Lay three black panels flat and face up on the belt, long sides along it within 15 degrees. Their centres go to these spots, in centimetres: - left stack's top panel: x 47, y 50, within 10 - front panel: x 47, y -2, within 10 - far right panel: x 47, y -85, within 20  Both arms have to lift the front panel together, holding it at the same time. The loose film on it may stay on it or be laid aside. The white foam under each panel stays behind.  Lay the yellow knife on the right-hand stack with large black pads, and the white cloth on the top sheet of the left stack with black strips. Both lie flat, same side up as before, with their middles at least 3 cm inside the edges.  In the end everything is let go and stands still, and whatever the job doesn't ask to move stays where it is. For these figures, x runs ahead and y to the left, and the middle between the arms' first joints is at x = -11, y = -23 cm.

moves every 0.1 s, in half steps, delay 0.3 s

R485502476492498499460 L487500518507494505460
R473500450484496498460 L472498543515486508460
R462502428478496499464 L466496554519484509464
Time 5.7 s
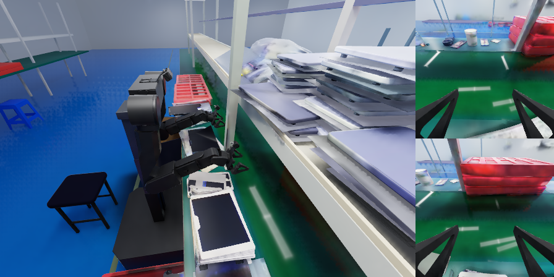C535 R545650412593535511512498401099e430662384 L528653525591538514515500401100e411663520

R460502428478496499484 L460494555519484509485
R463496434480496497500 L459490561519484507500
R461498434480496497500 L462490557519484507500
R461500434480494499500 L461490559521482509500
R461500434480494499500 L462490557519484509500
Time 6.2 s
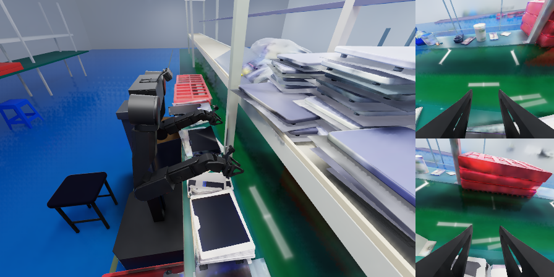C535 R538651400593536510517483403048e423657371 L523655533586544526523513404048e409662521

R463498432480496497500 L459490559519484509500
R463500434480496499500 L457490561521482509500
R461502434480496501500 L460490557521484509500
R463500434480496499500 L462490555519484509500
R462500436480494499500 L459490559519484509500
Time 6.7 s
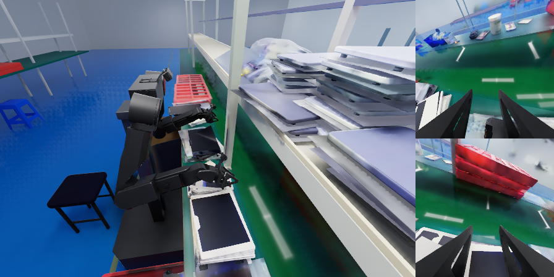C535 R528652384593536508521466408048e411647356 L515655546577546544533531411048e405661525

R463502434480494499500 L460490555519484509500
R461504430478496501500 L458490557519484511500
R461506430478498501500 L458492553517484510500
R464510428478498501500 L458490557519484511500
R464510428478498501500 L458494553514484512500
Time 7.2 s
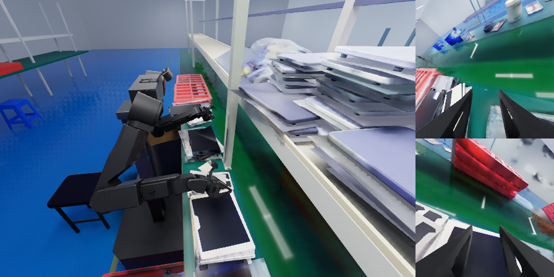C535 R519651369593536507526451417048e400634344 L506655557566545560540547421048e401660528

R462510426477496503500 L456494556516484514500
R462510426477496503500 L456494554514484514500
R462510424476498501500 L454496552512484516500
R462510426478498501500 L456496552512486516500
R462512426477498503500 L454496552512486518500
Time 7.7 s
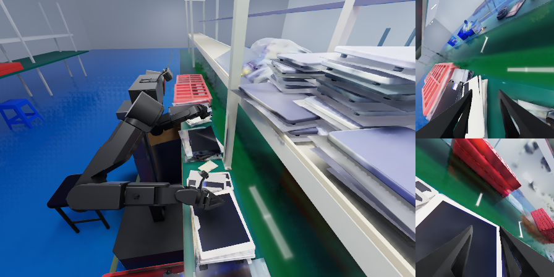C535 R510652354593536505529437428048e390620339 L497655568553544573543560433048e397658531

R464510424475498503500 L450498554509484519500
R466510425476498501500 L452500552507484519500
R464512424476496501500 L452500552507484521500
R464514422475496503500 L450500552505484523500
R465514420475498503500 L450500552505484523500e491494507
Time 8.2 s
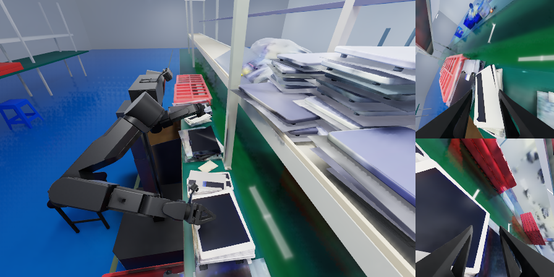C535 R501654338593536503531424443048e383610337 L488655578537546581540570441048e394655536

R466512423476498501500 L451500550503484523500e494498501
R464516422473496502500 L447502547499480520500
R465518420473496502500 L451502544497482520500
R467518419473498502500 L453500546499484522500
R467518421471498502500 L455496550501484520500e507506495
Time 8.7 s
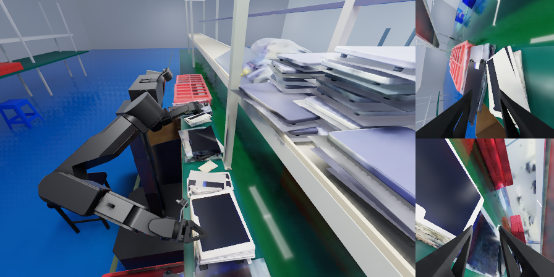C535 R493656322594535501533413463048e380604336 L476656588517550585531579447048e392653539

R466518423471496502500 L453502546499484520500e513512482
R469520421475496503500 L454508540496480516500
R471522419477498503500 L459518537494484517500
R482526427484500502500 L462520537494486513500e517514480
R492530440490502501500 L471516536494490511500e524520473
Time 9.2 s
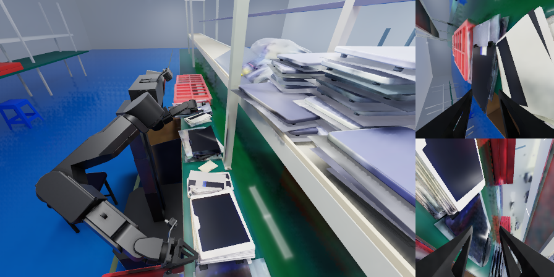C535 R485660306594534498533407487048e381602334 L465657598496553585521583449048e393653540

R504526454492500499500 L477518523494486503500
R507522467 L482526514494492503500
R506520473 L482522512494494503500e520516471
R509516479 L482518512495494503500e528522461
R508514483 L489516505494490497500
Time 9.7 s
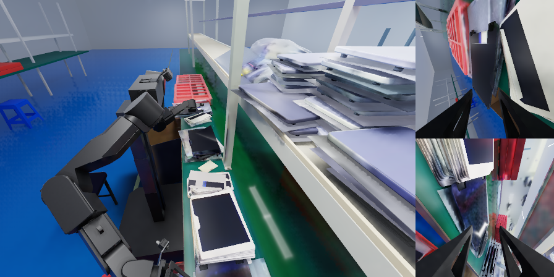C535 R481665292594535496534406498048e385604333 L459661605484556581516583446048e396655537

R508512485 L489516505496494501500
R508512487 L487512508496496501500
R510510487 L489514509496496501500e528516470
R510508487 L489512509498494502500e538518463
R509506491 L494514497495492495500
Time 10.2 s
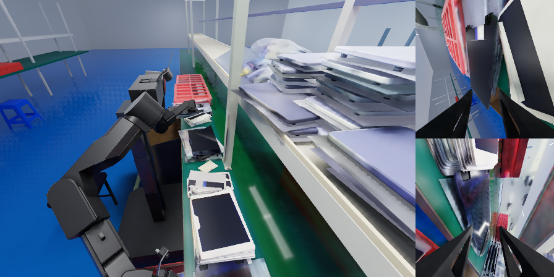C535 R481669288594535495535406498048e389607332 L457664607481558579515582444048e399658533

R509504495 L496510499
R508500499 L494506501
R510498501 L494506501
R510498501 L494506501
R510498501 L494504501
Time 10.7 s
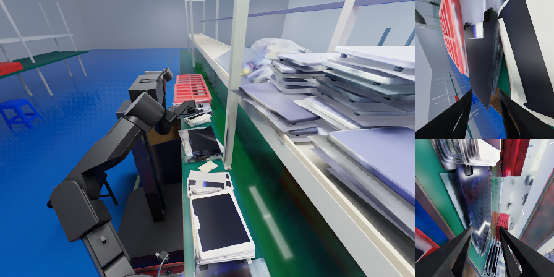C535 R481670286594535495535406498048e391608331 L456665608480559578515581443048e403660529

R508498501 L494504499
R504500499 L496502499
L498504498
hold
hold
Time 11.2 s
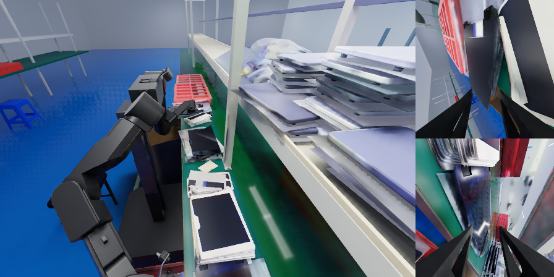C535 R482670286594534496534406499048e391608331 L455665608479559578515581443048e403660529

hold
hold
R506512497 L493508509
R511524491500502500500 L487518518
R514532486 L481524524
R512532486 L478524527e501502494
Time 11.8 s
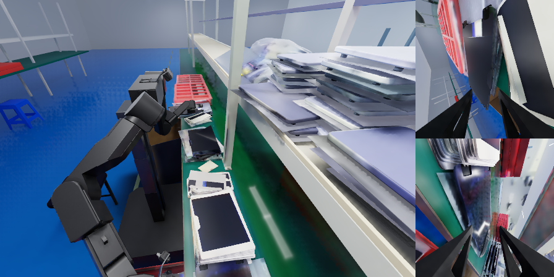C535 R482671286594534496534406499048e392609331 L456666608479559578516580443048e403660529

R510532483 L478522529e505502495
R510532483500504500500 L483524524
R510530483 L489526519
R510528485 L485522522
R514518490 L484516526
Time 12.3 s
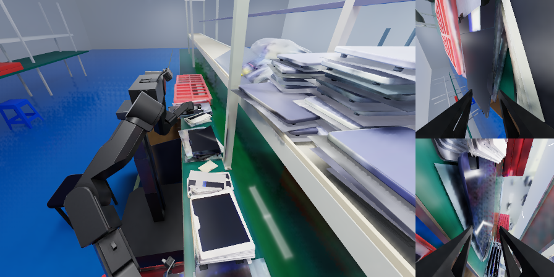C535 R486677284594534495534406499048e399615331 L452672614479559578515581443048e402660528

R517510492 L484510528
R519506497 L483500534
R521506497 L487494537
R521506497 L487494535
R521504497 L487496533
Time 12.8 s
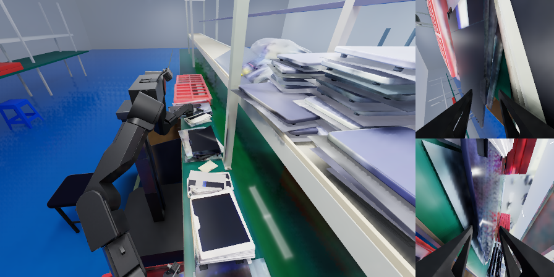C535 R491682282594534494534406498048e405619330 L450678617480561576516579441048e402660529

R513504496 L490494527
R506502497 L491490521
R500496500499502496460 L493468521512500504460
R498488500497502492460 L493448523519500507460
R498486502498502488468 L497436522523502507469
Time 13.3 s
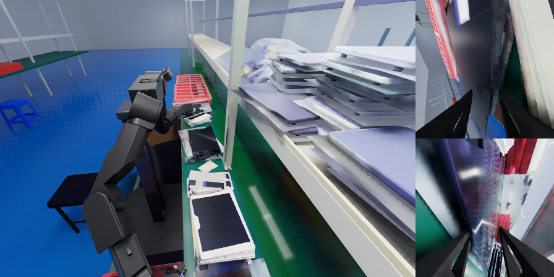C535 R495682281594533495533406499048e409620330 L449680621479561576516579441048e401659532

R498484502498502486488 L501430520525502508487
R492496503502504488493 L503430519525504508489
R488500502502504488494 L505432519523504507491
R492484501502504488494 L512438502527508506492
R498466500504504488495 L518446484534512505493
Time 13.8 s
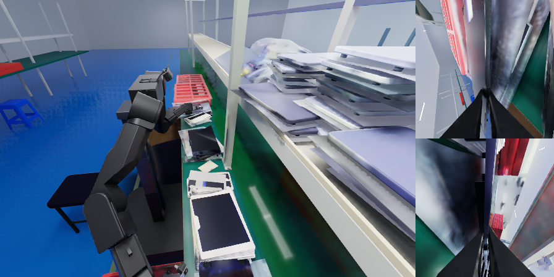C535 R497677281597525495525403504007e409621330 L446673624474550583513587452011e399658533

R500454502504502488495 L520464471530516504494
R503452505502500488495 L519474468522512503495
R500460502501500490495 L515472476520510503495
R498472500501500494495 L516470488514506498495
R498476500499500494495 L512472490512506500495
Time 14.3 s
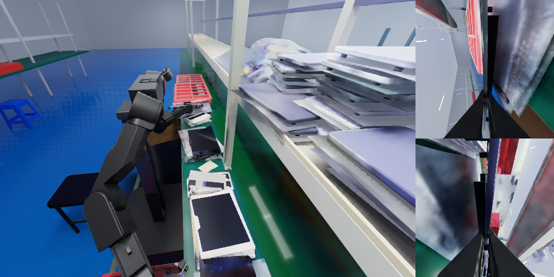C535 R498673282598517494518402502007e408622331 L447664623477529593505596472007e395657532

R498474498499502494495 L512472490514506500495
R498470498501502492495 L512474488512506500495
R498470500501500494495 L512474486512506500495
R498472498501502494495 L514472486514506498495
R498472498501500494495 L512472486514508498495
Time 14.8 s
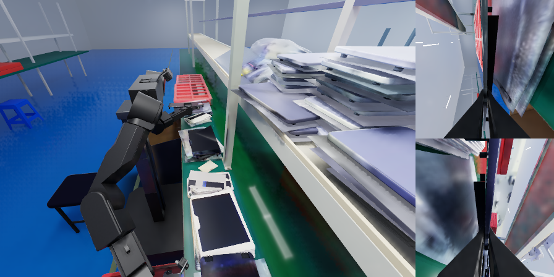C535 R499668282599514494514401501007e406621331 L448662620479519596502598481007e392657530

R500474498499500494495 L509478491508506499495
R498482498 L507480495506504499495
R496484497 L508478497505502497495
R496484497 L508478497505502497495
R496484497 L508478497505504497495
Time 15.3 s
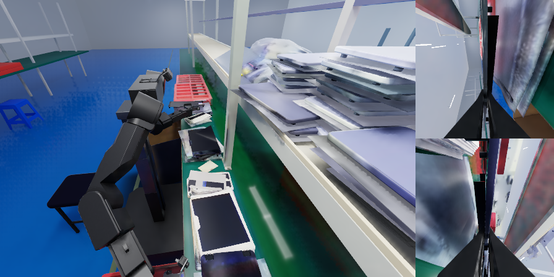C535 R499666282599512494512401501007e405620331 L449661618482513597500599486007e391657529

R498488500 L508478497505504497495
R500494500 L506482497
R500496498 L504490501
L502494500
hold
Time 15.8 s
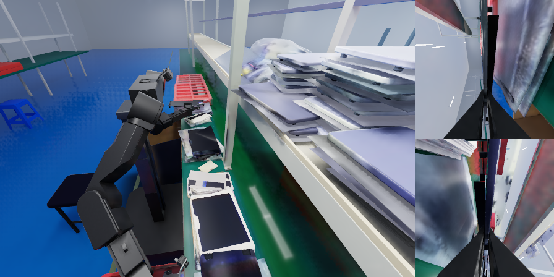C535 R499664282599511494511401501007e404620331 L450659617483512598501599488007e390656529

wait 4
R526498514 L524496501500512500495
R551496525500500502495 L550494501498524500495
R571492544499494504495 L563486501498530502495
R576492551499492504495 L560478504500530500495
R580488550500492500495 L558480506500528500495
R582486548498492500495 L558486506500528500495
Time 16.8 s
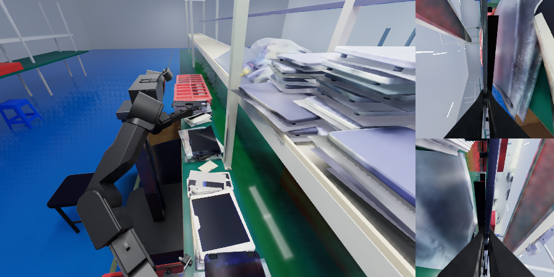C535 R502664283599513490513401500007e405619330 L456659616494514599499599486007e390656531

R578488545498494500495 L560486506498528500495
R578488547500494500495 L557490510498528502495
R578490547500494500495 L559488512500528502495
R578486547498494500495 L554496516497526504495
R576488545498494500495 L554504518495526503495
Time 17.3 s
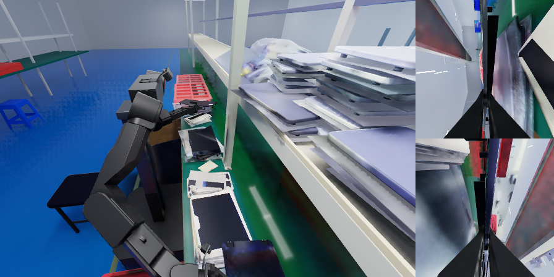C535 R518663291598516492516401501007e412619328 L472657616521517596495599484006e390653539

R576488547498494502495 L556506520497526504495
R576490545 L557504522498524502495
R574488547498494500495 L557504526496524501495
R574490547498494502495 L557506528495524503495e525470554
R574492547498494502495 L554506532497522504495
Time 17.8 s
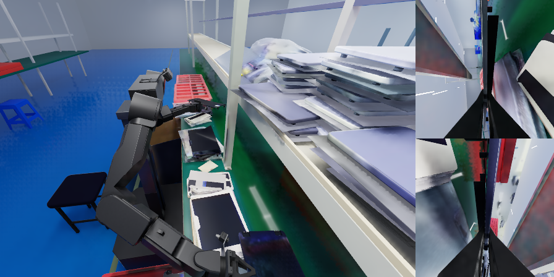C535 R534663300598520494520402501007e422621328 L487656617546520586489598484006e391648549

R574490547498496502495 L554508532499524504495
R573494544 L554510534497522504495
R570498546498496502495 L552514535495522505495
R571502544499496504495 L551512539495522503495
R568508546499496504495 L549512541497520504495
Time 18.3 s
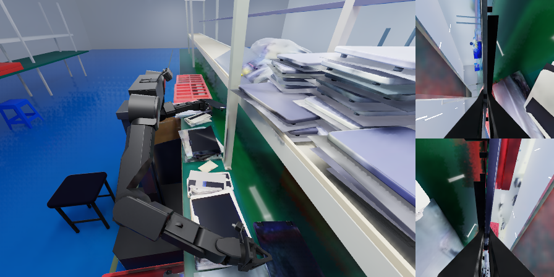C535 R550662310597523495523403502007e434623328 L502658619567523571482597485006e396642560

R566512546499498504495 L548514543497520506495
R566516550501498506495 L548514543497520506495
R565516552501498506495 L548512545497518506495
R569512552499498504495 L544514545497518506495
R569510552499498504495 L542516546499518504495
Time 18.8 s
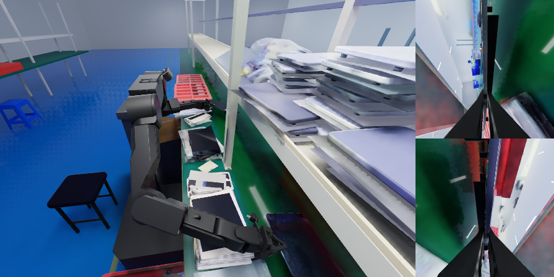C535 R565662318596527497527404505007e447625331 L516662623582528550475596487006e406635569

R562516545499498504495 L532522545499512506495
R555522542499496504495 L522528543497506506495
R544530534501498504495 L513532536499504506495
R535536527501498504495 L507534533499500506495
R525544522499498506495 L505538523
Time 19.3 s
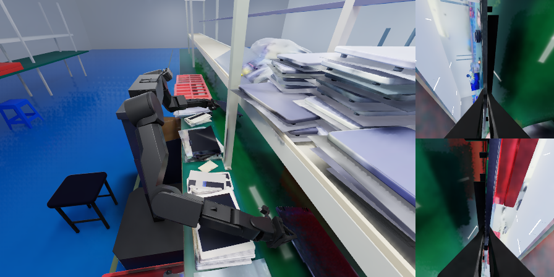C535 R579665327595531497531405506007e460627337 L528666627590531531470595490006e420630575

R520546519 L504542517497498504495
R510544518502500516514 L497548506490498517514
R500542516506500531513 L492552499486496530514
R498532516504498531521 L492538499490498531521
R503518510502498527513 L495524505492498527512
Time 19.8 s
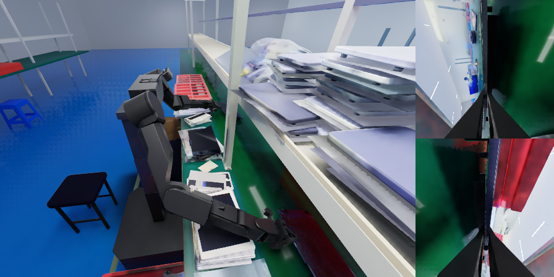C535 R583675330593536497536407505008e467629341 L530673632589536528465593491008e428628576

R511506508503498523515 L500508514495498522515
R513506508503500521510 L500512516493498521510
R509518505503502521507 L494522517493496521507
R505524505503500521500 L490528517495494522500
R487496504500500512500 L476504511496494514500
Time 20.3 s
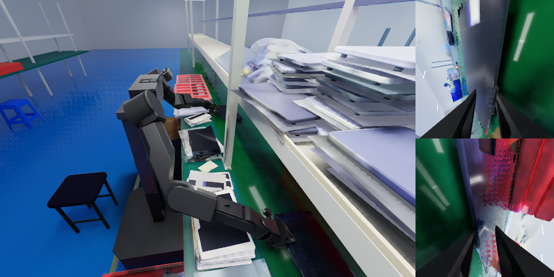C535 R581683331581559499559419502035e471626341 L529683629577560523443580482036e432625578

R473468508 L467480503497496504500
R472428512501494496500 L464452499
R473418508 L471434502
R480410515498496498509 L486414500503502494500e448470525
R479416523498496498509 L488410498e454464524
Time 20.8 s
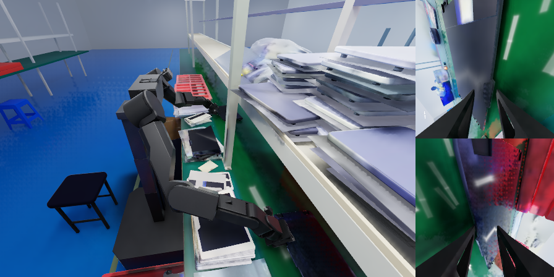C535 R578681331574567499567426498039e471623339 L524685629568570521434571478040e433622579

R464454539498494500505 L477432495504502499508
R455482550 L476450481501500496508
R445504561 L471476464501502496505
R444506565 L467486459
R449502563 L467490459501502496500
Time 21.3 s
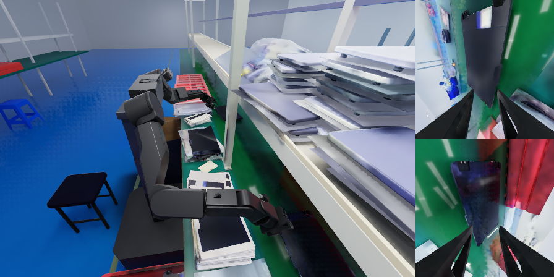C535 R570663333575566498566425499047e460619331 L519668627569569522435573479046e419617584

R448504567502494498500 L470486457501504494500
R447510573504494499500 L468490453499504494500
R446514571504494501500 L468496453
R448510571504492499500 L468500451499502496500
R448508569505490497500 L469502445497502494500
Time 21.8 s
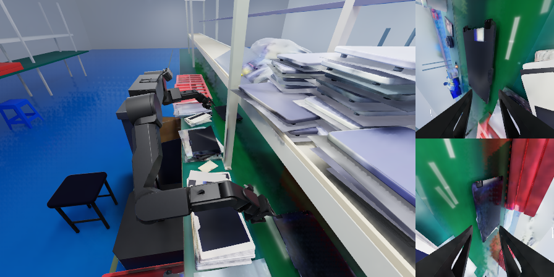C535 R557661344575566498566425501047e448623330 L510665617572566522436575482048e406618582

R448512569504490499500 L467506447495502495500
R448514569504490499500 L469502449497502495500
R450510572505488497500 L466498451
R448512567505488497500 L467500449497500495500
R448512565505490497500 L467504449497502494500
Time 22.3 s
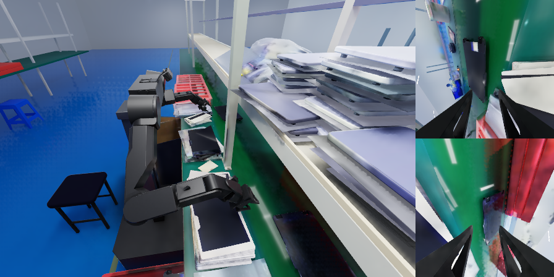C535 R545661358577563503563423504047e437627331 L502664606574564520437576484048e394620578

R446512565503490496500 L465504451497500494500e453504475
R449510563503490496500 L462504454497500495500e455502477
R446512565503488496500 L462502452
R446512567503488496500 L464498455499500496500
R444518569504488499500 L466500455
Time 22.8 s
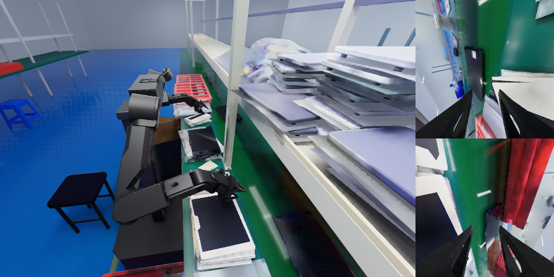C535 R533660372580559512559419507047e428629332 L494663593576562519440579486048e384622573

R446514567505490497500 L464502457499500496500
R444516567502490498500 L463500459
R444516567502488498500 L461502458499498496500
R444512569504488499500 L461500458501500496500
R442512567504490499500 L459500458501500496500
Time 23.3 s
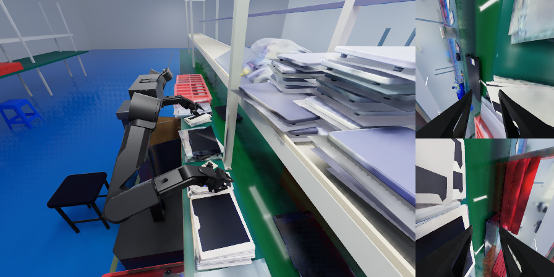C535 R522660386582554519553416511047e420630334 L486662581579559517442581487048e374622567

R444512569505490497500 L461500460
R444512567504488499500 L461502460498498498500
R442514567504488499500 L463498461501500496500
R446510565505490497500 L461502460
R442514569506490501500 L461504458498498498500
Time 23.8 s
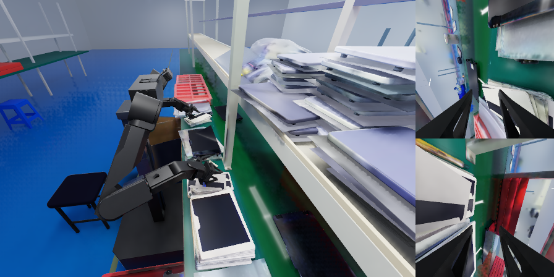C535 R510660400583549527547413514047e413631336 L478662570581557515445582489048e364621559

R444510567504490499500 L462502456499500496500
R444508565504488499500 L460506456e462482466
R442510567504488499500 L462510452498500500500
R442510567504490499500 L464510453500502498500
R444510567504490499500 L464510453496500497500
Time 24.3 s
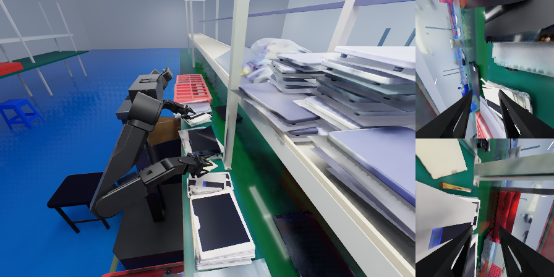C535 R499661414582544536541410517047e408633339 L470660560584553515448585491048e354619551

R444508565504490499500 L464516453496500497500
R444508565504490499500 L468516451499500496500
R444508565504490499500 L468520451496500497500
R444510567504490499500 L471524449496500497500
R446514567502492498500 L475526450498500498500
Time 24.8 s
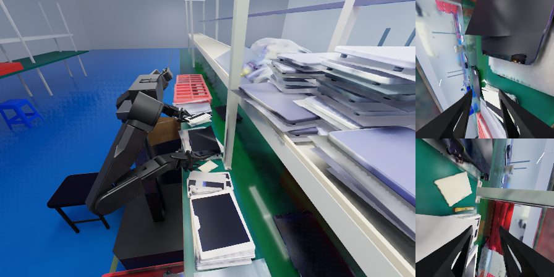C535 R487661427581539544534408519047e405635343 L462660548587548513452588494048e347615543

R446520565504492503500 L477530450496500497500e485500466
R450528568502492502500e493528537 L476534452496500497500e488502468
R454532570500494502500e494532546 L474544452498502498500
R460530571502494502500 L472550456498498500500
R471528565 L473552462497498504500
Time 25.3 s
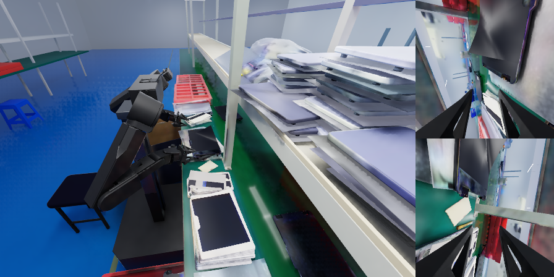C535 R476660441580534550528406519047e401639349 L459660534591541510459591496048e342614534

R478528557 L478544467497500504500
R483526552 L480542473498498502500
R493514535 L482536485
R496512530 L482538487497498508500
R498510532 L484532486499500504500
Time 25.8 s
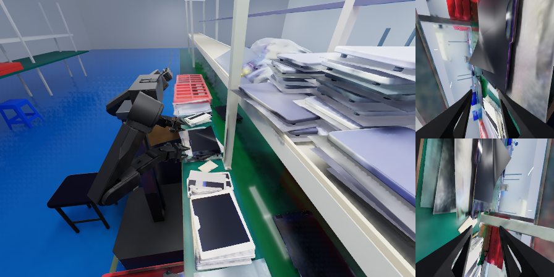C535 R467666454578535552529406519047e398644358 L456664523593535507465594498048e341616527

R495512536 L484530484
R498510532 L484534488499498506500
R498510528 L485530490
R498506528 L485530490
R498506530 L485530490
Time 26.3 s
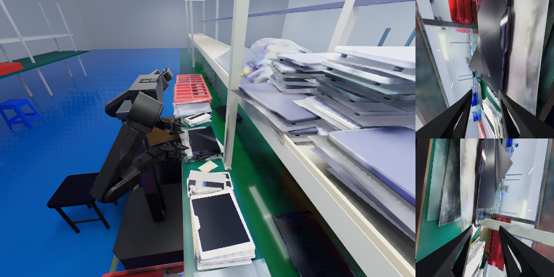C535 R465669458578535552530406519047e397646362 L455666519594533506467594497048e340617524

R498506530 L487528490499498504500
R501504524 L487528494
R501502518 L488528498499498506500
R504500515 L488524500499498506500
R504500515 L490522501499496506500
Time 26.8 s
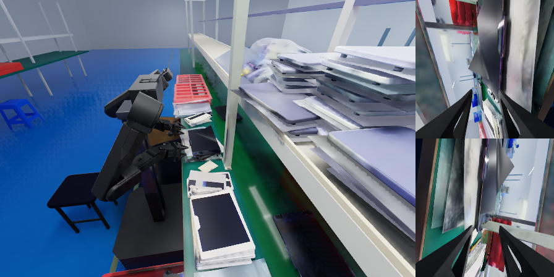C535 R464670461578535552530406519047e397648365 L455667517595532505468595498048e340617522

R504500515 L490524501499496506500
R504500515 L490522501
R502500512 L492518501
R499502508 L496510499
R499502504 L498504500
hold
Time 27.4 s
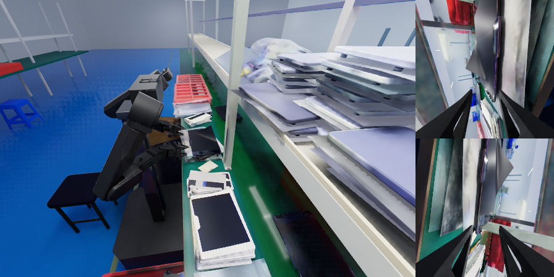C535 R464670463578534553529406519047e397648366 L454669517594534506466594497048e340617521

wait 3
R511508510 L511510506
R520516517 L522520513
R527522520 L534522517
R526526518 L538516519
R522524515 L532510515
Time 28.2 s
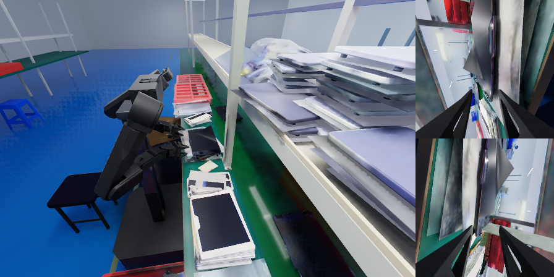C535 R465671465578534553528406519047e398650368 L453672517593536507464593497048e341618521

R522520513 L531506512
R523514511 L533500511
R523510509 L533498511
R523508507 L533498511
R523508509 L533500509
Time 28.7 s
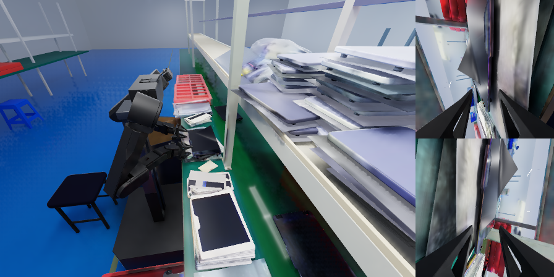C535 R471675470578533553527406519047e403654373 L460676519593536507464593497048e345626522

R518508504 L525496508
R510506501 L518494504
R505498497506500499460 L509488505499502492460
R505488495513500496460 L509480505500502486460
R505488491513502496468 L507482505500500488468
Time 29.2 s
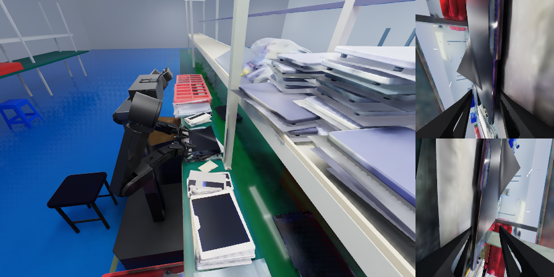C535 R475676473578533553527406519047e406656377 L465677520593535508465594497048e349630522

R504490488511502495489 L505486507498500488489
R500498488509500495492 L501490506498500488492
R498500486509500495493 L499494506499500490493
R499486494505500493493 L502480514500500488493
R499472504503500490493 L503464523502500486493
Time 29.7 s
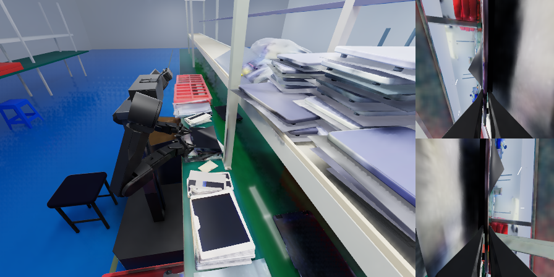C535 R476671474580522555522403507009e406656377 L467672520597524508476597496009e349630522

R500458512504500486493 L504452529502500484494
R504450517506502485493 L505444533504500482494
R505464511505502491493 L508454527506500487494
R506478501505502497493 L509468519503500492494
R505486495 L506476513
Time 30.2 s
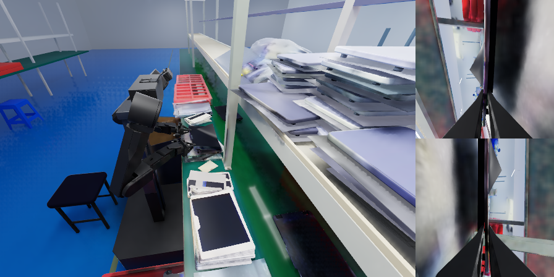C535 R475667475581515557514401505008e406656376 L466669522599516507485599495008e348629522

R505486495 L506476513
R505486495 L506476513
R505484495 L506476513
R505488497 L507480511
R503494496 L505486511
R503498496 L503492510
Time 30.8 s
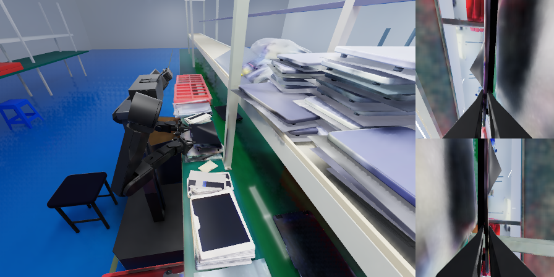C535 R476665477581512557512401503008e406657378 L466666523599513506487599496008e348629524

R503498496 L503494510
R503498496 L503492510
R503498496 L503492510
R501498496 L503492510
R503498496 L503494510
R503498496 L503494510
R503500496 L503494510
R503500496 L503494510
R503500496 L503494510
R523498507 L527492520502498500494
R546498519500504502493 L552492534502500502494
R563492523500506502493 L571484538502502498494
R565494523501506504493 L572484536502502498494
R562500519501504506493 L568490534502502500494
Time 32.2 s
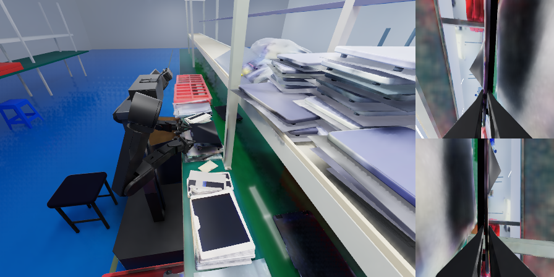C535 R478664478581512557512401504008e408658379 L469665525599515506485599495008e350630526

R562502519499504506493 L568492534502502500494
R566500517499506504493 L570492532502502500494
R566506517499506506493 L570496532502502502494
R566512517499504508493 L571500530501500504494
R568512516499504506493e559508526 L571506528
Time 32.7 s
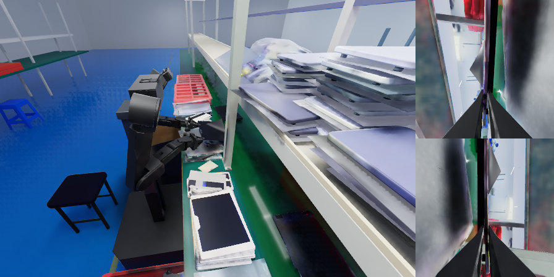C535 R492662485582515555516401504008e417662390 L485663531598517503483598495008e362638535

R571514512497504506493e566506521 L573508524499500504494
R569520510497504508493 L574512522499500506494e575522539
R569518510499504508493 L574508522501502504494e575518539
R569520512497504510493 L573512524501502506494
R571518510497504510493e568496518 L573514524499500506494
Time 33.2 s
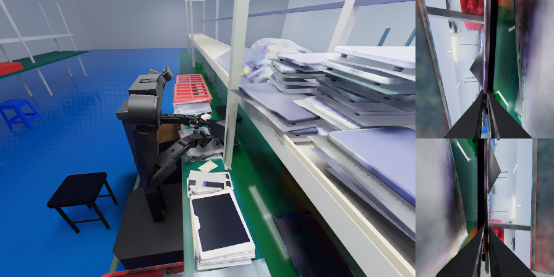C535 R508662490583518553519402503008e431664398 L502663537598521501479598495008e378645542

R571518510497504508493e573492514 L574512522501500506494
R571518512495502505493 L574514522499500506494
R569522510497504510493 L574512522499502506494
R571522512497504510493 L573516524501502508494
R571520512499504510493e571482514 L573512524501502508494
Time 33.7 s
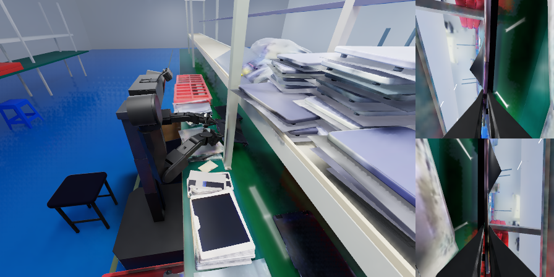C535 R525664494582523552524403504008e446663404 L519664541597525500475597495008e395649548

R567524509497504510493e572480508 L570516522499500508494
R561522509495500505493 L564520519499500506494
R546538502497502508493 L549532513499502508494e553494511
R539550497497504510493 L539544511499500508494e543496508
R525558497497502510493e529488498 L525550510501500508494
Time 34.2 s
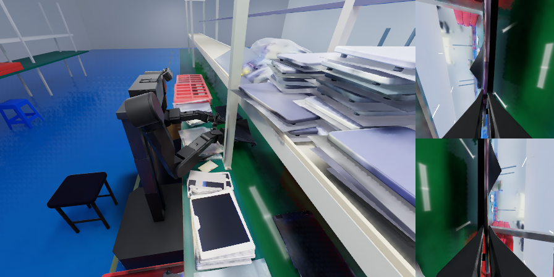C535 R541665499582527550529405504008e461660409 L535665546595530499470595495008e412650552

R517560496497502508493e527490492 L517552508501500506494
R511542493495500503517 L510536503
R504532488495502505517 L506524499
R480512473497502504530 L501522496502502516514
R455500461499502504519e477512450 L493536495504502531512
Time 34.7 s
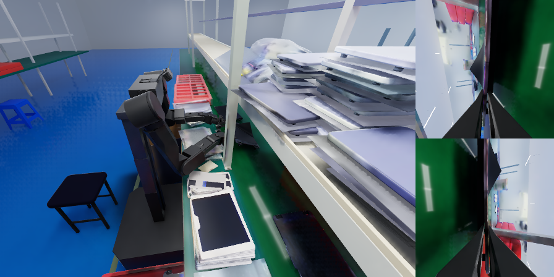C535 R547673501581530550533406504009e467657410 L542673548594533498467594495008e420650553

R436492453506508513509e457518449 L492534497505502533519
R421502459509510521500 L495524493506506529512
R422496465518514527500 L504514488505506523515
R429494462518518527500 L508510489505506519510
R428494464518518527500 L508512489504506517507
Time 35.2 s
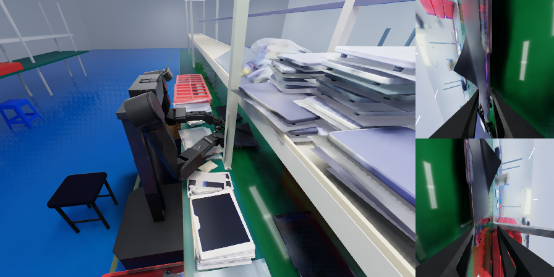C535 R541671493582534546538407501040e463659405 L539682549585553500447585495027e423649555

R423494471520516529500e428514492 L503518492503504519500
R426494467520518529500e431510488 L489498494502502512500
R430492464516516527500 L474474496
R429500462516518529500 L470446498
R428498466518518529500 L470436500
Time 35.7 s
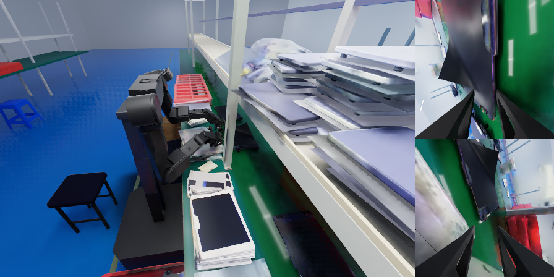C535 R525668485580546539556420479040e445663403 L538685548574567500433574499040e428647557

R450498483513510520500e461500490 L486450496
R456498480512510518500e470500484 L489448494
R449506473509510519500 L477446495
R457502476508510515500 L486446500e492486517
R456514472509514519500 L493470491486496498500e497504495
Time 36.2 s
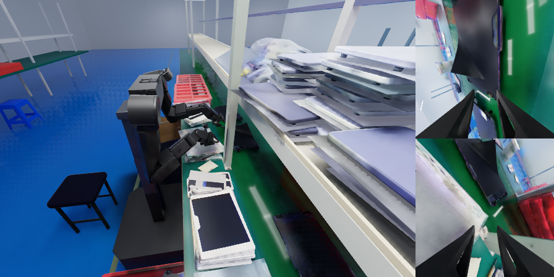C535 R511665477575557534567437460040e430665403 L532674548573568500432573499040e424645559

R458510468515520522500e455496490 L493498479471492504500
R463512461515528522500e453494487 L498502471465488503500
R469518459510526518500 L498508459461488505500
R474528458510526518500 L499506464461486505500
R480530453509530519500e460492494 L500504468461486503500
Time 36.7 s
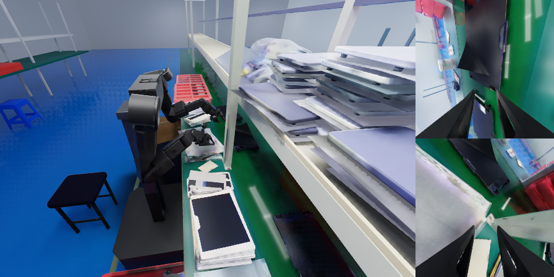C535 R504664469571564529566452443040e421664401 L529665547573568495432572487040e423646558

R492528456510534518500e478496497 L503500466459488502500e515530439
R498528457508532513500 L502502468461486505500e518526442
R496536455508532515500 L501510476463486507500
R494540455508536517500e481496505 L503508464457488504500
R496544457508534517500e496498499 L505508464459486504500
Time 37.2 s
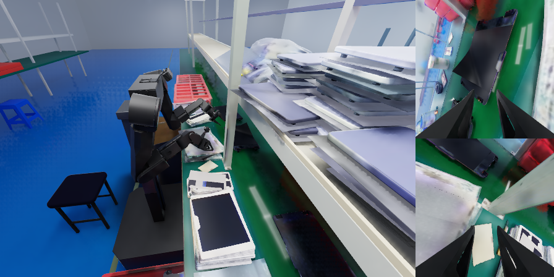C535 R502666457571569515551465421040e414663401 L527664539572566481433561457040e425656542

R501542462506530515500 L505504462457486504500e529518425
R503542452506534517500 L505504462457488504500e523512435
R502538456508534515500e505502507 L500520472464488511500
R501534464506530513500e512502498 L506508460459490504500
R506530469503522510500 L512508459467494503500e483504490
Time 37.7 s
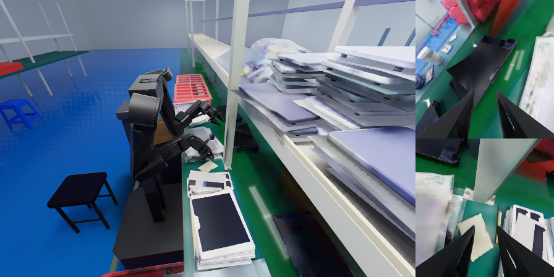C535 R504671445566575498525476406040e412662403 L525662534574560469439541432040e430661525

R508526471503520508500 L502514468475496505500e460502523
R502520484501510508500e516504488 L489526474491504509500
R501518494503508508500e520504485 L493518479491502507500
R507516491501506504500 L503506480492502503500e479498521
R502520486499508506500 L503510476492502503500e476498525
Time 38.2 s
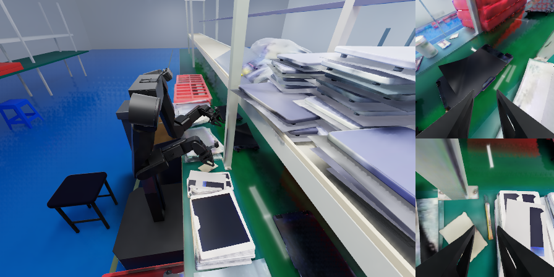C535 R505676435557581487501483401040e412663406 L525662529576553462445520419040e430663518

R500522484499508506500 L491516479495504505500
R502518486501508506500e514502488 L495512479491500505500
R502518486501510506500e516502488 L501506478492500503500
R505514491499506504500 L499506476492502501500e490500503
R499516496 L499508476494504501500e490500503
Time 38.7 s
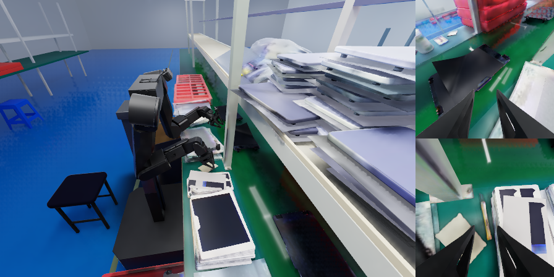C535 R505677433553583484493486401040e415663405 L525663527576551460447512416040e425663521

R500514498 L497510477499506504500
R500512498 L502502488
R500512498 L504502488
R498512498 L504502488
R498512498 L501502494
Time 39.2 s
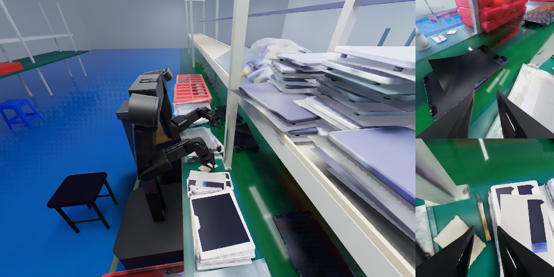C535 R506678431552584483488487401040e417663405 L524663525576550458448508415040e423663521

R498508498
R500506498
R500504498
hold
hold
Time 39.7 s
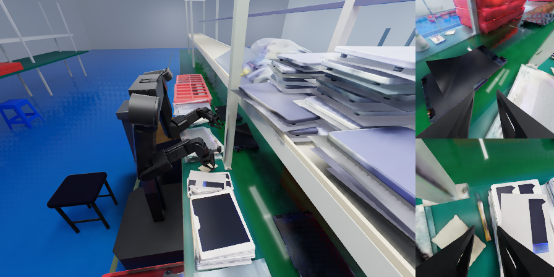C535 R506679431551584483489487402040e417663405 L525663524575550457447508416040e424663521

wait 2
R512512500490498499493 L498502471
R526524500482498498493 L496502443498498502500
R532534502478500497500 L493500418494498503500
R530532504482500499500 L492500412494500503500
R515524508490498503500e529502494 L494498445e482504473
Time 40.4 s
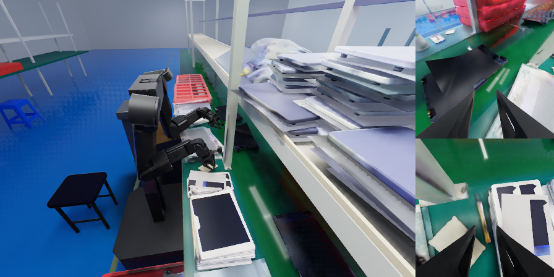C535 R507681431551584480489483402035e418664404 L525664523575551458447508416040e423663520

R507510507e520502489 L494496457e479502489
R501504508 L489502460500500502500
R497504504 L493498465
R497504506 L497496461
R497502506 L497498465e484500498
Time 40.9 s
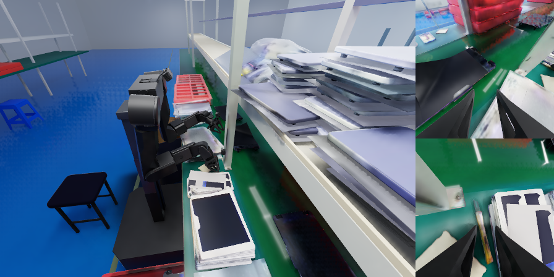C535 R513686430552580471489473404033e424664404 L524664508574552457448504415040e421664510

R497506506 L497498479e482500516
R497510506e508500489 L491502491
R497514506e510500487 L495498503
R501514506 L498496502
R499514508 L498496502e491498521
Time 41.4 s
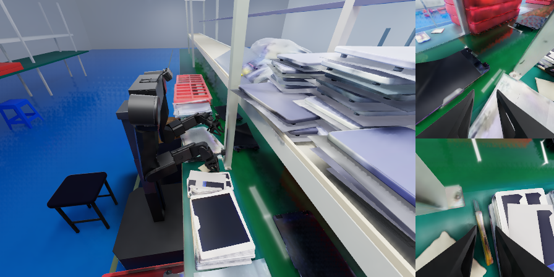C535 R513687430552580471488473404033e424664404 L523665502573552456448503415040e418664509

R497514508 L498496502e488498525
R497510508 L494500499
R497506508 L501498496
R495506507 L501496496
R495506507 L500498498
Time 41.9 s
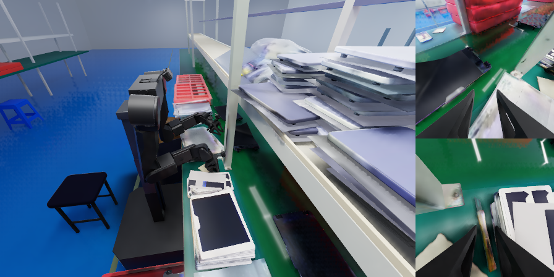C535 R513690430552580471488473404033e425664402 L523665503574553458448504415040e417664513

R495506507e505500495 L501500496
R495506507e505500495
R497504506
R497504506
R497504506
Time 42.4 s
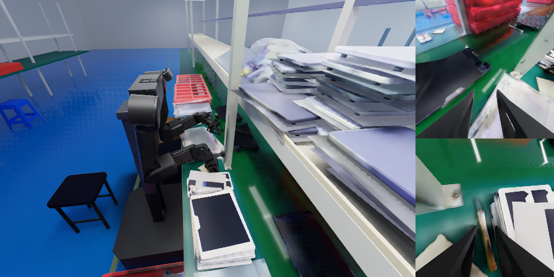C535 R513690430553580471488473404033e425664402 L523664503574552457448504415040e417664513

R497504506
R497504504
R497504504
R497504506
R497504504
R497504504
R497504504
R497504504500500502477 L499500482501498506500
R497506504500500502477 L497500463503498510500
R498502498500502500480 L496494445503500508500
R499502496500502500483 L496494441503500510500e502502482
R499504496500500500483 L496494445501498508500e497500492
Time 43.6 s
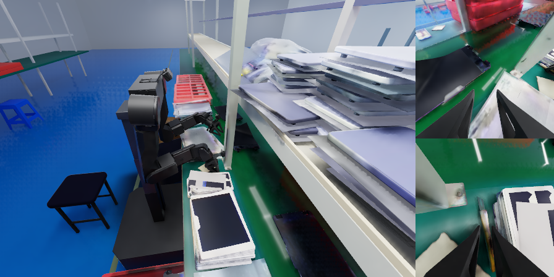C535 R513690431553580471489473404020e426664401 L522665502572555459449503414040e417664512

R498504498500500500483e506500489 L491496446505500507500
R493474495511500495490 L488500458503496508500
R489446492521498491490 L491494450497496504500e492500483
R493432491522500487490 L493496461500496502500e493500505
R490422482522500485490 L487502464503498505500
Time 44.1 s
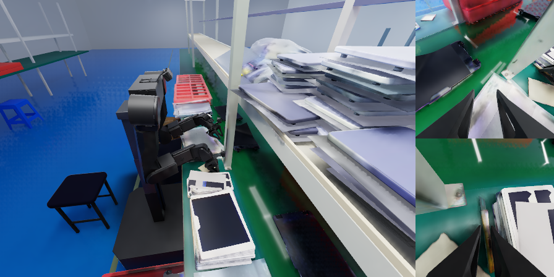C535 R513690431553580472489474404018e426664400 L521666490568564463451501413040e417665507

R487420478526500487490 L486504472505494505500
R494436473516502486490 L489498474e492500503
R499448462510500487490 L489496460496494501500e490500501
R495460451511498493490 L485502464502492502500
R499462423505500493490 L475508460504488503500
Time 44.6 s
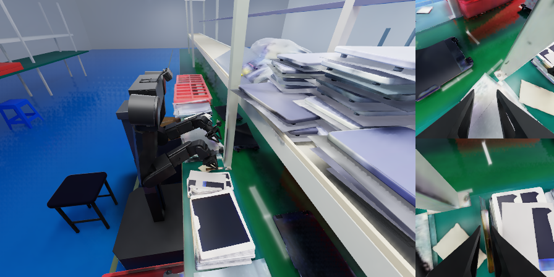C535 R511677430558581489490494401018e424664394 L518667482567567467456500410040e414665503

R503468420501498494490e480484439 L475504448498486502500e471498474
R503476420499498496490e480482439 L476498442494488501500e478498485
R499478421501500496490 L476504452502490500500
R501476419497496495490 L475508462502486500500
R501478448497498494490e490482454 L485502466496492501500e492498499
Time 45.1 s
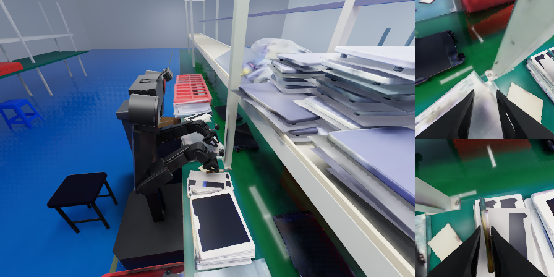C535 R511673418558581497493501400018e422661381 L514668472568569475467499406040e409664499

R501478450497500494490 L487498460494494501500e503502510
R496482473e489488474 L498500486e511504526
R499478447497498495490 L489508476502494500500
R501480466e493482465 L492508485504494501500e505502511
R500478445495498495490 L480516469499492506500e500500502
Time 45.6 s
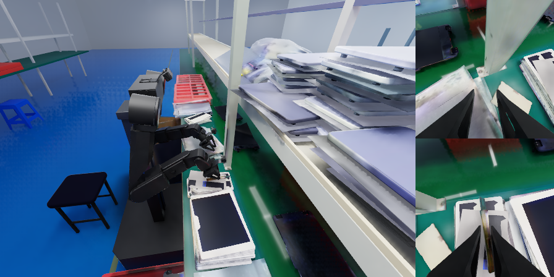C535 R512672405558582499496501400018e420656369 L509669464570569482477498403040e405663496

R498482469e490482470 L489514474e510502512
R497482475495500495490e493488481 L497514490e517504523
R500480468497498494490 L492516485504496503500
R500482472e492482473 L496512485e515502510
R499482447496500497490 L486516468499494504500e509502495
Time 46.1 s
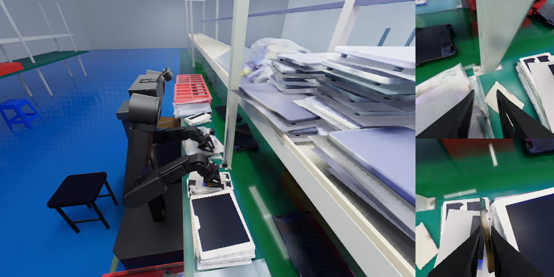C535 R512671396557582500498501400018e419652360 L506669460571569487483498401040e405663497

R500482470e492480473 L491514475e516502504
R501482448494498497490 L492518473504496503500
R498486467e488478472 L497514481e518502504
R497486447494498497490 L490518470501496504500e517502494
R498488467e487478476 L496512473e522502503
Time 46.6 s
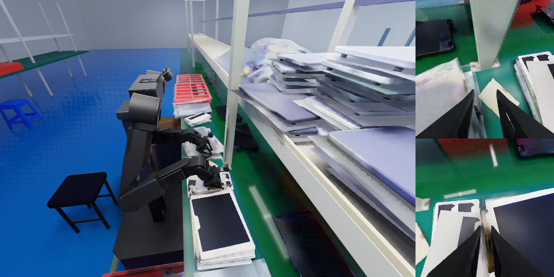C535 R513670389558582502500502400018e418647353 L503670457572569491490499401040e406664498

R499488447 L496516473504498503500
R500488468e491478477 L502510482e526502504
R498488453496498499490 L498516473502498502500e525502497
R498490469 L504508474
R500488456494498497490 L499518476
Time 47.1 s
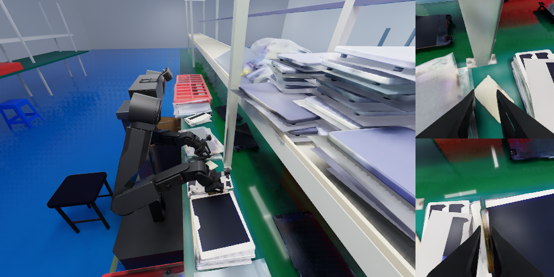C535 R514669380558581503502502400018e416642347 L500673452571570495494499400040e408664497

R499490464 L501516476504498501500e525502495
R498490457496498499490 L500514470e533502497
R499490465 L506508471
R499490480 L508506489
R497492494 L506508487
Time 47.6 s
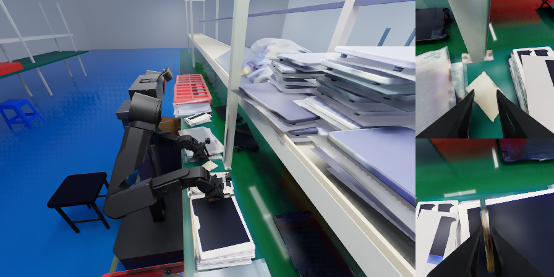C535 R514668372558581504504502400018e414636341 L499675447570571497497499400040e411664497

R498492502 L507506481e532502500
R498492502 L505506477e538502501
R498492502 L509504477
R498492502 L504514484
R498492502 L501516482
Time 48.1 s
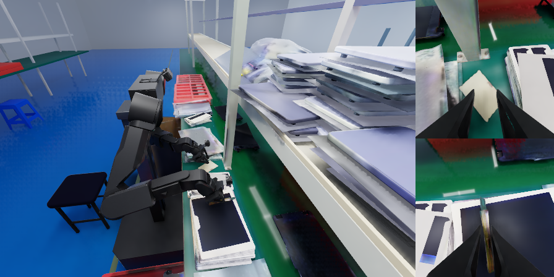C535 R514668368558582503504501400018e414634339 L499676443571571497497499400040e414664497

R500492500 L502512486e530500504
R500492502 L504504486e530500504
R500494502 L511498491
L506506503
L505508505
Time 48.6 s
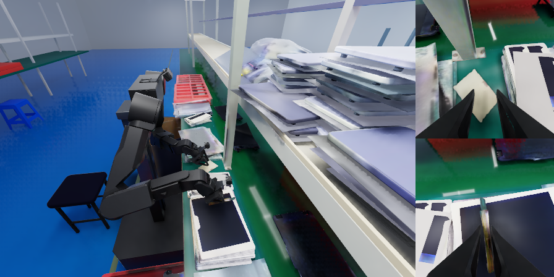C535 R514668368558582503504501400018e413633339 L498678440570571497496499400040e418664496

L505510507
L505506505
L504502503
L504502503
hold
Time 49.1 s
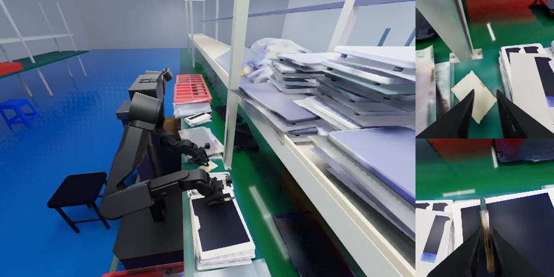C535 R514667368558581503505501400018e413633338 L499678439571571496495499400040e420664497

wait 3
R501510480500500502490 L502512502499494506500
R502518458499500504490 L504524503499490510500
R499528447499502508490 L508530499498488512500
R499532451499504508490 L509524491496488512500e527498480
R498532469499502506490 L510522487496486512500e535496481
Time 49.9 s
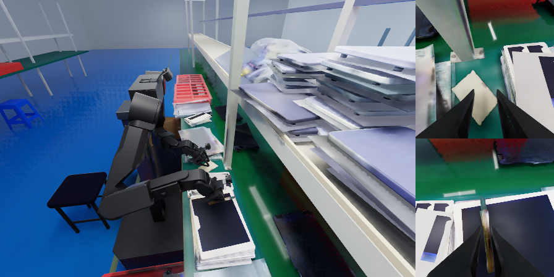C535 R514667367559581504506501400018e413633338 L499680440569572499497501400040e421664497

R497532477 L514518488499490508500
R496532487 L501518480497496508500
R495532491 L499512482
R497524495501502504514 L498512488e520498505
R494520499501502504506 L497512490e523498507
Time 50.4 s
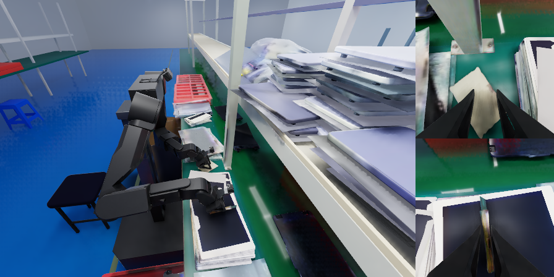C535 R515672359557582503506500400018e412630335 L501688442562578506508502400040e426664495

R496514501502500502512 L500508488
R497514504501500504506 L492510497
R486488500502502500500 L492508499500502502488
R478462499503502494500 L492510497500502502488e518498513
R472440500501500490500 L490510497499500504482e522498513
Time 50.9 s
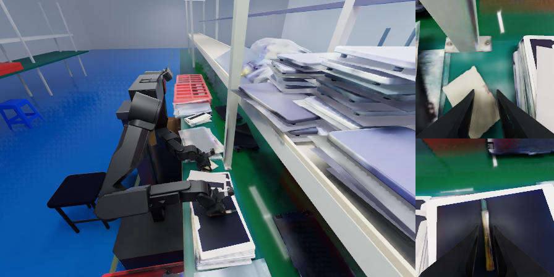C535 R515674358557582503506499400028e412629335 L502689441562578506509500400040e429664495

R475432503502498488500 L491508493502504502489
R477430503501500490500 L491508493500502502487
R478432501499500490500 L491506495499500504493
R489454507501498492500 L492506497499500504488e517498508
R495484503 L494504497500500502488e523498509
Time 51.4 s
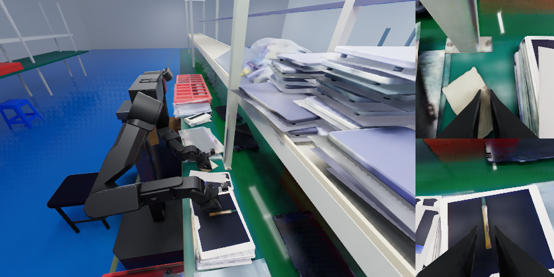C535 R509664357561579503505500400029e405625335 L502690441563578506509500400015e432663497

L503484494502512500488
L511464495502520498490
L514434498500520488490
L514410500495514479490
L518406499493510479490
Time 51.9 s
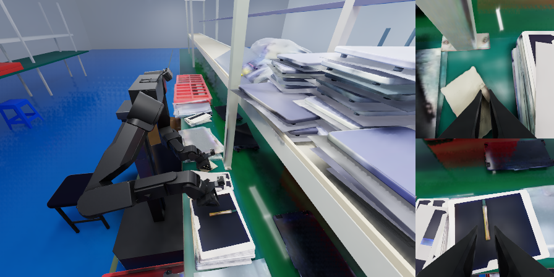C535 R507657357564577503505500400029e401623334 L501690440560580503504501400013e435663498

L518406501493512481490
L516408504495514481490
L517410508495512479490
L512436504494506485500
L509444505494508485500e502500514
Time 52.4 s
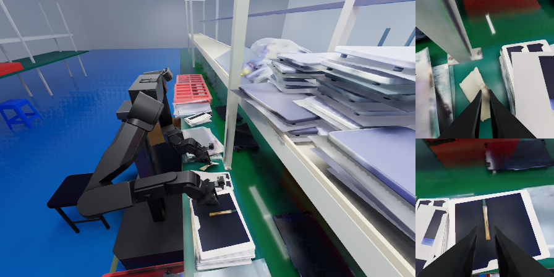C535 R507657357564577503505500400029e401623334 L501676439565576495491502400009e439662504

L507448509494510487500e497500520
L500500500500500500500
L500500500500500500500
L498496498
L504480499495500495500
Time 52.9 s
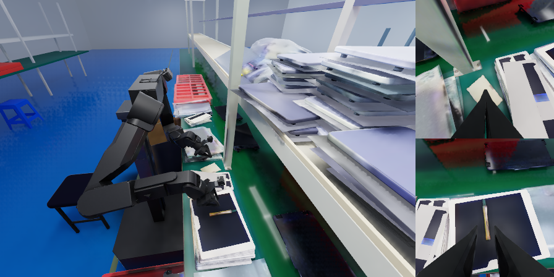C535 R507657357564577503505500400029e401623334 L503666440571570488482502402000e441662508

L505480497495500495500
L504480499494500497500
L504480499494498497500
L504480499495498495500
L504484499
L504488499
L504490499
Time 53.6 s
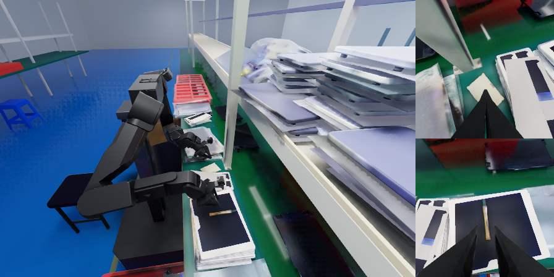C535 R507657357564577503505500400029e401623334 L502668440569571489481503402000e440662508

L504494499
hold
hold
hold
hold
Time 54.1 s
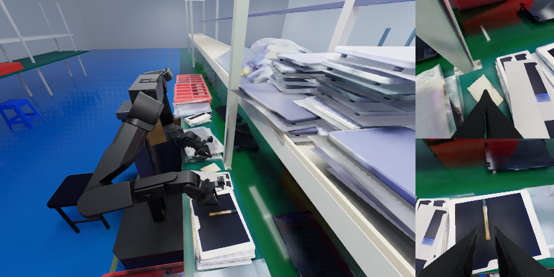C535 R507657357564577503505500400029e401623334 L503667440570570489482502402000e440662507

L499514508498486502540
L499530518497470504540
L492544513497468510530
L491550509498472512510
L496540514501476508500e457506462
L497528506501486506500e468504471
L492528503499488508500
L495526505499486506500
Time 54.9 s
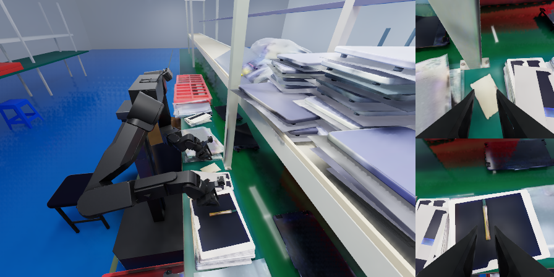C535 R507657357564577503505500400029e401623334 L503670444571570502504499400040e435663502

L495526507501484506500
L491528505501486508500
L491530505499486508500
L493526505499488506500
L494522499501494506500
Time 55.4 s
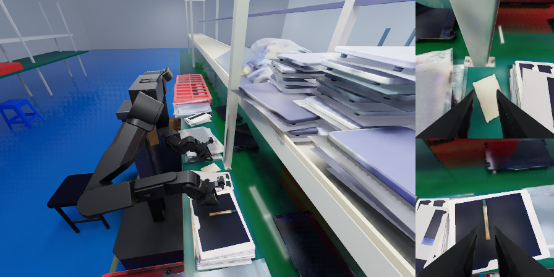C535 R507657357564577503505500400029e401623334 L503673446570571509515497401040e431663498

L494516497501498506500
L494514499
L494512499
L494512499
L494510497
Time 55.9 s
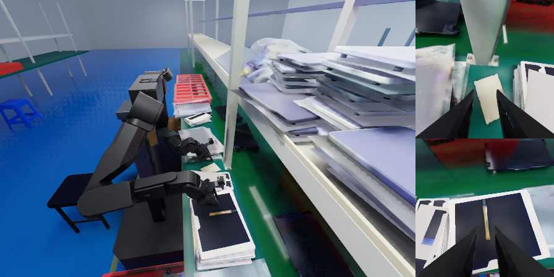C535 R507657357564577503505500400029e401623334 L503675447568572512521497402040e430663496

L496506499
hold
hold
hold
L498522502501496506500
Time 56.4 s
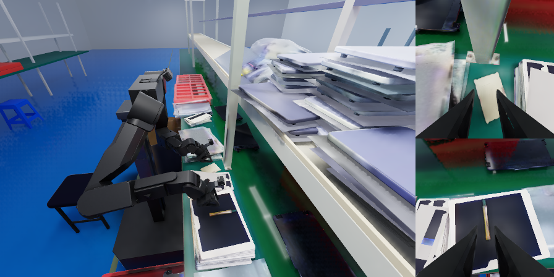C535 R507657357564577503505500400029e401623334 L503677447567573513521497402040e429663495

L495542505501494510500
L491554505500494514500
L491556507502492514500
L496540501501496508500
L496526497e517498508
L498518498e518498513
L504514499
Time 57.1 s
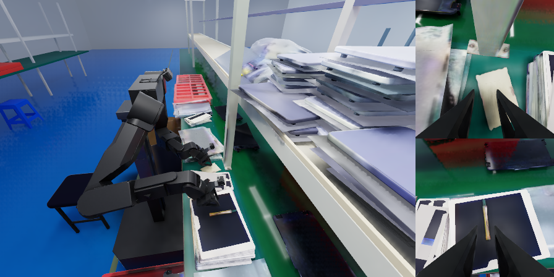C535 R507657357564577503505500400029e401623334 L502686448560578517527500404040e429663494

L505512509
L503510508
L503510510504502501488
L501510510504502501488
L501510510504500501482
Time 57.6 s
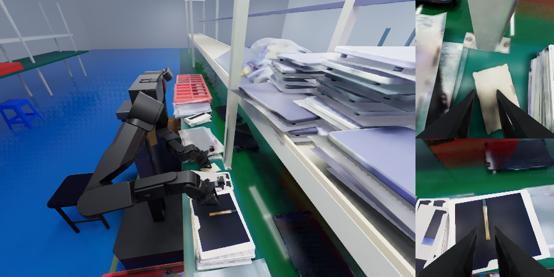C535 R507657357564577503505500400029e401623334 L501689447559579516528499404040e430663494

L501510510504500501488e516500516
L501510508502502502487e516500516
L501506506502502500493
L497506506500500502487
L495506503500500502491
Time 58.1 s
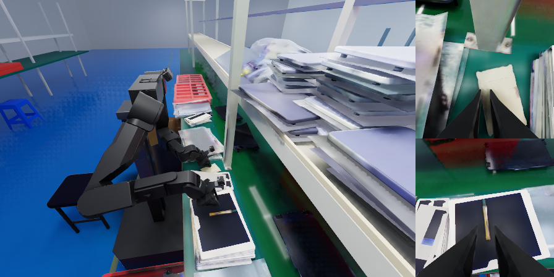C535 R507657357564577503505500400029e401623334 L501690447559579517528499404015e431663494

L497490504500500500493
L497476504500502500493
L500448502501510494493
L502426498500518488493
L507406491494522483493
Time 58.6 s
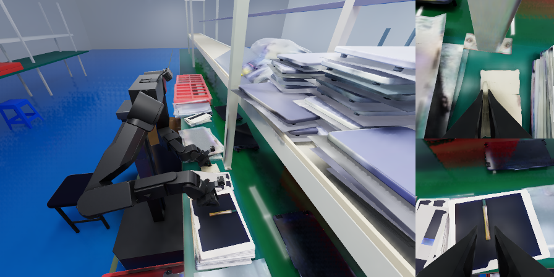C535 R507657357564577503505500400029e401623334 L501690448558580517527501404009e433663496

L512398490495522481493
L517390496495524479493e495502520
L514390500493528481493e491502523
L506392515488526482493
L503396523491528481493
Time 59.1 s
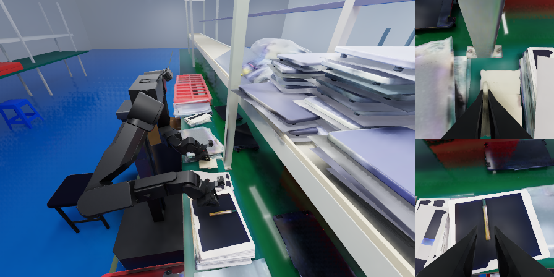C535 R507657357564577503505500400029e401623334 L500677448564577509508504400009e433663503

L510422516492516483493e512496532
L508448499491506489493e498500498
L497476490492500497493
L498476488490498497493
L502474486491498495493
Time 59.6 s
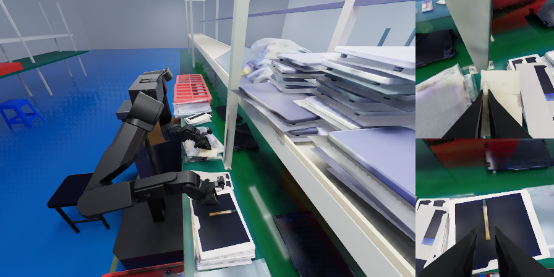C535 R507657357564577503505500400029e401623334 L502660452571570494487504401009e435663512

L502474486491500495493
L501480492494500497493
L500490498
L502494498
L500496498
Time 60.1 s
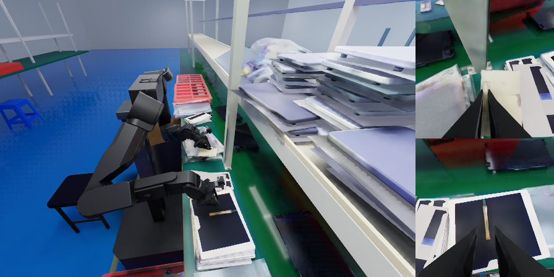C535 R507657357564577503505500400029e401623334 L501658451571569491487501401009e434663511

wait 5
L500498528500496500493
L500498559500494500493
L499500579502492498493e459500549
L498506587504492501493e448500551
L491508580499492504493
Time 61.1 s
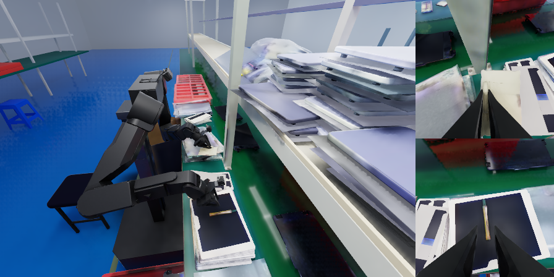C535 R507657357564577503505500400029e401623334 L502656452572568491488499401009e433663512

L499500583502494500493
L500500585504494501493
L501498581502492498493e463490547
L501498581502492498493e458490543
L491504580499492504493
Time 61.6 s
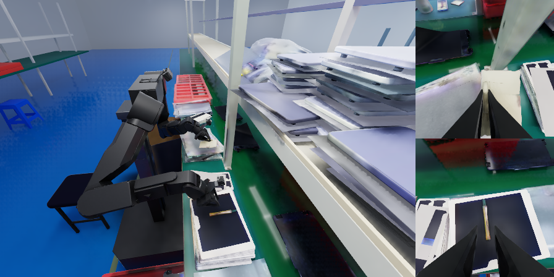C535 R507657357564577503505500400029e401623334 L501656471573569496495499400009e425662523

L497502582504494501493
L501496583504492499493
L497500580504494503493
L497498580504494501493e468476554
L496498584504492499493e466474554
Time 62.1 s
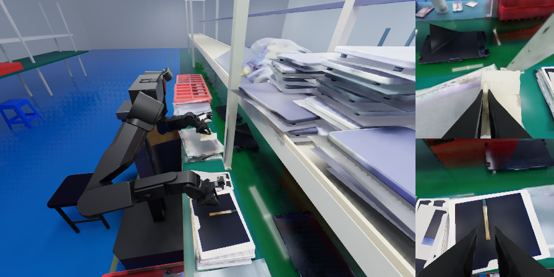C535 R507657357564577503505500400029e401623334 L502655489574568501502499400009e418659535

L493502578502492502493
L497498582506492501493
L501494583504492499493
L495498580504492503493
L492498584504490503493
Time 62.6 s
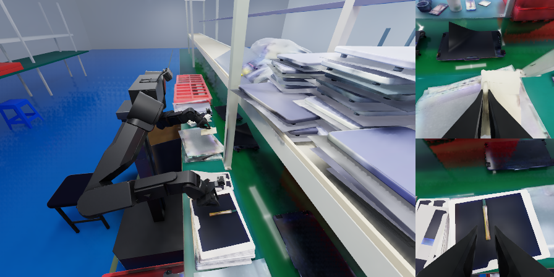C535 R507657357564577503505500400029e401623334 L502654507573568505508499400009e412653547

L493498580502490500493
L489500581504490503493
L489500579503490505493
L489498581503488505493e468468530
L487500581503486505493e466470524
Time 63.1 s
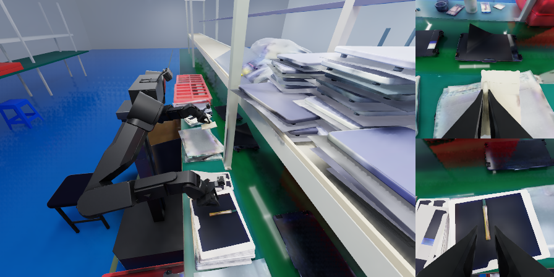C535 R507657357564577503505500400029e401623334 L501654525573568511516498401009e406645559

L485506581503484505493
L484506583503484506493
L484510585503484508493
L482510586503482508493
L478512586503480508493
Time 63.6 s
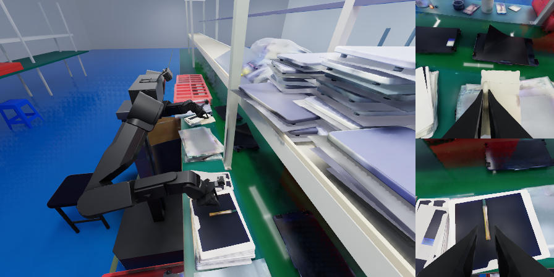C535 R507657357564577503505500400029e401623334 L498652541571569518527497404009e398638564

L478512584501480508493
L478512584501480508493
L478508588503480508493
L476510585501480510493
L476508585501480508493e483482508
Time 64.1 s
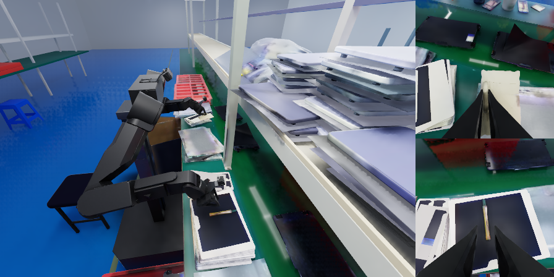C535 R507657357564577503505500400029e401623334 L493653559565571527541497409009e392633568

L476508585501480508493e485486504
L472516581499480508493
L471522577499482508493
L466530572499488508493
L464534568501494506493
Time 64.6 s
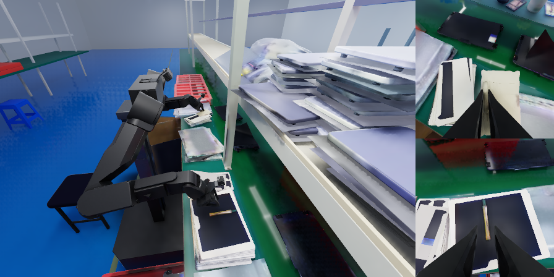C535 R507657357564577503505500400029e401623334 L488653577557574537556498417009e386629569

L458542567501494506493
L457548563499494506493
L459548563499494504493
L461552559497494506493
L470554556497494506493
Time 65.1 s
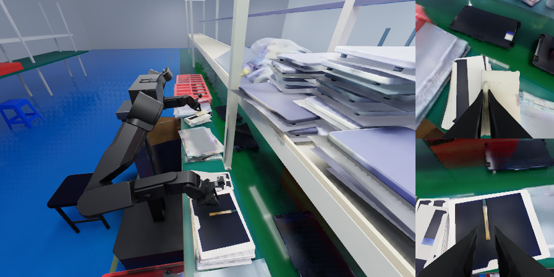C535 R507657357564577503505500400029e401623334 L481660590554574539560499420009e379626567

L482552556497496504493
L489552551495494503493
L491550549497494504493
L497544536
L492544525
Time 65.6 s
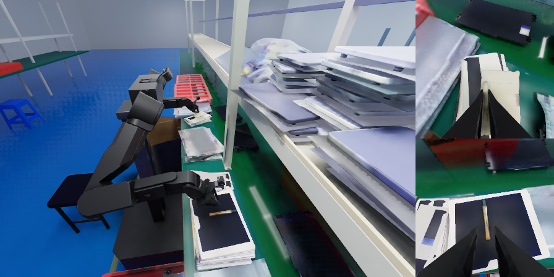C535 R507657357564577503505500400029e401623334 L476670602553575540560500420009e375624566

L492532511495496503518
L495520505495496503518
L502508502496498499514
L504508503
L498484502
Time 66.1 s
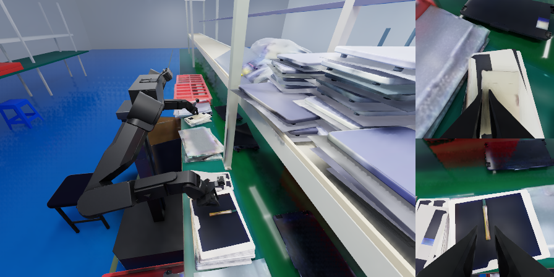C535 R507657357564577503505500400029e401623334 L474677608552575541561501421018e376625566

L496458499
L498434500
L505422497
L506420499504504499500e490478511
L506420499504504499500e491480509
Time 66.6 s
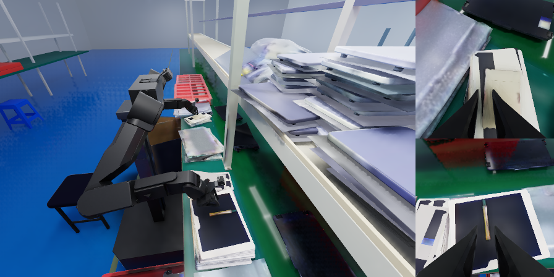C535 R507657357564577503505500400029e401623334 L472674607550577540563499422025e376624566

L506446501505504497500
L506472503506504499500
L504488503
L506488501
L506488503
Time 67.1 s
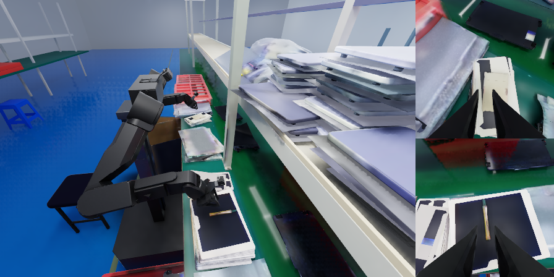C535 R507657357564577503505500400029e401623334 L472661606551577539563499422025e373621567

L506488503
L504492501
L502496500
hold
hold
hold
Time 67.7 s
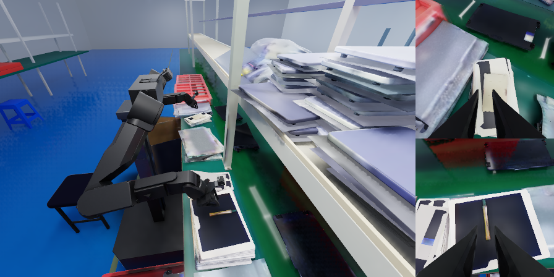C535 R507657357564577503505500400029e401623334 L472660606551576540562500422025e373621567

hold
hold
hold
hold
hold
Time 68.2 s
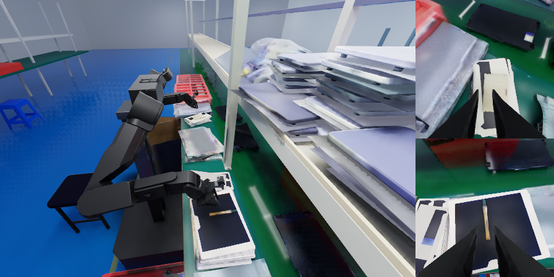C535 R507657357564577503505500400029e401623334 L472660607551576540562500421025e373620568

hold
hold
hold
hold
hold
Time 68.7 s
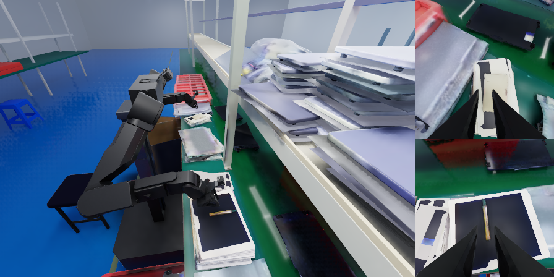C535 R507657357564577503505500400029e401623334 L472660607551576540562500421025e373620568

hold
hold
hold
hold
hold
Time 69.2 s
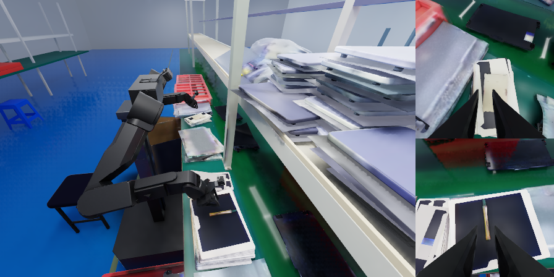C535 R507657357564577503505500400029e401623334 L472660607551576540562500421025e373620568

done
